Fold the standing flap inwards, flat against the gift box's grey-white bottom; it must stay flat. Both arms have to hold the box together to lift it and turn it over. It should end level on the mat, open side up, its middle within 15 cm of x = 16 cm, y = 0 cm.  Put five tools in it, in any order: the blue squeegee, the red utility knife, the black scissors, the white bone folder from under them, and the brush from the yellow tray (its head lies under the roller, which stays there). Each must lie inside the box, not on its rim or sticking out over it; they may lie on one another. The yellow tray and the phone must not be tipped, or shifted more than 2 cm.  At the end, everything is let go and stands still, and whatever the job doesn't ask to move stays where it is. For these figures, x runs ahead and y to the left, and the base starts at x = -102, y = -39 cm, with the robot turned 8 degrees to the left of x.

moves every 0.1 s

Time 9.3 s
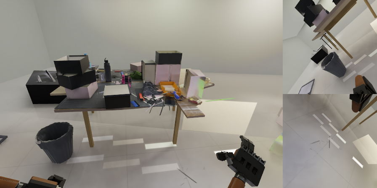C525 R631669393486571569402498482150e632639284 L375697369471538588596507529151e363643275 E500524

R500493500e500493500 L500493500e500493500 B500500499
R500486500e500486500 L500486500e500486500
R500482500e500482500 L500482500e500482500
R500482500e500482500 L500482500e500482500
R500482500e500483500 L500482500e500483500
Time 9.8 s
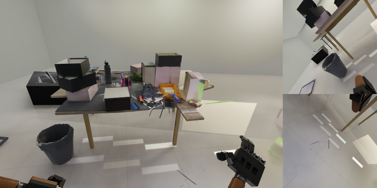C525 R628666394486571569402498483150e629636285 L373694370471538588596507529151e360640277 E500524

R500483500e500483500 L500482500e500483500
R500483500e500482500 L500483500e500482500
R500482500e500482500 L500483500e500482500
R499482500e500482500 L500482500e500482500
R500482500e500483500 L500482500e500482500
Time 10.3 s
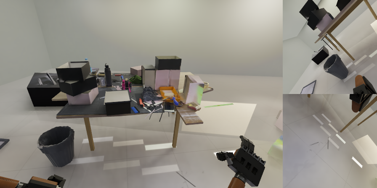C525 R631668394486571569402498482150e632638285 L375695369471538588595507529151e363642276 E500524

R500482500e500483500 L500482500e500482500
R500483500e500482500 L500482500e500482500
R500483500e500482500 L500482500e500482500
R500482500e500483500 L500483500e500483500
R499482500e500483500 L500483500e500483500
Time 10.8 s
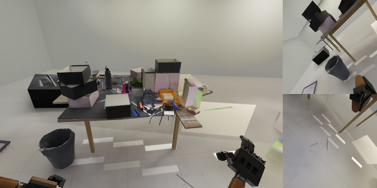C525 R628667396486571569402498482150e630637287 L373695370470538587595507529151e361642277 E500524

R499482500e500482500 L500482500e500482500
R500482500e500482500 L500482500e500482500
R500482500e500482500 L500482500e500482500
R500483500e500482500 L500483500e500482500
R500483500e500483500 L500483500e500483500
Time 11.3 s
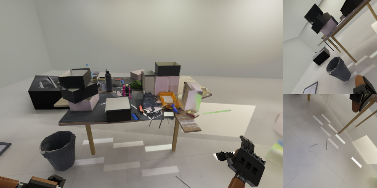C525 R627669398485571568402498481150e629638290 L372696370469538587595507530151e361643276 E500524

R500482500e500483500 L500482500e500483500
R500482500e500482500 L500482500e500482500
R500482500e500482500 L500482500e500482500
R500482500e500482500 L500482500e500482500
R500483500e500483500 L500483500e500483500
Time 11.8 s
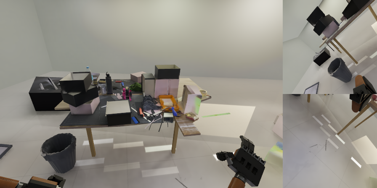C525 R630667394486571569402498482150e631637286 L375695370471538588596507529151e362642277 E500524

R500483500e500483500 L500483500e500483500
R500482500e500482500 L500483500e500482500
R500484500e500484500 L500484500e500484500
R500491500e500491500 L500491500e500491500
R500497500e500497500 L500497500e500497500
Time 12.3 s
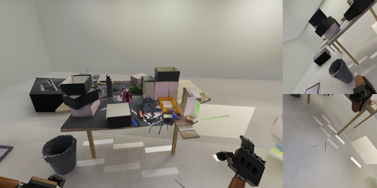C525 R631670393486571569402498483150e631640284 L375697370471538588596507528151e362644276 E500524

Re500499500 Le500499500
Re499499500 Le500499500
Re499499500 Le500499500
hold
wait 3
R496499496499499500500 L505497499498499499500
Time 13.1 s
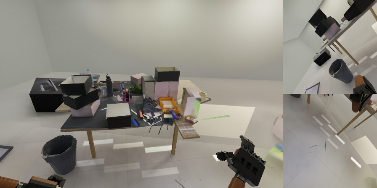C525 R630669392486572569402498482150e632640283 L375697369471539587596507529151e363644276 E500524

R492498493499497499500 L509495498496498498500
R485496486498494498500 L517490496493495496500
R479495479497492497500 L524487494491493494500
R471494471496490497495 L533482493488492491492e513500505
R466493466495488497495 L539478491485490490492e515499507
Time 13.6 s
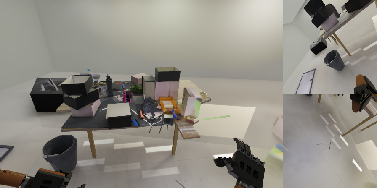C525 R618667381481576562405501469146e638640274 L388690365466559573591503540144e370644278 E500524

R462491463495486496500 L543476490484490489500
R460491461495486495500 L545475490482489488500
R460491460494486496494 L546474490482488488493
R460491460494485496494e517494483 L546474490483488489493e525496506
R460490460494485496500e514494486 L546474490482488489500e520496503
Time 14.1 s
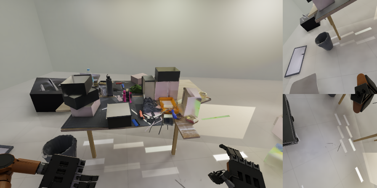C525 R597662360473584546417505444139e646638262 L412677359469587538580502560136e385643283 E500525

R459491460494486496500 L546475489482489488500
R459491460495486496494 L546475489483488488492
R459491460494485496494 L546475489483488488492
R460490460494485496500 L546474489482488488500e521495495
R460490460494486496500 L545475489482488488500e516496491
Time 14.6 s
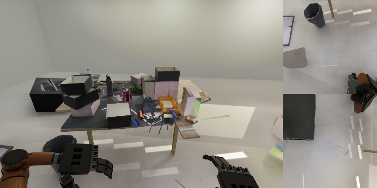C525 R574657339471591529436504423133e649636254 L437664352486599498565510576128e400639283 E500525

R459491460494486496494 L544477488482489489492
R459490461494486496494 L546475488482488489493
R459490461494486496500 L546475488482488488500e513497482
R459490460494485496500 L545476488482488488500e494505478
R459490460494485496494 L544478487482488489492
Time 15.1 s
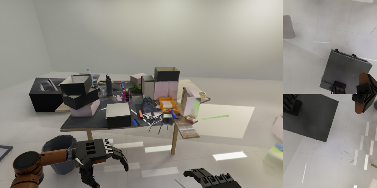C525 R554652319474596512458500409127e646636249 L460652346510593466551525583120e408638276 E500525

R459490461494486496494 L545477486482488489492
R459490461494486496500 L545477486482489489500e489504480
R459489460494486497500 L544478486482489489500e487494477
R460490462494487497494 L542479486483489490493
R462489464495487496494 L541477487483489490493
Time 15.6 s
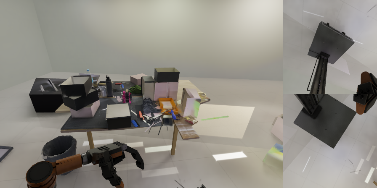C525 R530650296482598493485491402115e634636242 L486640339543568440538546580104e405638263 E500525

R469491471496489497500 L533482490487491492500e490491485
R476491477496492498500e482496501 L526485490489494493500e491496492
R483495484497495499500e485502504 L518492493493496496500
R488495490499496499500 L512494496496497498500
R494498495 L506496498498498499500e496500500
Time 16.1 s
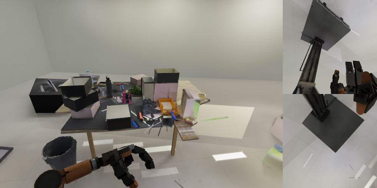C525 R524643290487598487499486401115e631630247 L500631339556553436534555576104e408632259 E500525

R498499499 Le495501502
hold
hold
hold
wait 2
E375617
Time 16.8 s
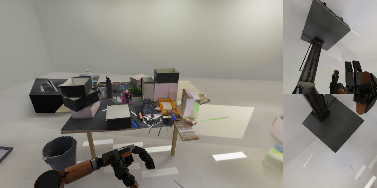C525 R524643290487598486499486401115e631630247 L500631338556554437534555576104e407632260 E498527

E375617
E418574
E478520
hold
hold
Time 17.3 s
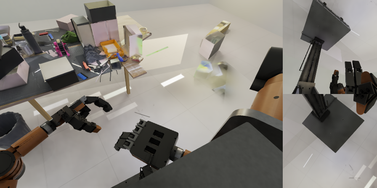C548 R498642288494598482539486409115e614629292 L457629323577554465500555583104e404631213 E475548

B505499502
B509498505
B514497507
B518496509
B520494511
B521494511
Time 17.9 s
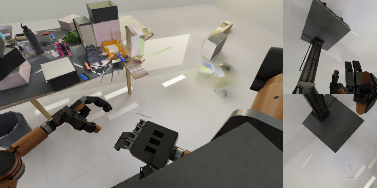C548 R498642288494598482539486409115e613629291 L456629323576554464500555583104e403631213 E475548

B521493512
B521493512
B521493512
B521493512
B521494512
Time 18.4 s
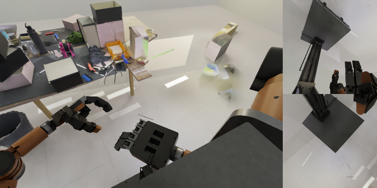C548 R495638290494598482538486409115e611625293 L454625325576554464500555583104e400626216 E475548

B521494512
B521494512
B521493512
B521493512
B521493512
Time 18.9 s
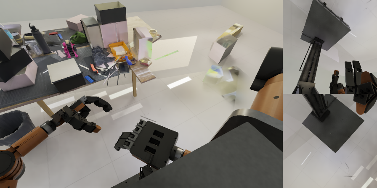C548 R496641290494598482539486409115e611628294 L454628325576554464500555583104e401630216 E475548

B521493512
B521493512
B521493512
B521494512
B521494512
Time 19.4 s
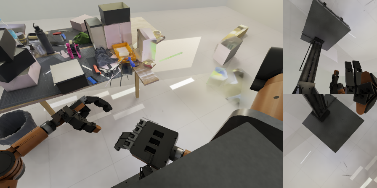C548 R495637292494598482541486410115e611624298 L453624326577554466498555583104e402625216 E475548

B521494512
B521493512
B521493512
B521493512
B521493512
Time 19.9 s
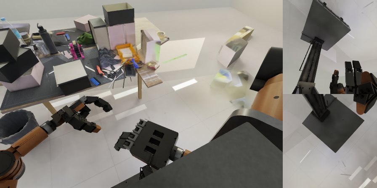C548 R497639291494598482539486409115e613627296 L456627326577554465499555583104e403628216 E475548

B521493512
B521493512
B521493512
B521493512
B521493512
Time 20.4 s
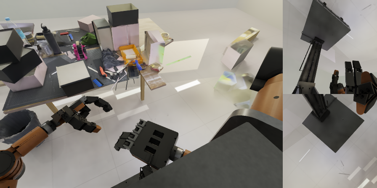C548 R497643292494598482539486409115e612630296 L455630326577554465500555583104e403632217 E475548

B521494512
B521494512
B521494512
B521493512
B521493511
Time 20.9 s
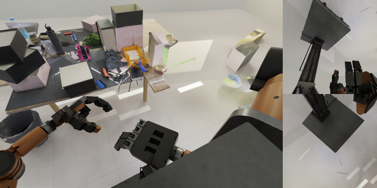C548 R497641288494598482539486409115e613629292 L455629323577554465499555583104e403630213 E475548

B521493512
B521493512
B521493512
B521493512
B520493512
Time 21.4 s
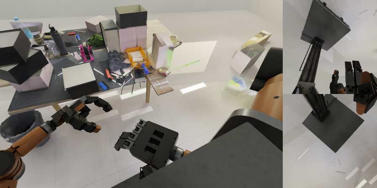C548 R495640288494598482539486409115e610627292 L453627322577554465500555583104e401628212 E475548

B520493512
B520493512
B521493512
B521493512
B521493512
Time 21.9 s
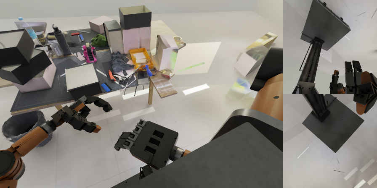C549 R497637285494598482540486409115e612624289 L455625319577554465499555583104e403626209 E475548

B521493512
B521493512
B521493512
B521493512
B520493512
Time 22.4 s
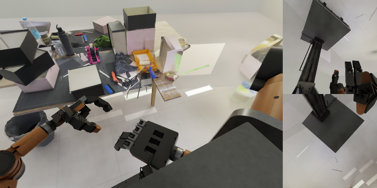C547 R495638290494598482540486409115e611626295 L454626324577554466499555583104e402627214 E475548

B520493512
B520493512
B520493512
B521493512
B521493512
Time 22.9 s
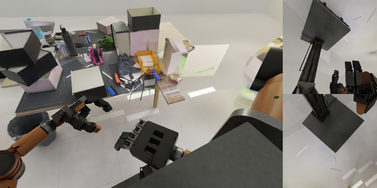C548 R497640288494598482540486409115e612627293 L455627322577554465499555583104e403629212 E475548

B521493512
B521494512
B521494512
B521494512
B521494512
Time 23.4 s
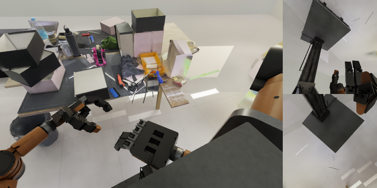C549 R497641287494598482540486409115e613628292 L455628321577554466499555583104e404630210 E475548

B521494511
B521494512
B521494512
B521495512
B521495512
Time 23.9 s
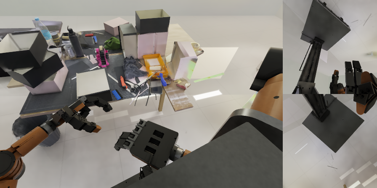C548 R502641290494598482539486409115e617628294 L460628324577554465500555583104e408629215 E475548

B521495512
B521495512
B521496512
B521496512
B521496512
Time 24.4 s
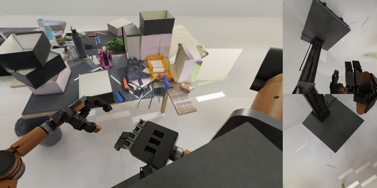C548 R496643289494598482539486409115e611630293 L454631324577554465500555583104e401632214 E475548

B521496512
B521497512
B522497512
B522497512
B522497512
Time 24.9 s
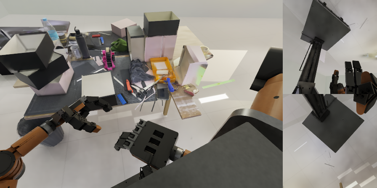C548 R496640289494598482540486409115e612627294 L455628324577554465499555583104e402629214 E475548

B522497512
B522497512
B522497512
B522496512
B522496512
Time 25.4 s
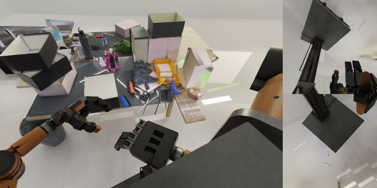C548 R495640288494598482539486409115e611628292 L454628323577554465500555583104e401629213 E475548

B521496512
B521497512
B521497512
B522497512
B522497512
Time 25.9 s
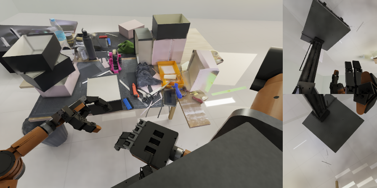C548 R494645289494598482540486409115e610633294 L453633324577554465499555583104e400634214 E475548

B522496512
B522496512
B522496512
B522497512
B522497512
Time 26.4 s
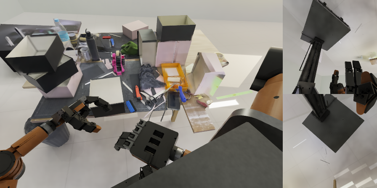C549 R496641288494598482539486409115e612628292 L454628322577554465499555583104e402630213 E475548

B522497512
B522497512
B522496512
B522496512
B522496512
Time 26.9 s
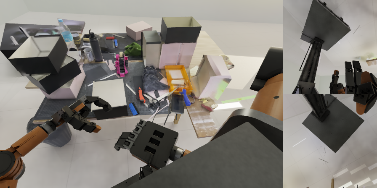C548 R496641289494598482540486409115e612628294 L454629324577554465499555583104e402630214 E475548

B521496512
B521497512
B521497512
B522497512
B522497512
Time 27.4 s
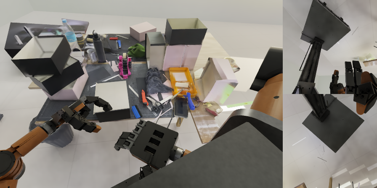C549 R500645292494598482540486409115e616632297 L458633326577554466499555583104e407634216 E475548

B522496511
B522496511
B522496512
B522496512
B522496512
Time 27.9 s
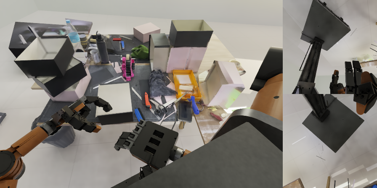C548 R499640286494598482541486410115e614628292 L457628320577554466498555583104e406629210 E475548

B522497512
B522497512
B522497512
B522496512
B517497509
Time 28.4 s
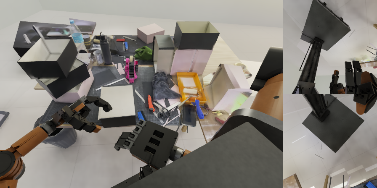C549 R497641289494598482539486409115e612628292 L455628324576554464500555583104e402629214 E475548

B512498507
B507499504
hold
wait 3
B508500502
B512500503
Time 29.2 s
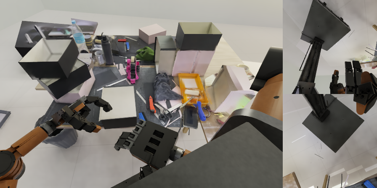C549 R496644287494598482540486409115e611631292 L454631321577554465499555583104e402632211 E475548

B517499503
B520499504
B521499504
B522499504
B522498504
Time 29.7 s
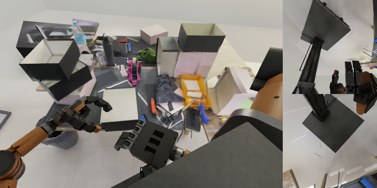C548 R500640288494598483538486408115e615627290 L459627323576554464501555583104e404629214 E475548

B522498504
B522498504
B521498504
B521499503
B521499504
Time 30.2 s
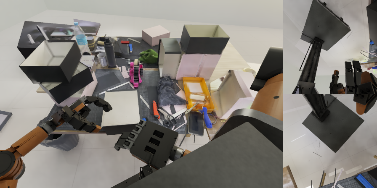C548 R494639292494598482539486409115e609626296 L452627327576554464500555583104e399628218 E475548

B521499504
B522498504
B522498504
B522498504
B522498504
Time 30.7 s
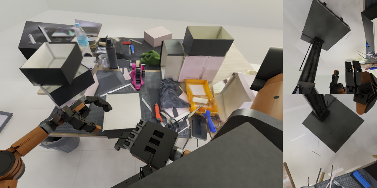C549 R497641289494598482539486409115e613628293 L455628324577554465499555583104e403630214 E475548

B521498504
B521499504
B521499504
B521499503
B517499503
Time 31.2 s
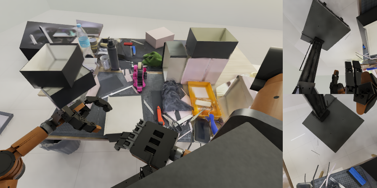C549 R499640284494598482539486409115e615627288 L458627318577554465499555583104e406629208 E475548

B512499502
B508500501
hold
hold
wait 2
R502506503500499500500 L498502500
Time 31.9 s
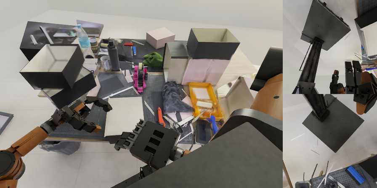C548 R498642291494598482540486409115e614629297 L456629325577554465499555583104e403630214 E475548

R503512506500498500500 L497504499501501500500
R504520514500497500500 L494508497503501500500e478507495
R504526520500496500500 L491511496503501500500e471509492
R503522523e509503535 L490514494503501501500
R501516524500499500500e505502530 L489515494504501501500
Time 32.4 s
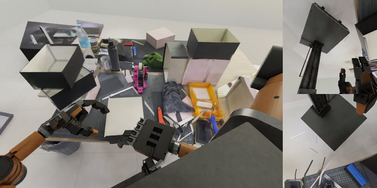C548 R500652298495598481544485412115e619630309 L452633324576556467500551586104e394633212 E475548

R500509522 L489515494504502500500
R500504520 L489515494503502500500e464504494
R499501518 L489515494503501501500e467502493
R498500517 L489515493504501501500
R499499516 L490513494503501500500
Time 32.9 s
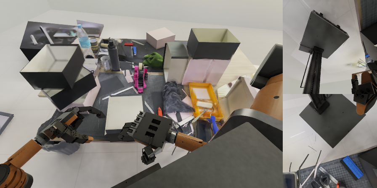C548 R499654309495598481545485412115e620630318 L446642320574560470501543590104e380635207 E475548

R499499515 L491512495503501500500
R499500511 L493508496
R499500507e503499497 L496505497501501499500
R500500503e503499495 L498503499
Le495500500
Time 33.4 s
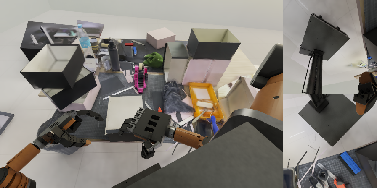C548 R499654313494598481545485412115e621630319 L443645319574561471503540592104e381635205 E475548

Le495500500
hold
hold
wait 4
R500501500
R500502500
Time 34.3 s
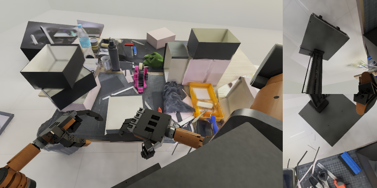C548 R499654313494598481545485412115e622630319 L443645319574561471503540592104e380635205 E475548

R500503500
R500503500
hold
R500502500e503499494
R500502500e503499493
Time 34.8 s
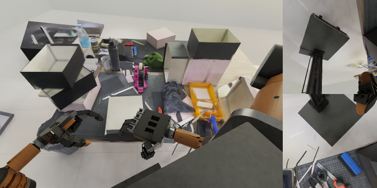C548 R499656313494598481545486412115e622630318 L443645319574561471503540592104e380635205 E475548

R500503500
R500503500
R500500500
R500500500
hold
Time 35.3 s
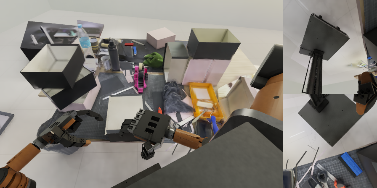C548 R499656313494598481545485412115e623630318 L443645319574561471503540592104e380635206 E475548

hold
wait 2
R501494502499501501500 L499502503
R501488504 L499504507499499500500
R504485513497506503500 L499508514498499500500
R507484522494510505500 L498511519498499500500
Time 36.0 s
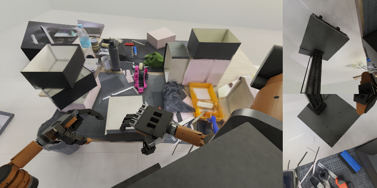C548 R500651317490597478540483410115e624629317 L443648323574561471502542591104e381635209 E475548

R511488529492512507500 L497512521498498500500
R513492534491514508500 L497513522
R514497539491516508487e517494495 L498513523498499500500e501498522
R514500542490517509487e515494493 L498513523497498500500e499498522
R516504544490518509485 L498513519
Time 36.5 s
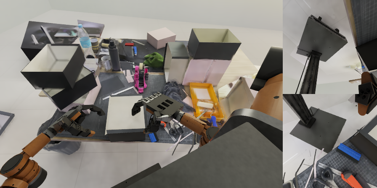C548 R507648337465587466516470406094e632627316 L441656335574560470499545589104e383634219 E475548

R517505545489519510485 L498512516498499500500
R516506544489519510486 L499512510
R515507543490518509486 L500512505
R512514533492513507493 L500512502
R508520523495509505494 L500512500
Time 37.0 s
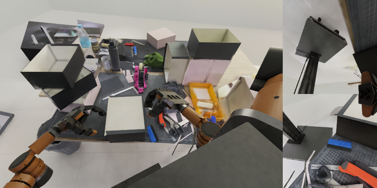C548 R514654358441573466494454412066e635626315 L440663338574560470498547588104e386633224 E475548

R505527512498505502500 L500512500e500499503
R502532503 L500512500e498499503
R500500500500500500500 L500500500 B500500500
R500500500500500500500 L500500500
R499507500 L500504500
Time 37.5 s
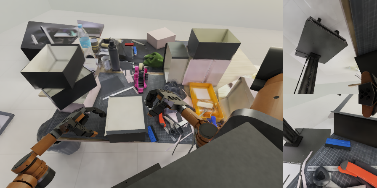C548 R514656359438570466493452413066e635626315 L440667338575559470498547588104e386633225 E475548

R500503501
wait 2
R501500500 L500500500
R502501500 L500501499
R503504500 L500503499501500501500
R504507500500500499500 L500504500
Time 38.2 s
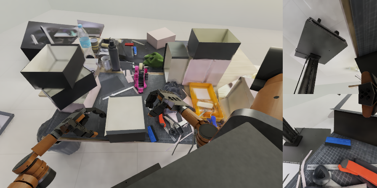C548 R514658360438571466493452413066e635626316 L440668338574560471498546589104e387633225 E475548

R503513501500499497500 L501503500
R502517501500498497500 L501503499e495500499
R501518502500499498500 L501503499500499501500e494501498
R500519502500499497500 L501503499
R499517501 L500504499501500501500
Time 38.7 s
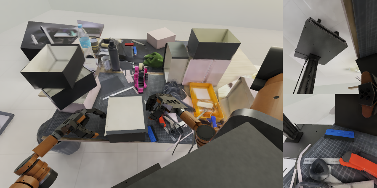C548 R515667360442574465493452412066e635626318 L441670338574561471497545589104e386633224 E475548

R498516500 L500504499
R498513500 L501502500
R498509500 L501502500
R499504500 Le495500500
Le494500500
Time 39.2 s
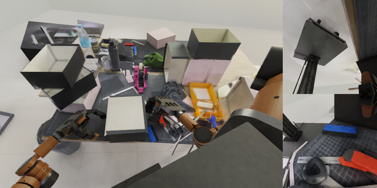C548 R514672360442574465493452412066e633627319 L441671338573562472496545589104e386633225 E475548

hold
hold
hold
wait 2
R499500499 L501500500
R498500499 L502499500
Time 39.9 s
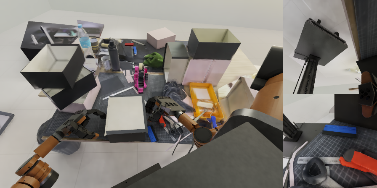C548 R514672360442574465493452412066e633627318 L441671338573562472496545589104e386633225 E475548

R495500499 L505499500
R492500499 L508500501
R490500499 L510500501
R490500499 L510499501e500499502
R492500499 L508500500e497499501
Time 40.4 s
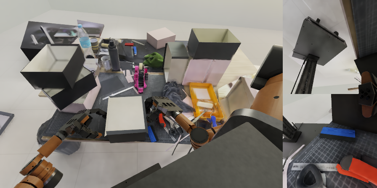C548 R510672360443574465492453412066e629628318 L445671338573562472496545589103e387633225 E475548

R494500499 L506500499
R497499500 L503499500
hold
hold
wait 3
R499498499 L500498500500500501500
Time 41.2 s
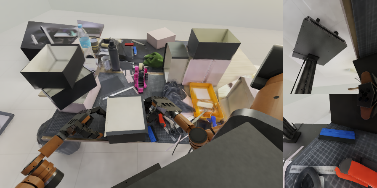C548 R509672360443574465492453412066e628629318 L446671338573562472496545589104e387633225 E475548

R499497499501500501500 L500496499
R499493499500501503500 L501494499501501501500
R499491498499501503500 L501491499502500501500
R498487496495502504500 L500486498502500501500
R497483495491503505500 L499484496502500501500
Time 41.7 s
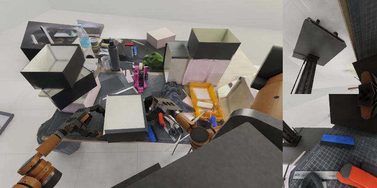C548 R508667359438569463493448415066e628629316 L446665338572564473495543590104e384633223 E475548

R495479493485504505500 L496481495503500501500
R494476491480505505500 L495479493503501501500e479502492
R492476489478506506500 L493480492503501502500e475502492
R490477487478507506500e480505489 L492480491503501502500
R489478486478507505500e475506495 L491482490503501501500
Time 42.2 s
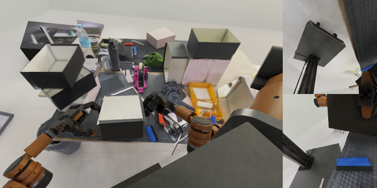C549 R504655348428546449490419442066e620630303 L441654329570567476495537593104e373633214 E475548

R487478484479507505500 L490484489503501501500
R487480484479508505500 L489487489503501502500
R487483485478508504500e465505501 L489488489503501502500
R486485486478509504500e465504509 L490491489502500501500
R486486486480508503500 L490493490502500501500
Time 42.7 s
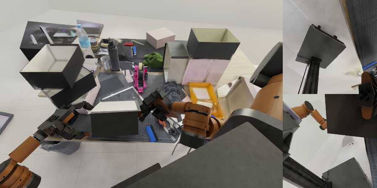C549 R498647340417520448489403480066e603632301 L435647323568570479495533594104e365633208 E475548

R488488487479508502500 L491494491503501501500
R490490490479509502500e472502526 L492496492503501501500
R491491493480508501500e475500529 L493498494503500501500
R493493494480507501500 L495499495503499501500
R495494496479508500500 L497499497502499501500
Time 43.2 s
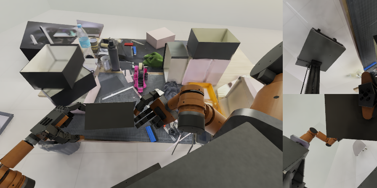C549 R494643335409499459491403523066e588632310 L432645320567573483495527596104e365634203 E475548

R496495498479508499500e481497524 L499500498502499501500
R497495500480507499500e483496524 L500501499503499501500
R498496501480507498500 L501501499503499501500
R498497501479507497500 L501501499
R498497501479507497500e485495519 L501501500502499500500
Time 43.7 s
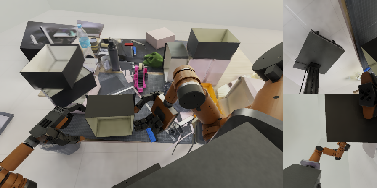C549 R493642335404490474493418557066e578630318 L431646320565575487493523597104e369634201 E475548

R498496502479506497500e487495520 L501502500503499501500e518501495
R498497502479506496500 L501501500503499501500
R498497503479506495500 L501502500503499501500
R498496502479505495500e501492532 L501501499502499500500
R498497502479505494500e503497538 L501500500502499500500e507504496
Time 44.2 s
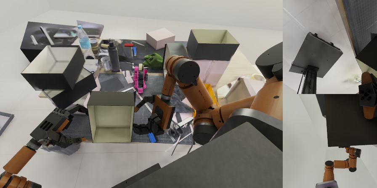C548 R494643339401493492496453588066e575627333 L433649324564577493491516598104e380634203 E475548

R500503505480504494500 L501506500503499501500
R499504503479504494500 L501507500502499500500
R498506503479503494500e500494520 L501510499502499500500
R498509505481503494500e504494524 L501511501502499501500
R499511507483502494500 L502512502502499501500
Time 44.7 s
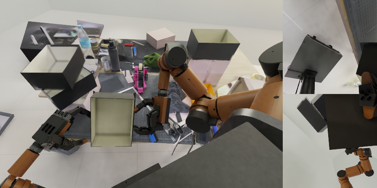C549 R492645337400502498498486599066e573624341 L432652320562578498488512599104e384634198 E475548

R500510509488501496500 L502511507
R499510512494501497500 L501511511e497502512
R499511515e511492522 L500511514e494502516
R500512517e514492524 L501511516
R502515519 L501512517
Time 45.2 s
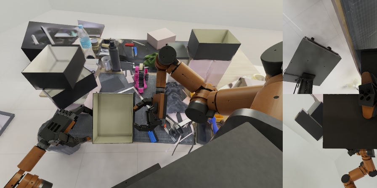C548 R492652350400506499498498600066e577620356 L433660332562579499488511599104e387634211 E475548

R500514517 L500513517
R500515517 L500514517
R500516517e505489517 L501515517
R500517516e504489517 L501516517
R501519516 L501517515e498497523
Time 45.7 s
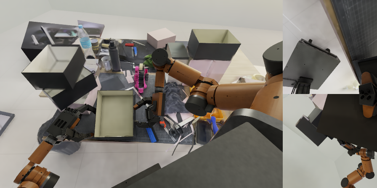C548 R492660359400506499498498600066e577615363 L433669341562579499487511599104e388633223 E475548

R500518513 L500516513e498497522
R500517511 L501516511
R500516509 L501515510
R500515508 L501513508
R499510505 L501509506
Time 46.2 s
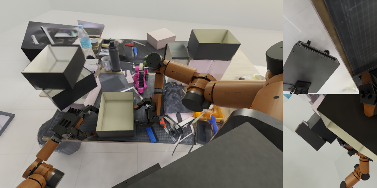C548 R493668364400506499499497600066e573611366 L433676345562579499488511599104e388631233 E475548

R499506503 L500506504
R500503501 L500503502
hold
hold
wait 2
R500501500 L500500500
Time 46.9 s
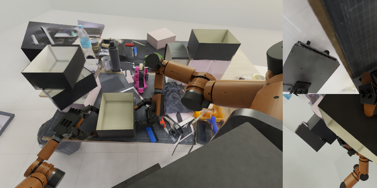C548 R492670364400507499499498600066e572610366 L433678346562579499488511599104e388630235 E475548

R501502500 L499501500
R502502500 L499502500
R503502500 L498502500
R503502499 L497502500
R506498499 L495500500
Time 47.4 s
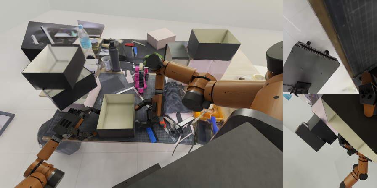C548 R494670364400507499499497600066e574611366 L432678346562578499488511599104e388630236 E475548

R508495500 L494497500
R509491500 L492494498e500503493
R510487500 L490492497e499504490
R508478500 L493489490
R505470500 L497487483
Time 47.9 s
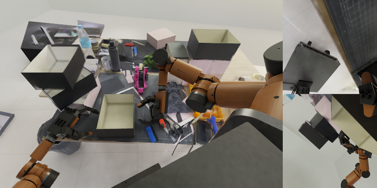C548 R498662364400507499499498600066e580614366 L428673344562578499488511599104e387632229 E475548

R503465500 L501486476
R502463500 L503483471
R502465500499502500500e512495510 L504483468
R502468500499505499500e515495511 L504484468
R506480500498512494500 L505483469
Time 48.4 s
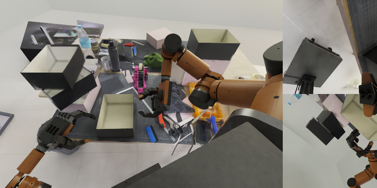C548 R500644365401511507506499600066e586613369 L430663328562578499488511599104e386634209 E475548

R508489499496518492500 L505483469e492498463
R510494497495521490500 L504484470e491497465
R510497497494524488500e529512490 L504484471
R510498496494524487500e525509492 L503489480
R512500496494523486500 L502494487
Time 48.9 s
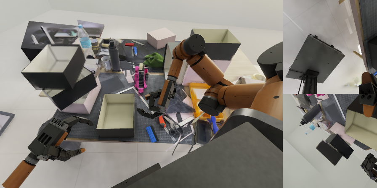C548 R505642364419536546550502587066e597619364 L432656315562578499488511599104e384633194 E475548

R511499496494522485500 L501497494
R512499497493521484500
R512498497492519484500
R513498496490518483500
R513499497487517483495
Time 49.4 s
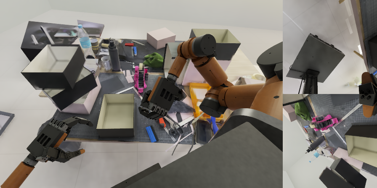C548 R513642362458567561579493561064e598620364 L432655314562578499488511599104e384633192 E475548

R514499497484516484495 Le494500499
R516502497480514487500 Le493500499
R517506498478512491500
R518514498476512494500
R519521497474512497500
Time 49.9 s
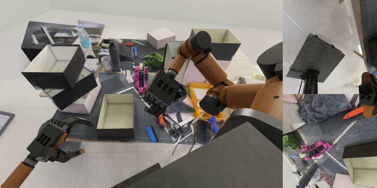C548 R522646361486593534591498542061e601620363 L432655314562578499488511599104e383633192 E475548

R518530497476513498500e518516480
R517536497478514499500e516516477
R515538496482512499500
R513539497485511497500
R509529497489508497500
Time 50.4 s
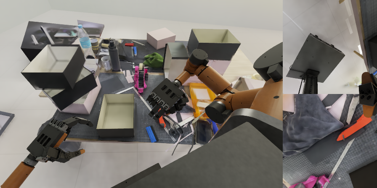C548 R530665360494600503598506520061e609626354 L432655314562578499488511599104e382633192 E475548

R506519497493505498500
R502509499497503500500
R500502499
hold
hold
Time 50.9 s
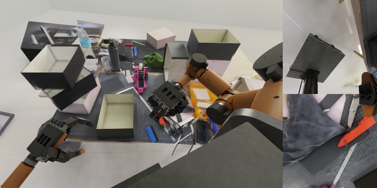C549 R530668354494600499599506516061e608626348 L431655309562578499488511599104e381632187 E475548

hold
R499505502500499500500
R499511504500498499500
R498518506500496499500
R496523508500495500500
R497519505499497500491
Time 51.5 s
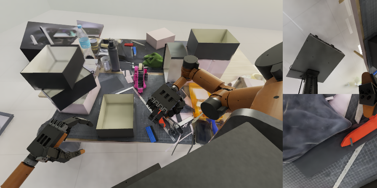C549 R529676357495600499597505522057e603624353 L431655309562578499488511599104e381632187 E475548

R498514501499499501491
R497509500499500502493
R497505499499500503493
R498504499
R499503499499500502500
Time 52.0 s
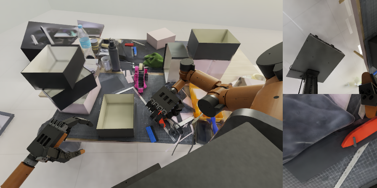C549 R528680357491600498597510522044e600623355 L431655309562578499488511599104e381632187 E475548

hold
hold
hold
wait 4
R500502500
hold
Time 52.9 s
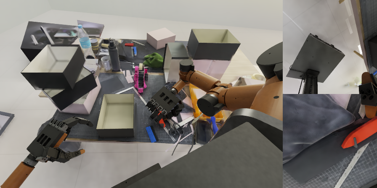C549 R527681357490599497597511522044e599623355 L431655309562578499488511599104e381632187 E475548

hold
R500502500
hold
R500501500
R500502500
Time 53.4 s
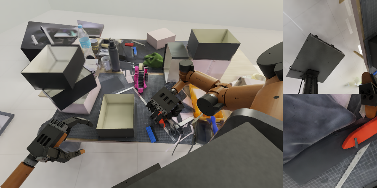C549 R527682357490599497597511522044e599622356 L431655309562578499488511599104e381632187 E475548

hold
R500501500
R500500500
hold
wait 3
R499501499500500501491
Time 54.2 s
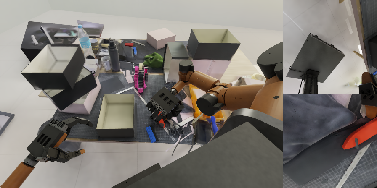C549 R527682357489599497597511522040e598622356 L431655309562578499488511599104e381632187 E475548

R498501499500500502491
R497501499499500502488
R497501499499500502489
R498501499500500501491
R500500500500500500493
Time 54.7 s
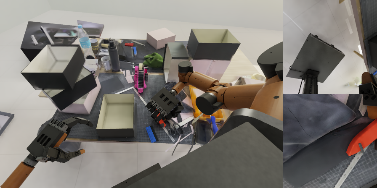C549 R526682356486599496597514522017e598622356 L431655309562578499488511599104e381632187 E475548

hold
hold
R500496500
R500492500
R500485500
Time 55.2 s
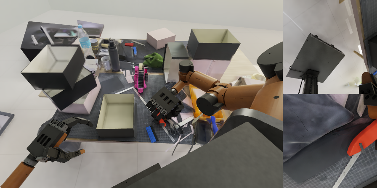C549 R526681356487599496597514522016e598622356 L431655309562578499488511599104e381632187 E475548

R500478500
R500482500
R500487500
R500493500
hold
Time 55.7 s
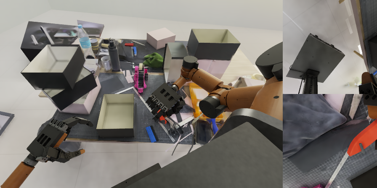C549 R526673356487599496597514522016e601624353 L431655309562578499488511599104e381632187 E475548

hold
hold
R497493500500502499500
R493485501500503499500
R487472501500505499500
R482460501500507498500
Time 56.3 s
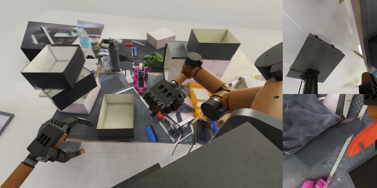C549 R522663357489599496598511515016e603625351 L431655309562578499488511599104e381632187 E475548

R476458501501509498500
R471460501501511497500
R460473501501515496500
R450485502500519495500
R444493501499522494500
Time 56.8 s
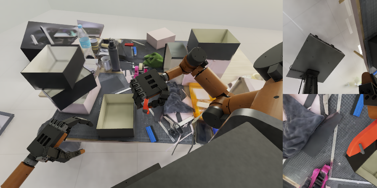C549 R504648358496600498599503490016e601628345 L431655309562578499488511599104e381632187 E475548

R440498501500523493500e472508474
R440500500500522493500e467505475
R438499500500523494500
R448507500501519495500
R456513499501514496500
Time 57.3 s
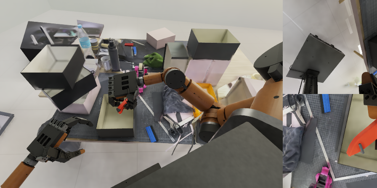C549 R470651360509599496584490446016e583630332 L431655309562578499488511599104e381632187 E475548

R470526499500508498500e488498494
R481536498e503499505
R492540501
R494536500
R497530500
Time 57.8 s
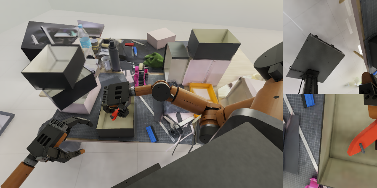C549 R462668359509599496581490443016e581629331 L431655309562578499488511599104e381632187 E475548

R500525499e509498513
R500519500e510497515
R502516501
R501509500
R500505500
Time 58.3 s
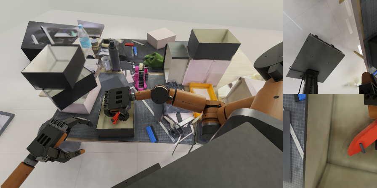C549 R462676359510599496581490443016e584628335 L431655309562578499488511599104e381632187 E475548

R500502500e503498507
Re504498507
hold
hold
hold
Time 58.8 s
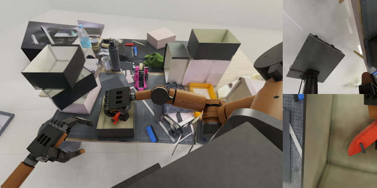C549 R462677359510599495581489443016e584628336 L431655309562578499488511599104e381632187 E475548

hold
hold
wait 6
R500500500500501500513
R500500500500501500513
R501499500500500500514
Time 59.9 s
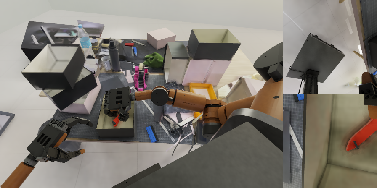C549 R462676359510599495581489442032e585628336 L431655309562578499488511599104e381632187 E475548

R502498500500500500510e504498507
R502496501500500500511e505498508
R503495502501500499507
R501487501500501500505
R500480500
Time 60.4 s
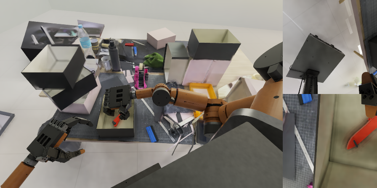C549 R463672360510599495581489442049e586628337 L431655309562578499488511599104e381632187 E475548

R500468500e499499502
R500458501e496498503
R500457502
R499456501
R499468501
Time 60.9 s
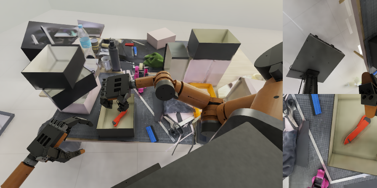C549 R463651359510599495581489442049e583627338 L431655309562578499488511599104e381632187 E475548

R499479502
R499490501e492500496
R499497501e494501494
hold
hold
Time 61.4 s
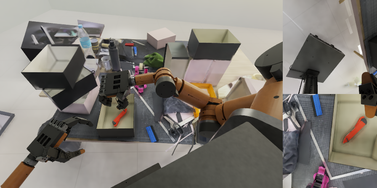C549 R463648359510599495581489442049e581627337 L431655309562578499488511599104e381632187 E475548

hold
B498505500
B496509500
B494514500
B492517500
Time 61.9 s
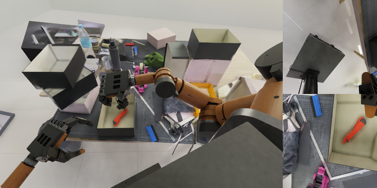C548 R464648365510599495581489442049e582627342 L432655314562578499488511599104e382633192 E475548

B492519500
B492520501
B492520501
B492521500
B492521500
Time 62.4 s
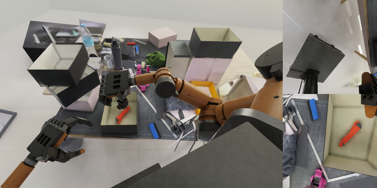C548 R463651365510599495580489441049e581630342 L431658315562578499488511599104e381635193 E475548

B491521500
B491521500
B491521501
B491521501
B492520500
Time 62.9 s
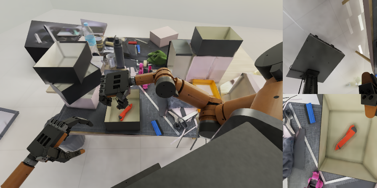C548 R463645362510599495581489442049e581625340 L431652312562578499488511599104e382630190 E475548

B492520500
B492520500
B492520500
B492521500
B492521501
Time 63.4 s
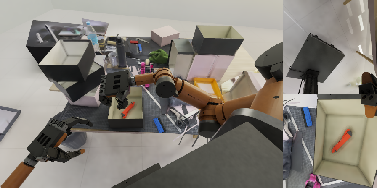C549 R457649362510599495581489442049e575629340 L425657311562578499488511599104e376634190 E475548

B491521501
B491521501
B491521500
B492520500
B492520500
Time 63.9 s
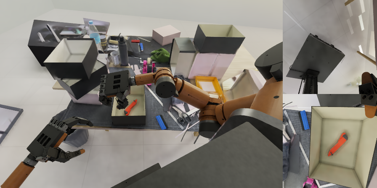C548 R466645363510599495581489442049e585624342 L435652312562578500487511599104e386629190 E475548

B492520500
B492520500
B491521500
B491521501
B491521501
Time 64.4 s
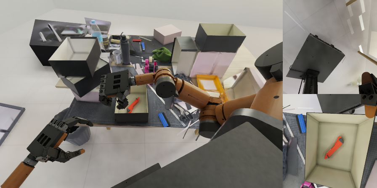C548 R465647364510599495581489442049e583626342 L433654313562578499488511599104e383632192 E475548

B492521500
B492521500
B492521500
B492520500
B491520501
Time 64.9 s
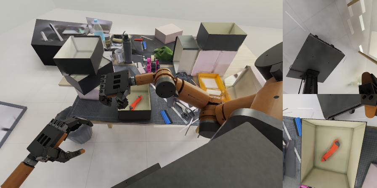C548 R464648362510599495580489441049e582628338 L431655312562578499489511599104e381633190 E475548

B491520501
B491520500
B492521500
B492521500
B492521501
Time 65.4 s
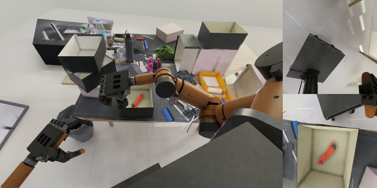C549 R462648362510599495580489442049e580628340 L430656312562578499488511599104e380633190 E475548

B492521500
B492521500
B492521501
B491520501
B491520500
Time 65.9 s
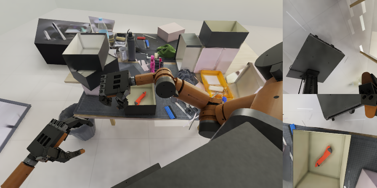C548 R462647363510599495580489441049e580626340 L430654313562578499488511599104e379632191 E475548

B491520500
B492520501
B494516501
B496512500
B498508500
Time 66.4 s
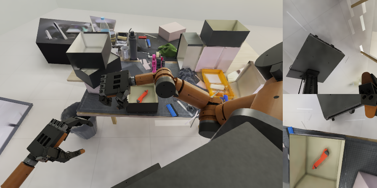C548 R463646364510599495580489441049e581625342 L430653314562578499488511599104e380630192 E475548

B499505500
hold
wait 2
R509500502500498500500
R519500503500496500500
R536500506500494500500
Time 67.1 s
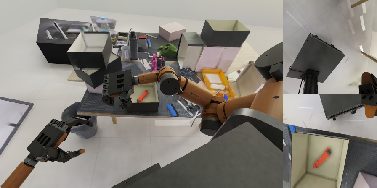C548 R471646364510599496584490446049e589626345 L432654313562578499487511599104e383631191 E475548

R550500508500491500500
R559501511500490500500
R563500512501490500500e546496511
R564500512501491500500e542497504
R563498511500491501500
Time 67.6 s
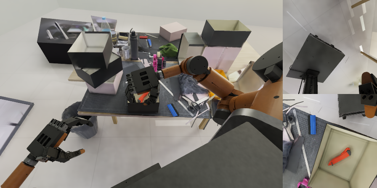C548 R503646369509600499593491463049e613623353 L433654313562578499488511599104e383631191 E475548

R563499511500491501500
R563500511500491501500
R562501511501490502510
R563500511501489503510e524493499
R561504510501488503507e517494502
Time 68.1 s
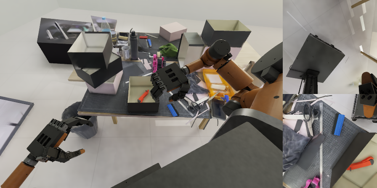C548 R537647375505600503599496484061e629619355 L433654313562578499488511599104e383631191 E475548

R559508510502487504500
R547519509502485504500
R536529507501484505500
R520533504500487504500
R507534502500490503500
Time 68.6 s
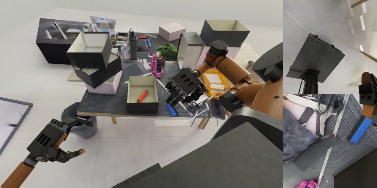C548 R556661378495600507599504511064e628615361 L433654313562578499488511599104e383631191 E475548

R501525500500493502500
R500516499500496501500
R500508499
R499501500
hold
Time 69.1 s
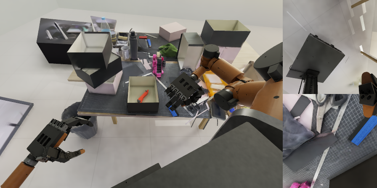C548 R556666378493600506598506516064e623615364 L433654313562578499488511599104e383631191 E475548

hold
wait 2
R499505502
R498510504
R495517507
R494522509500501500500
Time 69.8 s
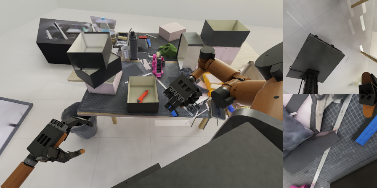C548 R555673381493600507599506516064e619614366 L433654313562578499488511599104e383631191 E475548

R495520506
R496518504
R497513502
R498507500
R499503500
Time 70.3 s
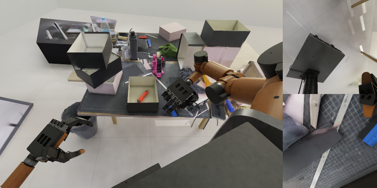C548 R554680382493600507599506516064e613613370 L433654313562578499488511599104e383631191 E475548

hold
hold
hold
R500501500
hold
R500501500
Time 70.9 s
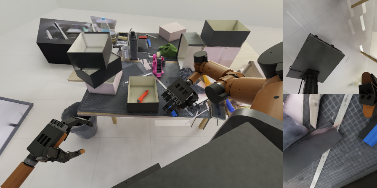C548 R554680382493600507599506516064e613612370 L433654313562578499488511599104e383631191 E475548

R500502500
hold
R500501500
R500502500
R500502500
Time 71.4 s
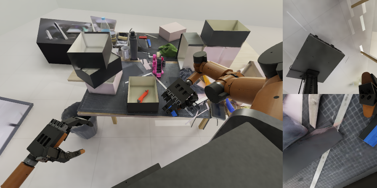C548 R554681382493600507599506516064e613612371 L433654313562578499488511599104e383631191 E475548

R500500500
hold
hold
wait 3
R500501500
R500502500
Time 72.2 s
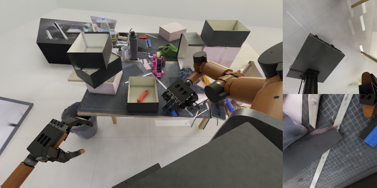C548 R554681382493600507599506516063e612612371 L433654313562578499488511599104e383631191 E475548

hold
hold
hold
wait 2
R500499500
R498500500500500501493
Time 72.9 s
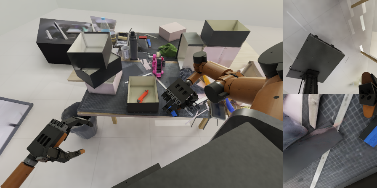C548 R554681382493600507599506516060e612612371 L433654313562578499488511599104e383631191 E475548

R497501499499500502493
R497500499499500502493
R497501499499500502494
R499501499499500501493
R499499500500500500494
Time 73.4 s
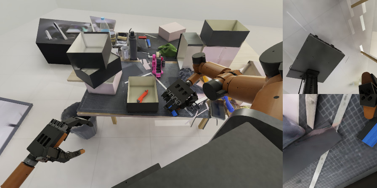C548 R553681382490599505598509516044e610611373 L433654313562578499488511599104e383631191 E475548

R500500500 B500500500
R500500500
hold
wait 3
R500499500
R500497500
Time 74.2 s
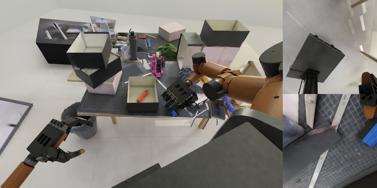C548 R553681382490599505598509516043e611611372 L433654313562578499488511599104e383631191 E475548

R500492500
R501488500
R502485500
R502481500
R501485500
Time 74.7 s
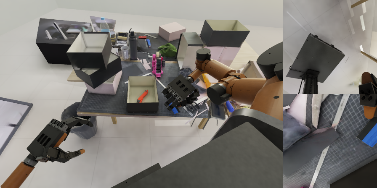C548 R553673382490599505598509516043e616613369 L433654313562578499488511599104e383631191 E475548

R501490500
R501495500
hold
hold
hold
R496492502499501499500
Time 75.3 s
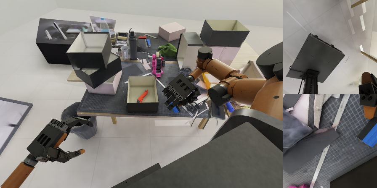C548 R553671382491599505598508515043e617613368 L433654313562578499488511599104e383631191 E475548

R492485503499503499500
R485472507499505498500
R480461509498506497500
R475457511498508497500
R473455512497509497500
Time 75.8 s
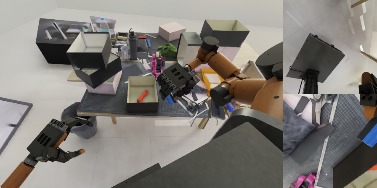C548 R542652386497600500600503502043e618613368 L433654313562578499488511599104e383631191 E475548

R466465516497512495500
R459476519496515493500
R451488521494519492500
R444497524493522491500
R447503522494519492500e469503500
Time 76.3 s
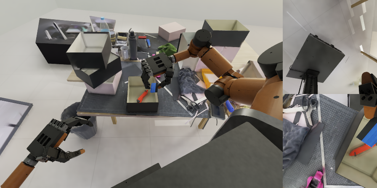C548 R517644398511599487594486469043e610612370 L433654313562578499487511599104e383631191 E475548

R451507521495517493500e467503499
R463519514497512495500
R476530509499506497500
R486534505499503499500
R492534502
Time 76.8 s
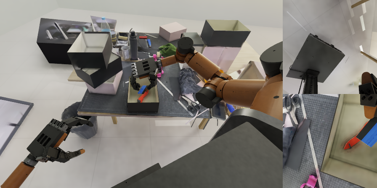C548 R503658404515597482587479455043e598614369 L433654313562578499487511599104e383631191 E475548

R496530500
R498525499
R499519499
R499514499
R499508499
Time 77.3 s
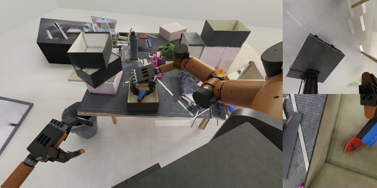C548 R502669404515597482587478455043e594614368 L433654313562578499487511599104e383631191 E475548

R500504499
hold
hold
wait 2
R500501500
R500503500
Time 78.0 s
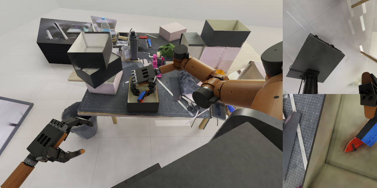C548 R502670404515597482587478455043e594614368 L433654313562578499487511599104e383631191 E475548

R499503500
R500503500
R501501500499500500512
R501500500499500500512
R501497501500500500512
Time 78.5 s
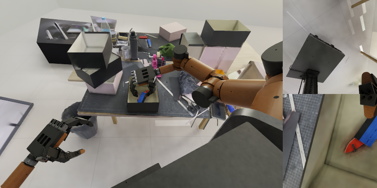C548 R502671404514597481587478455058e594614368 L433654313562578499487511599104e383631191 E475548

R502495501501500500508
R502487501501500500506
R502480501
R502467502
R501456501
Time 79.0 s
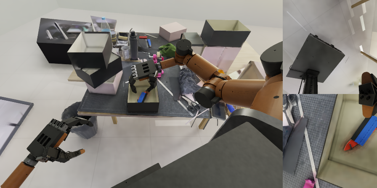C548 R503658404514597480586478455067e598615368 L433654313562578499487511599104e383631191 E475548

R503459501502503502500
R505464501503507504500
R511478498504514507500
R516491497506519510500e536533451
R519500494506522511500e533535434
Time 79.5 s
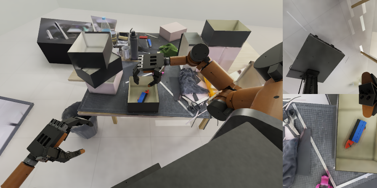C548 R508644404497599487574493433067e612623353 L433654313562578499488511599104e383631191 E475548

R518502493505523512500
R520504492506524511500
R520503492507524511500
R520503491508524510500
R521504491507525509500
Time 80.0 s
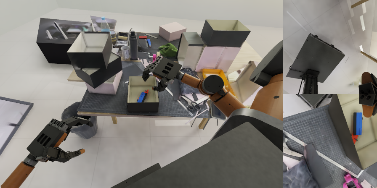C548 R518644402475596510535519408067e621632314 L433654313562578499488511599104e383631191 E475548

R521504491508525509500
R522504491508525508500e553478495
R524507489507524506500e536478497 L500503499e504495501
R527502486512527503500e507485480 L500496500
R529503485509527501512
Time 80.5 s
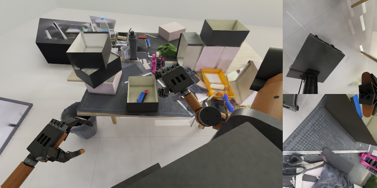C548 R532644399476589539485536408071e630626299 L433654313562578499487511599104e384631191 E475548

R529502488505526500512
R533503489499526497525
R534503489494524495521e486499489
R537505490489523496514e495501504
R536507490485521497507
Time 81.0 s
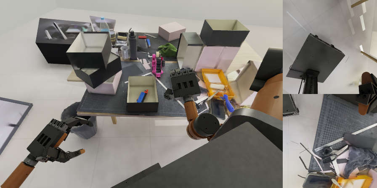C548 R551646395502592538450534421105e621625289 L433654313562578499488511599104e384631191 E475548

R536511490482519499500
R535516491480518501500e492506513
R533521492482517502500e492507517
R531524494484516504500
R528526495488515504500
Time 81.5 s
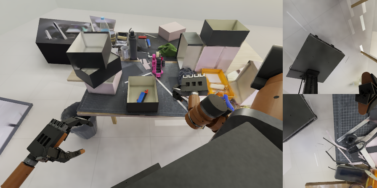C548 R570656390508600502424508435108e615628293 L433654313562578499488511599104e384631191 E475548

R525527495491514504500e496505513
R518521496494510502500e501504516
R511512498496506501500
R505505500498503501500
Re502501505
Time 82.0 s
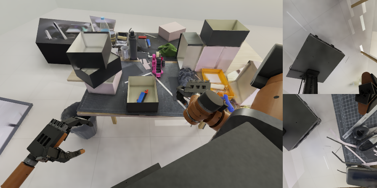C548 R579666388503600491414498449107e614630298 L433654313562578499488511599104e384631191 E475548

Re502500505
hold
hold
hold
R504505496
R508509493
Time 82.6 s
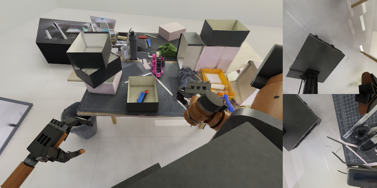C548 R579666388502600491414497449107e615630298 L433654313562578499488511599104e384631191 E475548

R514515488499500498500e522496505
R518520484e528494507
R516519488
R512519490
R506514495
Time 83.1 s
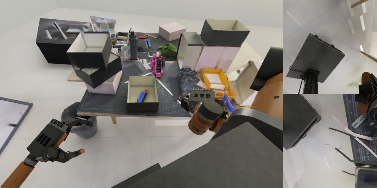C548 R587677381504599491414498449107e625627299 L433654313562578499488511599104e384631191 E475548

R502510499e509501520
R501505500e508501520
R500499502
hold
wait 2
R500501500
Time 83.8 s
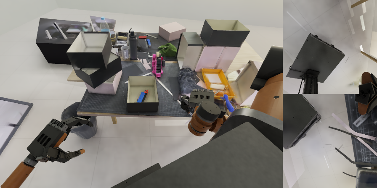C548 R587679381504599490414499449107e627627304 L433654313562578499488511599104e384631191 E475548

R500502500
Re505500514
R500501500e506500518
R500501502
hold
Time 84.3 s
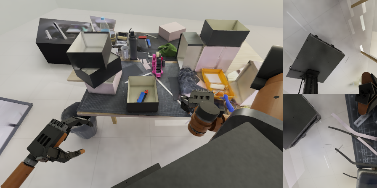C548 R587679381504599490414499449107e628628308 L433654313562578499488511599104e384631191 E475548

R500501500
R500502500e503499511
Re503499513
R500500500
R500500500
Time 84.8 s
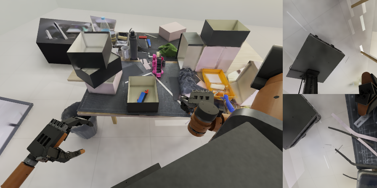C548 R587680381504599490414499449107e628628311 L433654313562578499488511599104e384631191 E475548

R500499501
hold
hold
hold
R501500500501500500494
R501499501501500499494
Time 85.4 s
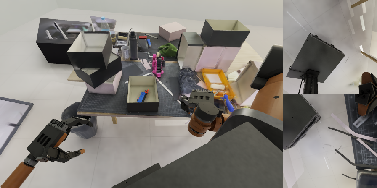C548 R587680382504600491414499449102e628628312 L433654313562578499488511599104e384631191 E475548

R502499502501500498489
R502500503503500498490
R502500502503500498486e501500509
R501500502502500498488e501500510
R501499502501499499488
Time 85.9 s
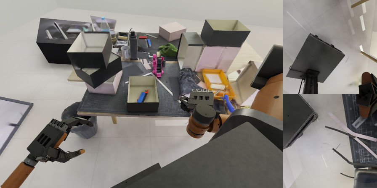C548 R587680383507600494414503449075e628628314 L433654313562578499487511599104e384631191 E475548

R501499500500499500492
hold
hold
hold
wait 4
R500495500
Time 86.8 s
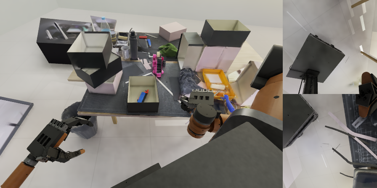C548 R588679383507600494415503448070e628628314 L433654313562578499488511599104e384631191 E475548

R500491500
R500484500
R500478500
R499481501
R499486501
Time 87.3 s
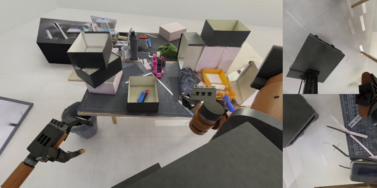C548 R588671383508600494415503448069e629627315 L433654313562578499488511599104e384631191 E475548

R500493500
hold
hold
hold
R494495502
R488491504500499500500
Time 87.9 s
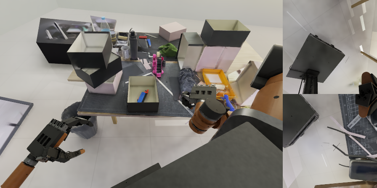C548 R586668383508600494415504448069e627628316 L433654313562578499488511599104e384631191 E475548

R475482508500497500500
R465474510500496500500
R459470512500496501500
R457469513499495500500
R456469513500495500500e458504514
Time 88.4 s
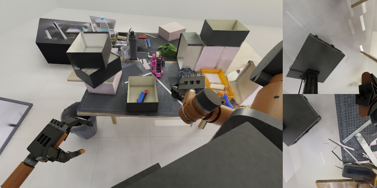C548 R567654389510599494419505441069e611631323 L433654313562578499488511599104e384631191 E475548

R455469514500495501500e457501515
R452477514499494501500
R449483515500494500500
R445490517500493500500
R442496518499492500500e462488525
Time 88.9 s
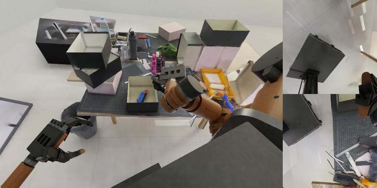C548 R539646396511599494427504431070e588629331 L433654313562578499487511599104e384631191 E475548

R443498517499492499500e463485525
R442497519500492499500
R448504516499494500500
R455510513499495500500
R467521510499496499500
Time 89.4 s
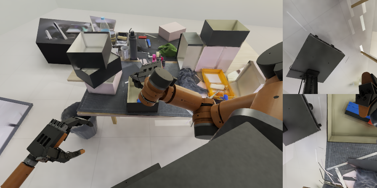C548 R512649405513599494437503423070e571622339 L433654313562578499487511599104e384631191 E475548

R477530507e487490508
R486533504e491492508
R492531504
R496527502
R499523500
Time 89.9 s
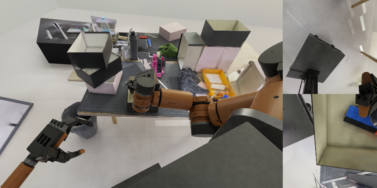C548 R506665407513599493437503422070e567619340 L433654313562579499487511599104e384631191 E475548

R500517500
R501513499e499496507
R501508499e500495511
R501503502
hold
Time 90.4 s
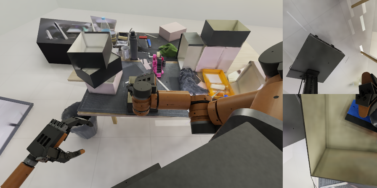C548 R506671406513599493437503422070e567618342 L433654313562579499487511599104e384631191 E475548

hold
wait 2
R499500500500500500505
R500500500500500500505
hold
hold
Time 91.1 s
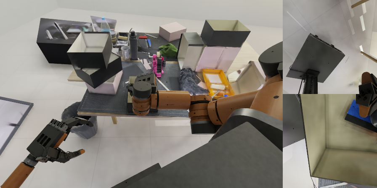C548 R506671406513599493437503422074e567618342 L433654313562578499487511599104e384631191 E475548

hold
hold
R500500500500500500514
R500500499500500500514
R500499498500500500515
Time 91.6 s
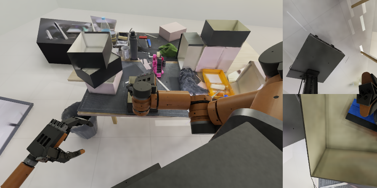C548 R506671406513599493437503422090e567618342 L433654313562578499487511599104e384631191 E475548

R500498498500500500510e500496508
R500493498500500500509e501495511
R501487500501500500506
R500476499
R500465500
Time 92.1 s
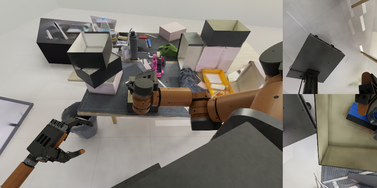C548 R506662405514599493437504422104e568617346 L433654313562578499487511599104e384631191 E475548

R500457500502499501500
R502453500503499501500
R508464499509497503500e513500511
R514475498516496504500
R522488496522494503500
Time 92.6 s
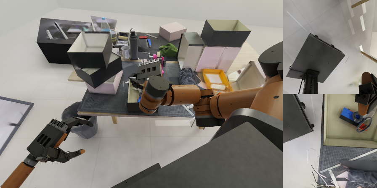C548 R511644405509599513440516421104e575618350 L433654313562578499487511599104e384631191 E475548

R526496495525493504500
R530500494525492504500
R531500494526491505500
R534500494525490506500e552513484
R535500494524489506500e551510482
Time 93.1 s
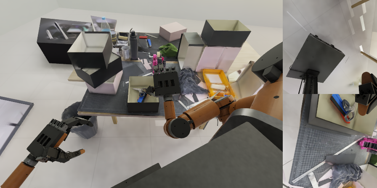C548 R527641402489581558449546427104e601625346 L433654313562578499488511599104e384631191 E475548

R543502492521487506500
R546500492520485506500
R552500493515482502477
R557501492511479498477e573480496
R558502492504479491465e581466497
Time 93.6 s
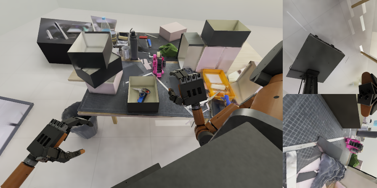C548 R553641398461561569471563428063e632617345 L433654313562578499488511599104e384631191 E475548

R559506492498482484465
R552505493494484480492
R545506494492486477492
R541506495492487476500
R539507495494489475500e529430516
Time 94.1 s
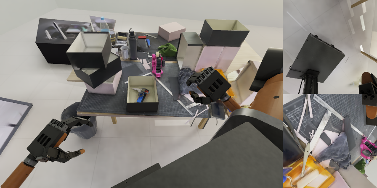C548 R577645394473582550518555419037e660585355 L433654313562578499487511599104e384631191 E475548

R537509495495490474500e519434514
R536512495495490474500
R536513495496490475500
R537515495498490475500
R535517495499490478500
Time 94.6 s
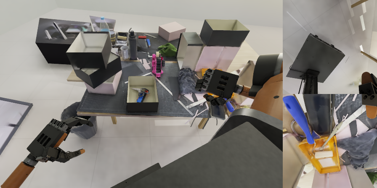C548 R597652392506590542554533423037e663556364 L433654313562578499487511599104e384631191 E475548

R533518495500490480500
R524513496501493486500
R516508498500496491500
R508505499500498495500
hold
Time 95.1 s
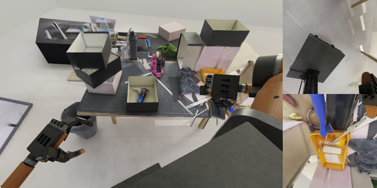C548 R606657390519588544567521429037e660549366 L433654313562578499487511599104e384631191 E475548

hold
hold
R504504504
R509508508499500501500
R514513514
R517517518
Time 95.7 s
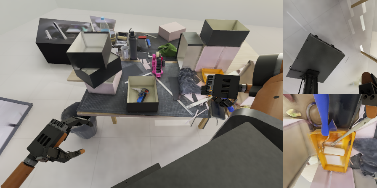C548 R611662395519588543566521428037e662553365 L433654313562578499488511599104e384631191 E475548

R512517512
R505516505
R501515502499500500500
R500515501
R498511503498499498488
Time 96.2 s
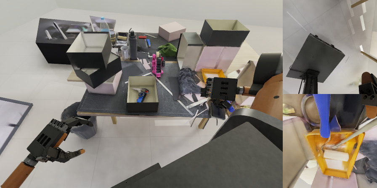C548 R613670397519589542567519428031e663561363 L433654313562578499488511599104e384631191 E475548

R496507503496499497488
R497503504497500497490
R498502503497500498490
R499501501498500499494
hold
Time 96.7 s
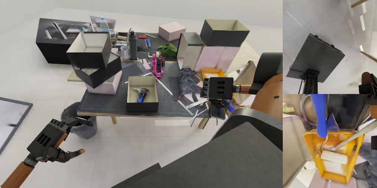C548 R612672398523590537568513428010e662559364 L433654313562578499488511599104e384631191 E475548

hold
hold
hold
hold
R499499500
hold
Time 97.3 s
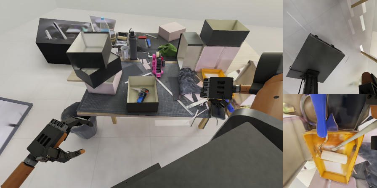C548 R612672398523590537568513428009e662559364 L433654313562578499488511599104e384631191 E475548

R497498498
R495496496
R492494493
R489494491
R491487493
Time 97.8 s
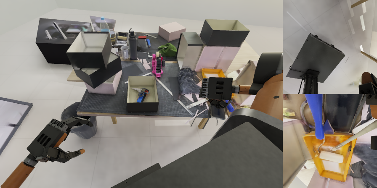C548 R608669395523590537568513428010e662556365 L433654313562578499488511599104e384631191 E475548

R495480496
R498482498
R499485499
R500492500
hold
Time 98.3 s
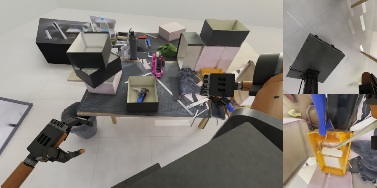C548 R607662395523590537568513428009e660548367 L433654313562578499488511599104e384631191 E475548

hold
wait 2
R495493501
R490487502
R481475505500498501500
R473465507499497501500
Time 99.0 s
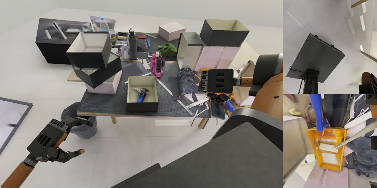C548 R601654396521590537569513429009e657541369 L433654313562578499487511599104e384631191 E475548

R468461508499497501500
R465460509499496501500
R458469508499495501500
R452478507499495501500
R444488505498495502500
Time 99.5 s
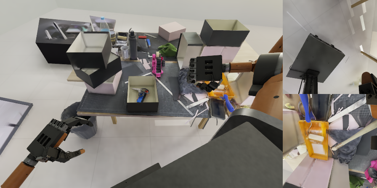C548 R578639399517592535574512434010e651530370 L433654313562578499487511599104e384631191 E475548

R439496503498495502500
R436496504498495503500
R435496504498495504500
R435495505498496504500
R434495504498495504500e492577505
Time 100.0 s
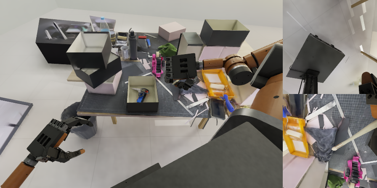C548 R545639400511594531580510440010e659559368 L433654313562578499488511599104e384631191 E475548

R434495504498494504500e474563516
R434496504499495504500
R435496504499495503500
R436497502498494503500e449514531
R446506503499495502500e452508526
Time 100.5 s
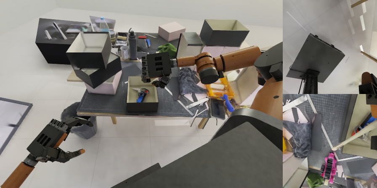C548 R512640401504596528585512448010e639580379 L432654313562579499487511599104e384631191 E475548

R455514503499497501500
R466526501
R475534500
R484536499e475509504
R489534499e477504505
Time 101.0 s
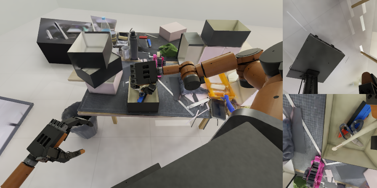C548 R498655402502596527585512449010e622587383 L433654313562579499487511599104e384631191 E475548

R494529500
R497525499
R499520500
R500515500
R500509500e493495504
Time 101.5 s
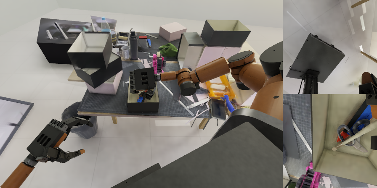C548 R496666402502596527585512449010e617590383 L433654313562579499487511599104e384631191 E475548

R500505499e493492505
hold
hold
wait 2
R500501500
R500502500
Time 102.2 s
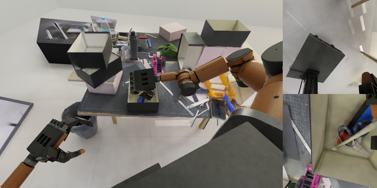C548 R496667402503596527585512449010e615588384 L433654313562579499487511599104e384631191 E475548

R500502500500500500509
R501501500500500500509
R502499500500500500513e498492504
R502498500500500500510e498491505
R502493501500500500510
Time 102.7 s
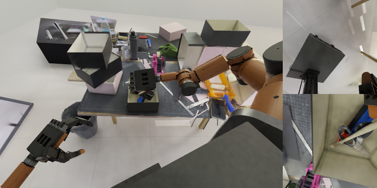C548 R497666402502596527585512449031e615586385 L433654313562579499487511599104e384631191 E475548

R502490501500500500506
R502479501
R501469500
R504464500499501504500
R509462500498503507500
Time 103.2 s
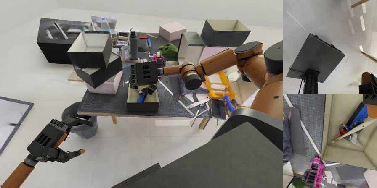C548 R499652402499597526584515448035e622581385 L433654313562578499487511599104e384631191 E475548

R521476498496506513500
R529489496494509520500
R539500495493511522500
R544504494493512523500
R551506492494513521500
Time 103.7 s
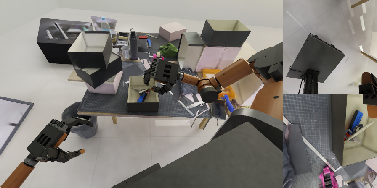C548 R517645400465591520561539431035e637585377 L433654313562578499487511599104e384631191 E475548

R555506490494513520500
R560506490495512513506e526514473
R564506489496512507506e531503474
R567506491496511497505
R566509490495508488500
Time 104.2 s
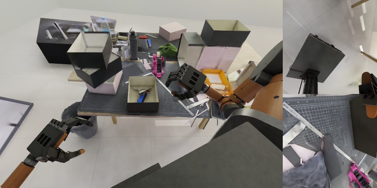C548 R550648396458588522540539417044e651585367 L433654313562578499488511599104e384631191 E475548

R565514491495505482500
R563520491494504478500
R554524493494503481500e516464495
R546528494495502484500e511478494
R539529495496502487500
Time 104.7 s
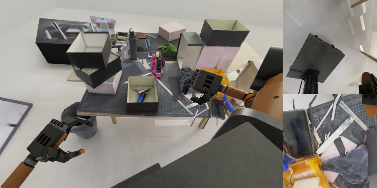C548 R579660392491599514544517412045e660566365 L433654313562578499487511599104e384631191 E475548

R531527496496502491500
R521520497497502494500
R514513498498501496500
R507506499
R502501499
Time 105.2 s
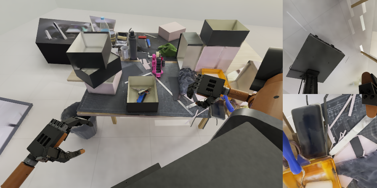C548 R587668391500599511543510410045e661566365 L433654313562578499487511599104e384631191 E475548

R500500500
hold
Re503501496
R502505501
R505510502
R506516504501500499500
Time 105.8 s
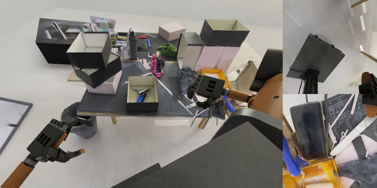C548 R589671392500599511543510410045e661569363 L433654313562578499487511599104e384631191 E475548

R508522505
R506521503
R503518502501501500500
R501512501
R501508500
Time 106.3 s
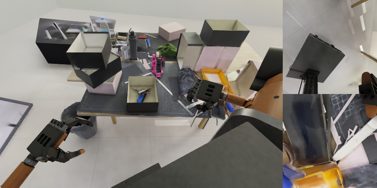C548 R591680393501599512543511410045e660577361 L433654313562578499487511599104e384631191 E475548

R501504500
hold
hold
hold
hold
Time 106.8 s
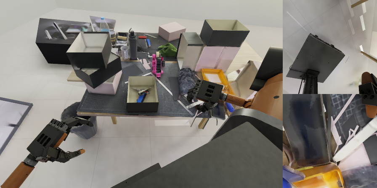C548 R591680393501599512542511410045e660578361 L433654313562578499487511599104e384631191 E475548

hold
R500501500
hold
R500501500
R500502501
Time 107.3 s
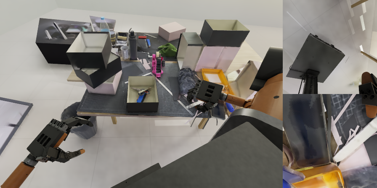C548 R591681393501599512542511410045e660578361 L433654313562578499487511599104e384631191 E475548

hold
R500501500
R500502500
R500502500
R500502500
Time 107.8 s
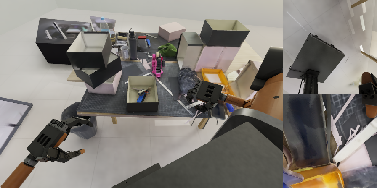C548 R591681393501599512542511410045e660579361 L433654313562578499487511599104e384631191 E475548

R500502500
R500500500
hold
hold
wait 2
R500502500
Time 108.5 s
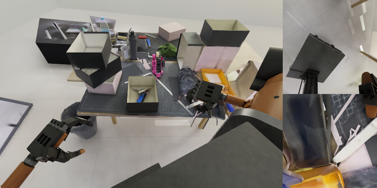C548 R591682393501599512542511410044e660579360 L433654313562578499488511599104e384631191 E475548

R500503500
hold
hold
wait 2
R498499501
R496498501501499500500
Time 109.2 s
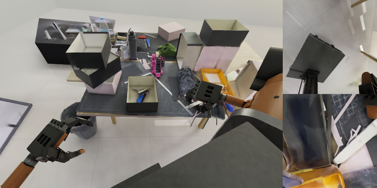C548 R591682393501599512543511410044e660580360 L433654313562578499487511599104e384631191 E475548

R496498503503499501494
R497500504504500502494
R498502503502500502493
R498502502501500501494
R499501502501500500492
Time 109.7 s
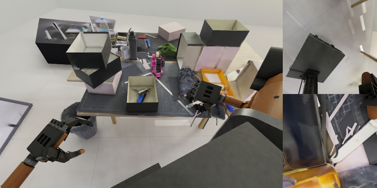C548 R589682395498599517543516411029e659583360 L433654313562578499487511599104e384631191 E475548

R499501500500500500492
hold
hold
R500499500
hold
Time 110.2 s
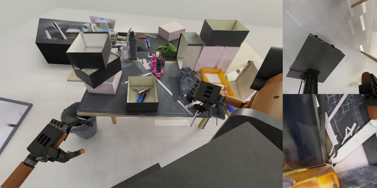C548 R589682395498599517543516411023e659583360 L433654313562578499487511599104e384631191 E475548

R500497500500500499500
R499495500501500497500
R498494499502501496500
R498494498502502496500
R500496497501505497500
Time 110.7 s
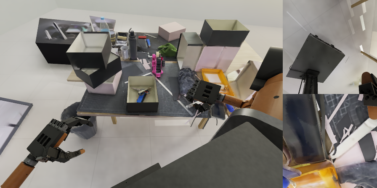C548 R589680395505598520541516410023e660579360 L433654313562578499487511599104e384631191 E475548

R501498497500508499500
R501498497500508500500
R500499498500505500500
R500500498499504500500
R501500498500505500500
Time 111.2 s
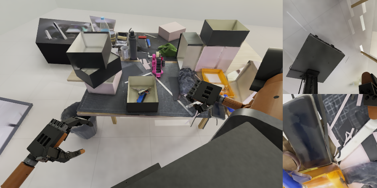C548 R589680394508598519531516406023e661580359 L433654313562578499487511599104e384631191 E475548

R501500498500506501500
R501500497499506501500
R501499498500506500500
R501500498500506501500e505506489
R501501497499506502500e505507488
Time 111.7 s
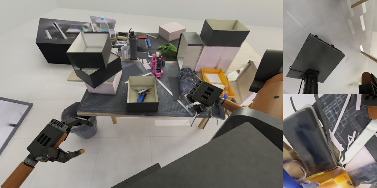C548 R590680393509598518520516403023e662583355 L433654313562578499487511599104e384631191 E475548

R502501498499506501500
R500500498500505501500
R500501499500503502500
hold
hold
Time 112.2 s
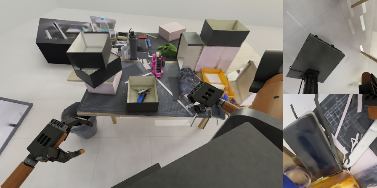C548 R590681392508598517513516402023e662585353 L433654313562578499487511599104e384631191 E475548

hold
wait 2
R500496500
R500492499500499501500
R497488499498493501508
R495485499497488500508
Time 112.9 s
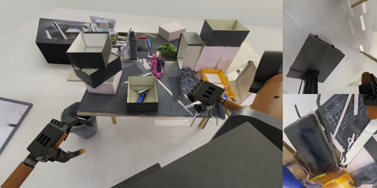C548 R589676392505599515520514403030e663580355 L433654313562578499487511599104e384631191 E475548

R495484500498485500512
R495485500497483501509e502473510
R496489501498486500507e502480506
R499493501499490500500
R499496500500495500500
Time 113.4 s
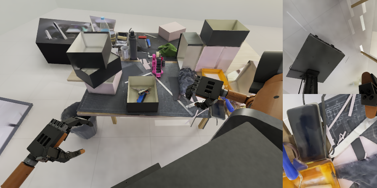C548 R587670391500599511543510410046e664570360 L433654313562578499487511599104e384631191 E475548

hold
hold
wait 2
R505503503503502499500
R510505506506505499500
R517508509509508498500
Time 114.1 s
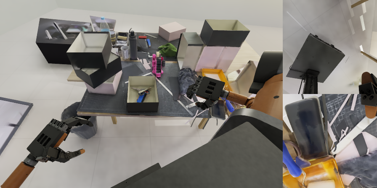C548 R590672394503598519538516409046e664573358 L433654313562578499487511599104e384631191 E475548

R522511512512510497500
R515513508508507498500
R509515504505504499500
R504512502503502500500
R500510499
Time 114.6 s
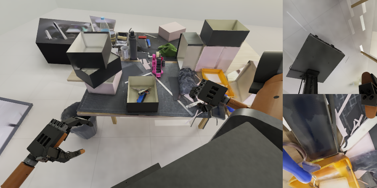C548 R596678397508595530530526408046e664582353 L433654313562578499488511599104e384631191 E475548

R499505500
hold
hold
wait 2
R500501500
hold
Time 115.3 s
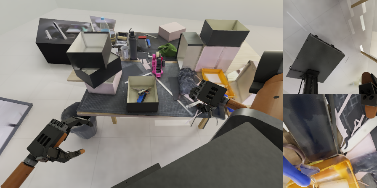C548 R596679397508595530530526408045e663583353 L433654313562578499488511599104e384631191 E475548

R500501500
R500502500
R500502500
R500502499
hold
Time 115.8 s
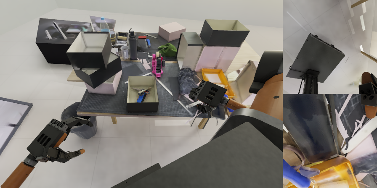C548 R596680397508595530530526408045e663584353 L433654313562578499488511599104e384631191 E475548

R500501500
R500502500
hold
R500500500
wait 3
R499500501
R499500502
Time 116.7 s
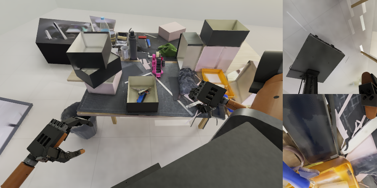C548 R596680397508595530530526408045e663584353 L433654313562578499488511599104e384631191 E475548

R498500505
R497500507
R496499508
R496500508
R497499506
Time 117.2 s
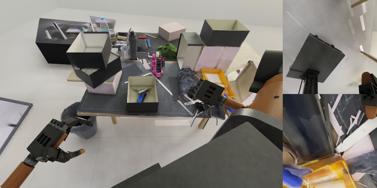C548 R594680400508595530530526408045e663584354 L433654313562578499487511599104e384631191 E475548

R499497504
R499486500
R499476497
R490478492493498502500
R481481488487496503500
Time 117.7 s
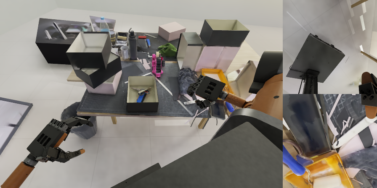C548 R591673399506597525531522408045e664577357 L433654313562578499487511599104e384631191 E475548

R480483490488496503500
R482486492490497503500e503481504
R490493496495498501500e503491499
R498498500
hold
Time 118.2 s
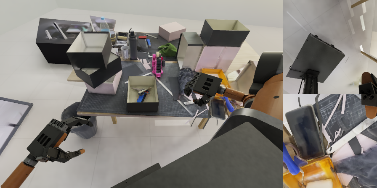C548 R584668395502599512535510407045e665569359 L433654313562578499487511599104e384631191 E475548

hold
hold
R501505501500502500500
R502510502500504500500
R503517503500507500500
R504523504500509500500
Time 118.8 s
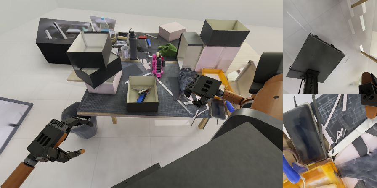C548 R586673397504599512528510404045e665574357 L433654313562578499487511599104e384631191 E475548

R502522503500506500500
R501519501500503500500
R500513500e500513490
R499508500e501508492
R501503500
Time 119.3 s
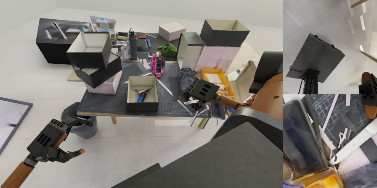C548 R586681397504599512523510403045e664583353 L433654313562578499487511599104e384631191 E475548

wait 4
R500501500
hold
R499501500
R499502500
R500502500
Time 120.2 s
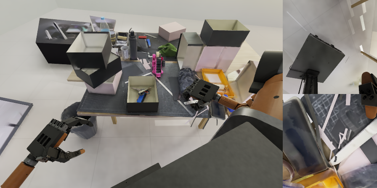C548 R586681397504599512523510403045e664583353 L433654313562578499487511599104e384631191 E475548

R500502500
hold
R500500500
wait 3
R500501500
R500502500
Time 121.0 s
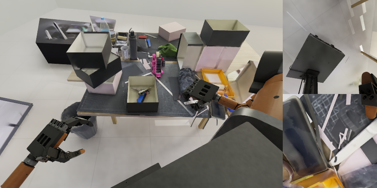C548 R586682397504599512523510403045e664584352 L433654313562578499488511599104e384631191 E475548

hold
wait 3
R500499500
R500498500
R500499502502500501493
R499500504504500501493
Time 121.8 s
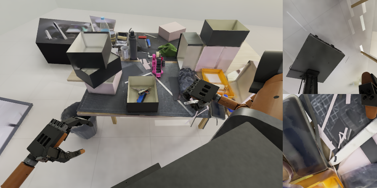C548 R586682398503599514523513404038e664584352 L433654313562578499488511599104e384631191 E475548

R498502504503500500494
R498502503501500500494
R499501502500500500492
R500501501500500500493
R500501500
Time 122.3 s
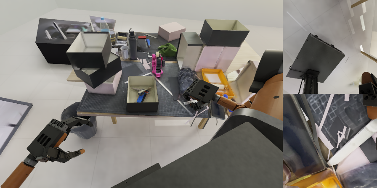C548 R586682399503599515523514404023e663586352 L433654313562578499488511599104e384631191 E475548

R500499499
hold
R500498500
R499498500500500501500
R499498500
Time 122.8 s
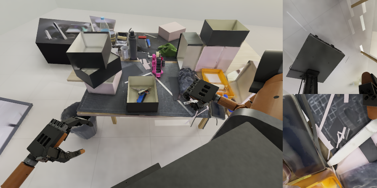C548 R586681399503599515523514404024e663586352 L433654313562578499487511599104e384631191 E475548

R498498500
R497499500
R497499500
R497499499
hold
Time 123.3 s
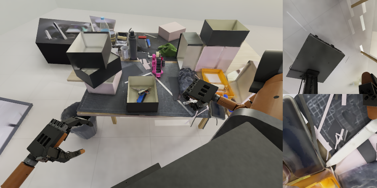C548 R584681398503599515523514404024e663586352 L433654313562578499488511599104e384631191 E475548

R498498500
R497497500
R497496500501500498500
R498495500501500497500
R499496500
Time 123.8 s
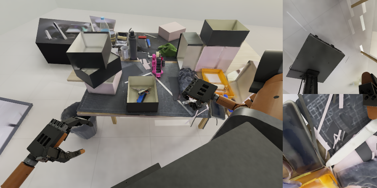C548 R583679398505599516524515404024e664584352 L433654313562578499487511599104e384631191 E475548

R500497500500500498500
hold
hold
hold
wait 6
R500502500500500501500
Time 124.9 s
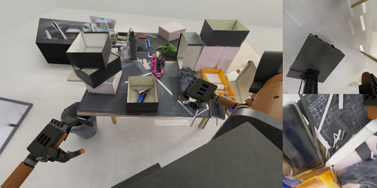C548 R583679398506598516524514404024e664584353 L433654313562578499487511599104e384631191 E475548

R500503500
R500504500499500502500
R500505501499500503500
R502505502500500502500
R503504501500500502500
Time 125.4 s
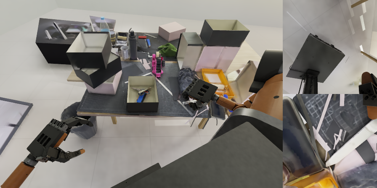C548 R584681399502599515523514404024e663586352 L433654313562578499488511599104e384631191 E475548

R504502501
R505501501
R504501501
R502501500
R501501500500500499506
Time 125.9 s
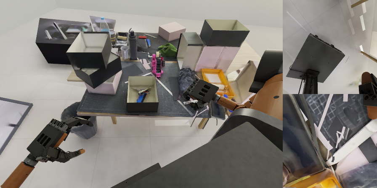C548 R585682399502599515523514404026e663586352 L433654313562578499488511599104e384631191 E475548

R500500500500500499506
R500498499500500499508
R501498498500500500506
R501499498499500500507
R501499497498500499505
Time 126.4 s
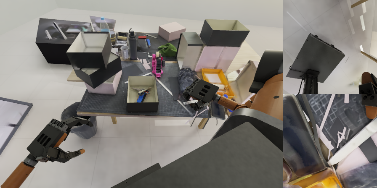C548 R586681398503599515523514404039e663585352 L433654313562578499488511599104e384631191 E475548

R501499497498500499505
R501499498
hold
hold
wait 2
R501502500499500500500
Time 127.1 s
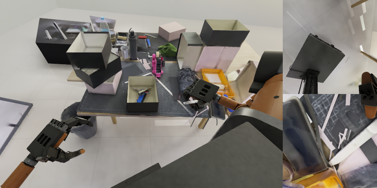C548 R586681397504599512523511403046e664584352 L433654313562578499488511599104e384631191 E475548

R501503500498500500500
hold
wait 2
R500499500
R499499502502499501493
R499500504503499501493
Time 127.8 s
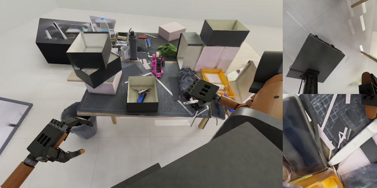C548 R586682398503599513524512404038e664584352 L433654313562578499488511599104e384631191 E475548

R499502503502500500494
R498502503501500500494
R498502501501500501492
R500501500501500500493
R500500500
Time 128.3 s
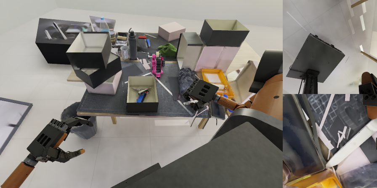C548 R586682399503599515524514404024e663586352 L433654313562578499488511599104e384631191 E475548

R500500500 B500500500
hold
hold
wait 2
R499499500
hold
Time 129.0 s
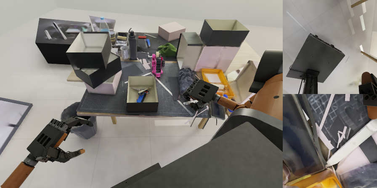C548 R586682399503599515524514404024e663586352 L433654313562578499488511599104e384631191 E475548

R498498501
R497497501500500501500
R496498500
R497499500
R497499499
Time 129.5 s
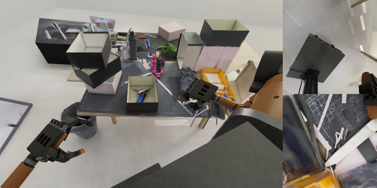C548 R584681399502599515524514404024e663586352 L433654313562578499488511599104e384631191 E475548

R497499499
R498499500
R498498500
R497497499500500499500
R497497499500500498500
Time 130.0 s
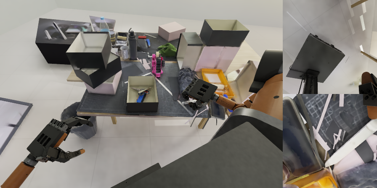C548 R583680399503599515524514404024e663585352 L433654313562578499488511599104e384631191 E475548

R498496500501500497500
R499496500
R499497499
hold
hold
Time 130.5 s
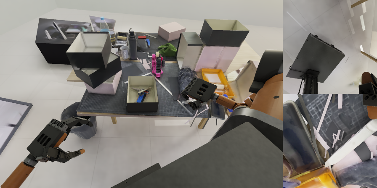C548 R583679398505599516524514404024e664584353 L433654313562578499488511599104e384631191 E475548

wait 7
R497499500500501499500
R493498500
R485491497
R479486495
R473476496499498500500
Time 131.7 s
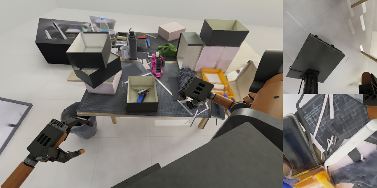C548 R575674397507598516524514404024e664583353 L433654313562578499488511599104e384631191 E475548

R470468497499497500500
R468459501500493502500e506484503
R467453505500490503500e507478504
R468453508501488503500
R465454509501486504500
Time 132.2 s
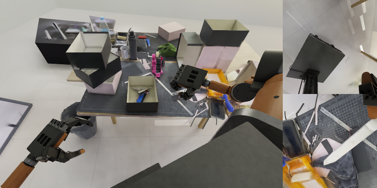C548 R557652398500599516541514410024e665575357 L433654313562578499487511599104e384631191 E475548

R458466508501485503500
R453478507501486502500
R445488506502485502500e480536510
R439495505502485503500e471546511
R437497505502486503500
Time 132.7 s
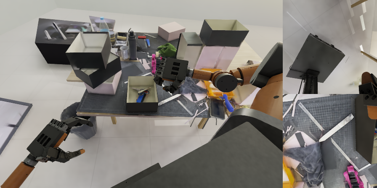C548 R532645400492599515562517423024e658586361 L433654313562579499487511599104e384631191 E475548

R438497504502485502500
R440500504502486502500
R442503505503486502500
R452512504503490501500
R463521504503494500500
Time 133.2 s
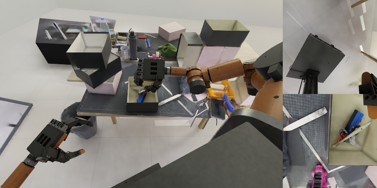C548 R500649401485598515578521442024e630593377 L432654313562579499487511599104e384631191 E475548

R475527500500497500500
R485531500e472506505
R492526499e480502505
R497521499
R499516500
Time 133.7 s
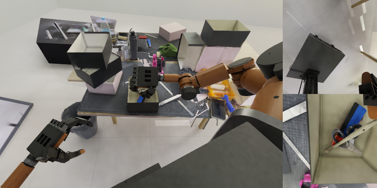C548 R494662401485598515579521443024e618596379 L433654313562579499487511599104e384631191 E475548

R500512500
R500511500e491497504
R500510499e490495506
R500507500
R500504500
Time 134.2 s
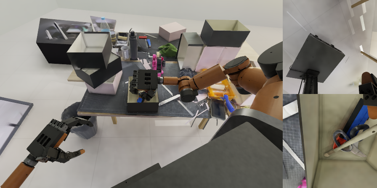C548 R494667401485598515579521443024e615596380 L433654313562579499487511599104e384631191 E475548

hold
hold
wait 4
R501499500500500500512
R501498500500500500512
R501496500500500500511e497490507
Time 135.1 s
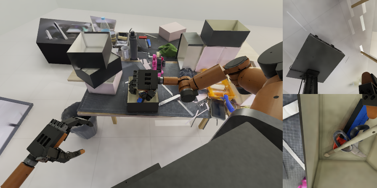C548 R495667401485598515579521443039e615595380 L433654313562578499487511599104e384631191 E475548

R501494500500500500507e497487508
R501489501500500500506
R501484500
R501474500
R501466501
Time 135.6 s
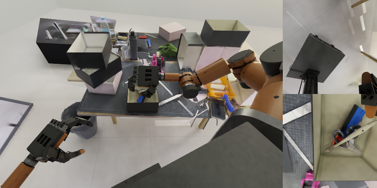C548 R495657401485598515579521443048e619589382 L433654313562578499487511599104e384631191 E475548

R510466502502502504500
R520468501504504507500
R540482500505508510500e538492490
R554492501506511512500e541496483
R563501500503511507500
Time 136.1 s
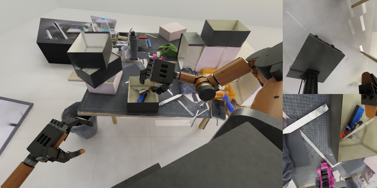C548 R514646402472592527566539436048e636584378 L433654313562578499487511599104e384631191 E475548

R566503500501511503500
R564508501497512496500
R561512500493512491500
R547521500490511489500e524481487
R535532500488510487500e516493489
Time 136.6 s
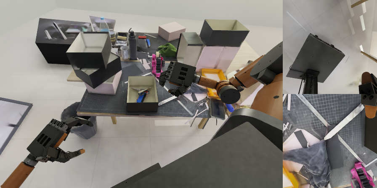C548 R544654403490597521554523419048e652575372 L433654313562578499488511599104e384631191 E475548

R520535500491508491500
R508535500493506494500
R503527499495503496500
R501515499498502498500
R500508500
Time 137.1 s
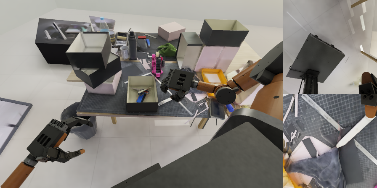C548 R548668403500599513549511414048e651579370 L433654313562578499487511599104e384631191 E475548

Re502504496
Re503502496
hold
hold
hold
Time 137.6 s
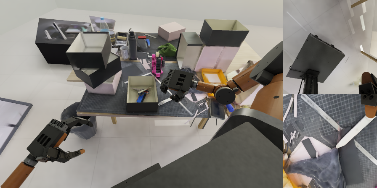C548 R548668403500599512549511413048e651580370 L433654313562578499487511599104e384631191 E475548

hold
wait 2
R502505500
R503510501
R504517501
R505523502
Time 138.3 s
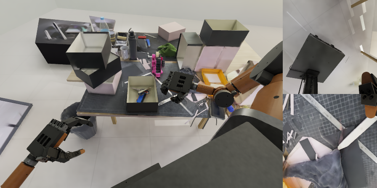C548 R549673403500599512549511413048e650583369 L433654313562578499487511599104e384631191 E475548

R504522501
R503519501
R501513500
R500508500
R500503500
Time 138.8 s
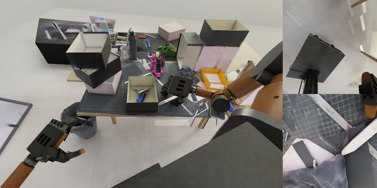C548 R550681404500599512549511413048e648588368 L433654313562578499487511599104e384631191 E475548

Re503502496
Re503502496
hold
hold
hold
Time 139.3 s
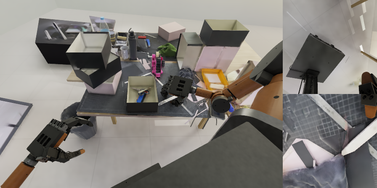C548 R550681404500599513549511413048e649589367 L433654313562578499487511599104e384631191 E475548

hold
hold
R500501500
hold
R500501500
R500502500
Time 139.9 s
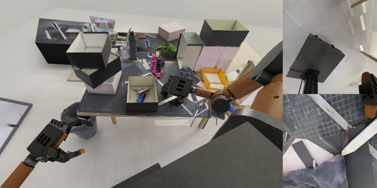C548 R550681404500599512549511413048e648589367 L433654313562578499487511599104e384631191 E475548

R500502500
R500502500
R500500500
hold
hold
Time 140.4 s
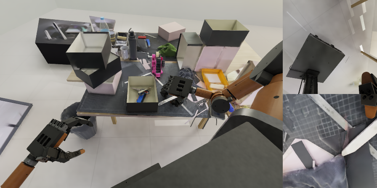C548 R550681404500599513549511413047e648590367 L433654313562578499487511599104e384631191 E475548

hold
hold
R500501500
R500502500
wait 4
R500499500
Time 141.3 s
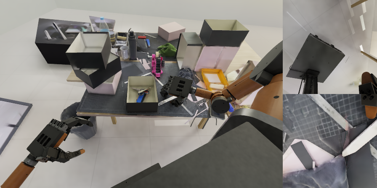C548 R550682404500599512549511413047e648590367 L433654313562578499487511599104e384631191 E475548

R499498501
R498499503502500500491
R497500504503500501491
R498501501
R499501501500500501494
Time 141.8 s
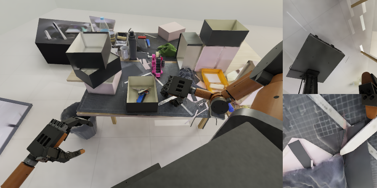C548 R549682405499599515549513414035e647591367 L433654313562578499487511599104e384631191 E475548

R498502502500500501493
R499502502
R500500500501500500493
R500500500501500500493
hold
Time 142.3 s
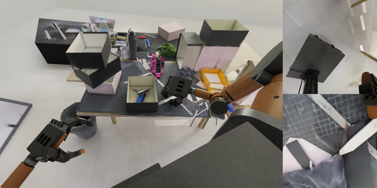C548 R549682405499599516549514414024e647592367 L433654313562578499487511599104e384631191 E475548

hold
R500499500
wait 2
R500499500
R500498500
R501497500500499500500
R501497500500498500500
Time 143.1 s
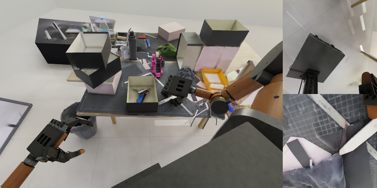C548 R549681405498599515549514414024e647591367 L433654313562578499487511599104e384631191 E475548

R501496500500498499500
R501495500500497499500
R501494500500496500500
R502495501500497500500
R502496501500498500500
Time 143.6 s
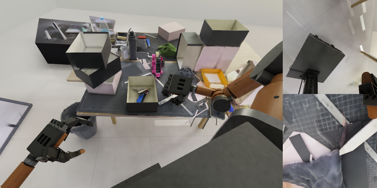C548 R550679405498599515554513417024e648588368 L433654313562578499487511599104e384631191 E475548

hold
hold
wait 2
R500498500500499500500
R500496500501497501500
R501492500501496501500
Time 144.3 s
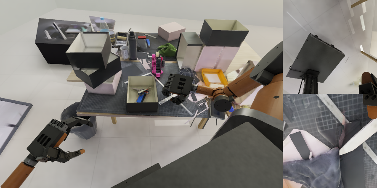C548 R550677405497599515557515419024e649586369 L433654313562578499487511599104e384631191 E475548

R503488500500495501500
R503481500500493501500
R503477501500492501500
R502472501500492501500
R502470501501492501500
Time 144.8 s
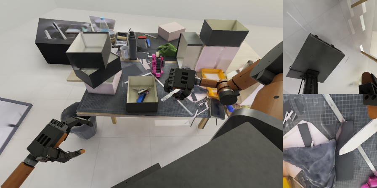C548 R551665405492599514567516427024e651577371 L433654313562578499487511599104e384631191 E475548

R498470501501493502500
R494470501500495502500
R488472502500497501500
R483476502500497501500
R483484501
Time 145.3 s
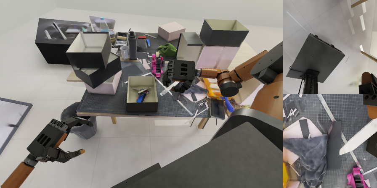C548 R545652405489599513572517433024e652570372 L433654313562578499487511599104e384631191 E475548

R486492502
R487494501
R487494501
R488495501
R487497501
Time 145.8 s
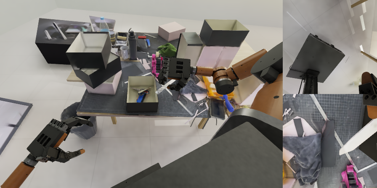C548 R539649406489598513572517433024e651571373 L433654313562578499487511599104e384631191 E475548

R486498501
R486498501e492501506
R486498501e491501506
R486498501
R489498500
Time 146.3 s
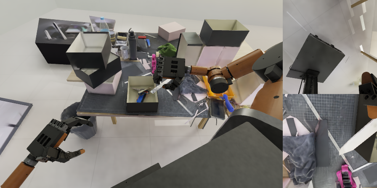C548 R531648407488598513572517433024e647574376 L433654313562578499487511599104e384631191 E475548

R489499501
R487500501
R486499501
R486499501
R486499501
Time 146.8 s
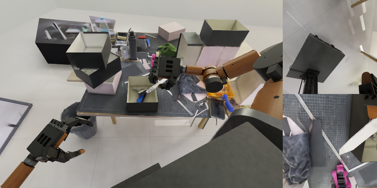C548 R524648407489598513572517433024e643577377 L433654313562578499487511599104e384631191 E475548

R487499501
R487499501
R486499501
R486499501
R486500502e489501506
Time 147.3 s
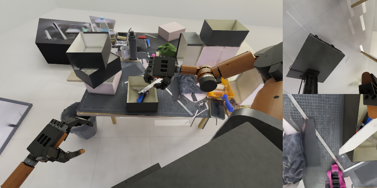C548 R517648408488598513572517433024e639580378 L433654313562578499487511599104e384631191 E475548

R486500502e488501506
R487499501
R488499501
R487500501
R486500501
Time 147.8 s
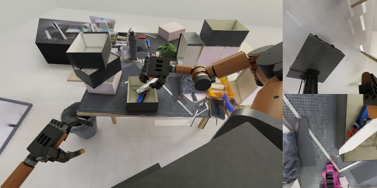C548 R510648408488598513572517433024e634582381 L433654313562578499487511599104e384631191 E475548

R486500501
R486501501
R490500501
R491502501500500499500
R490506501500500498500
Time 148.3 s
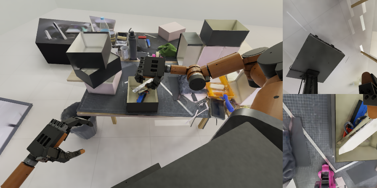C548 R504650409490599513572517433024e629585382 L433654313562578499487511599104e384631191 E475548

R488506501499500498500e486500505
R490505501e488499505
R493507501500500498500
R495511501499500497500
R495511500499499497500
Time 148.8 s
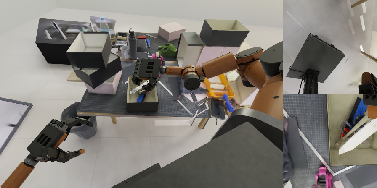C548 R499654410494599512573512432024e623586383 L433654313562578499487511599104e384631191 E475548

R497507500
R500506500500500499500
R501509500500500498500
R501510500
R501508500499500498500
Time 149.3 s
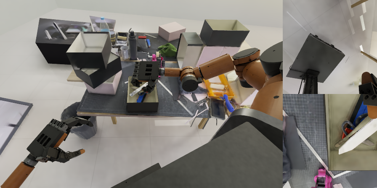C548 R499659410497599511573510433024e621587383 L433654313562578499487511599104e384631191 E475548

R501506500
R500505500
R500506500
R501506500
R501505500e496497503
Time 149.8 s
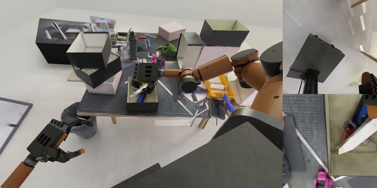C548 R499661410498599511573509433024e620588383 L433654313562578499487511599104e384631191 E475548

R500505500e495496503
R500504501
R501504500
R500504500
R500504500
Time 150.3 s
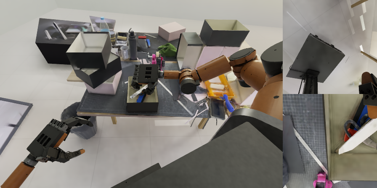C548 R499664410498599511573509433024e618588384 L433654313562578499487511599104e384631191 E475548

R501503500
R501502500
R500502500
hold
R500502500
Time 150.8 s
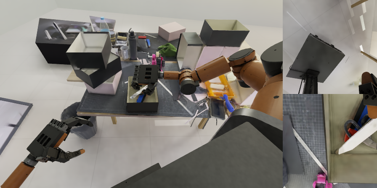C548 R499665410498599511573509433024e617588384 L433654313562578499487511599104e384631191 E475548

R501502500e496496503
R501502500e496495503
R500502501
R500503500
R500502500
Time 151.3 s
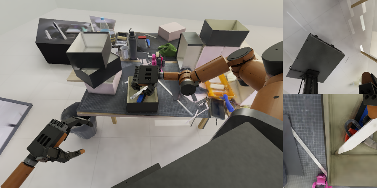C548 R499666410498599511573509433024e616588384 L433654313562578499487511599104e384631191 E475548

hold
R500501500
R500502500
R501502500
hold
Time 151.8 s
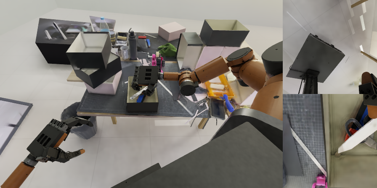C548 R499667410498599511573509433024e615588384 L433654313562578499487511599104e384631191 E475548

hold
hold
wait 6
R500500500500500499506
R500500500500500499506
R500499500500500500507
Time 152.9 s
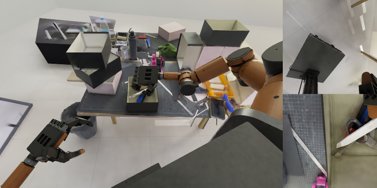C548 R500667410498599511573508433032e616588384 L433654313562578499487511599104e384631191 E475548

R501499500500500500505
R501498500500500500508
R502497500500500500506
R502492500500500500505
R501487500
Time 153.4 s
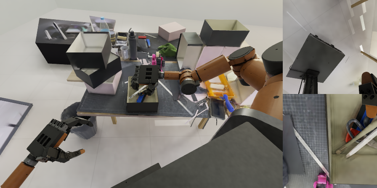C548 R500665410498599511573509433045e618586384 L433654313562578499487511599104e384631191 E475548

R501475500
R500466500
R507462501500502500500
R514462502500504500500
R528473503500507500506
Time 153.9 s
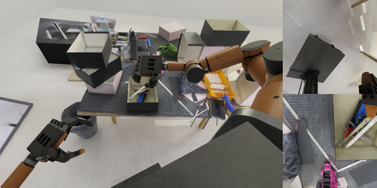C548 R505648410499599512570509429048e628578384 L432654313562578499487511599104e384631191 E475548

R540484504500509500506
R547491503499511500506
R550493504499512500500e538485483
R548494504499511500505e535486481
R546494503499511500500
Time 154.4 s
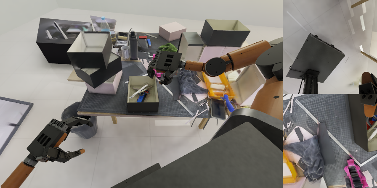C548 R527643413501599511556509417059e645570378 L433654313562578499487511599104e384631191 E475548

R534496502500508499500
R522498501500504499500
R510499500
R503500500e504503497
Re502504498
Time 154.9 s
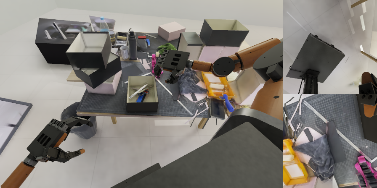C548 R538641414502599511549509413060e651565375 L433654313562578499488511599104e384631191 E475548

hold
hold
hold
hold
hold
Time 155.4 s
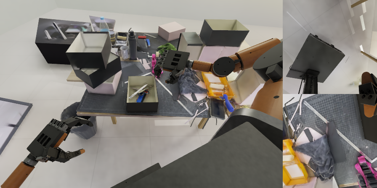C548 R538641414502599511549509413060e652565374 L433654313562578499488511599104e384631191 E475548

hold
hold
hold
hold
hold
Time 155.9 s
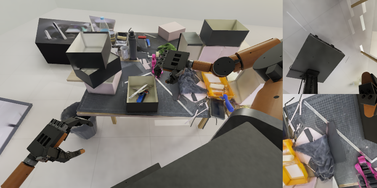C548 R538641414502599511549509413060e652565374 L433654313562578499488511599104e384631191 E475548

hold
hold
hold
hold
hold
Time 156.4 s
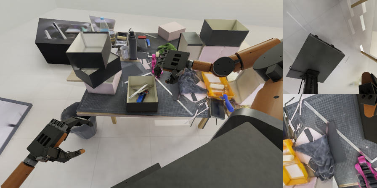C548 R538641414502599511549508413060e652565374 L433654313562578499488511599104e384631191 E475548

done
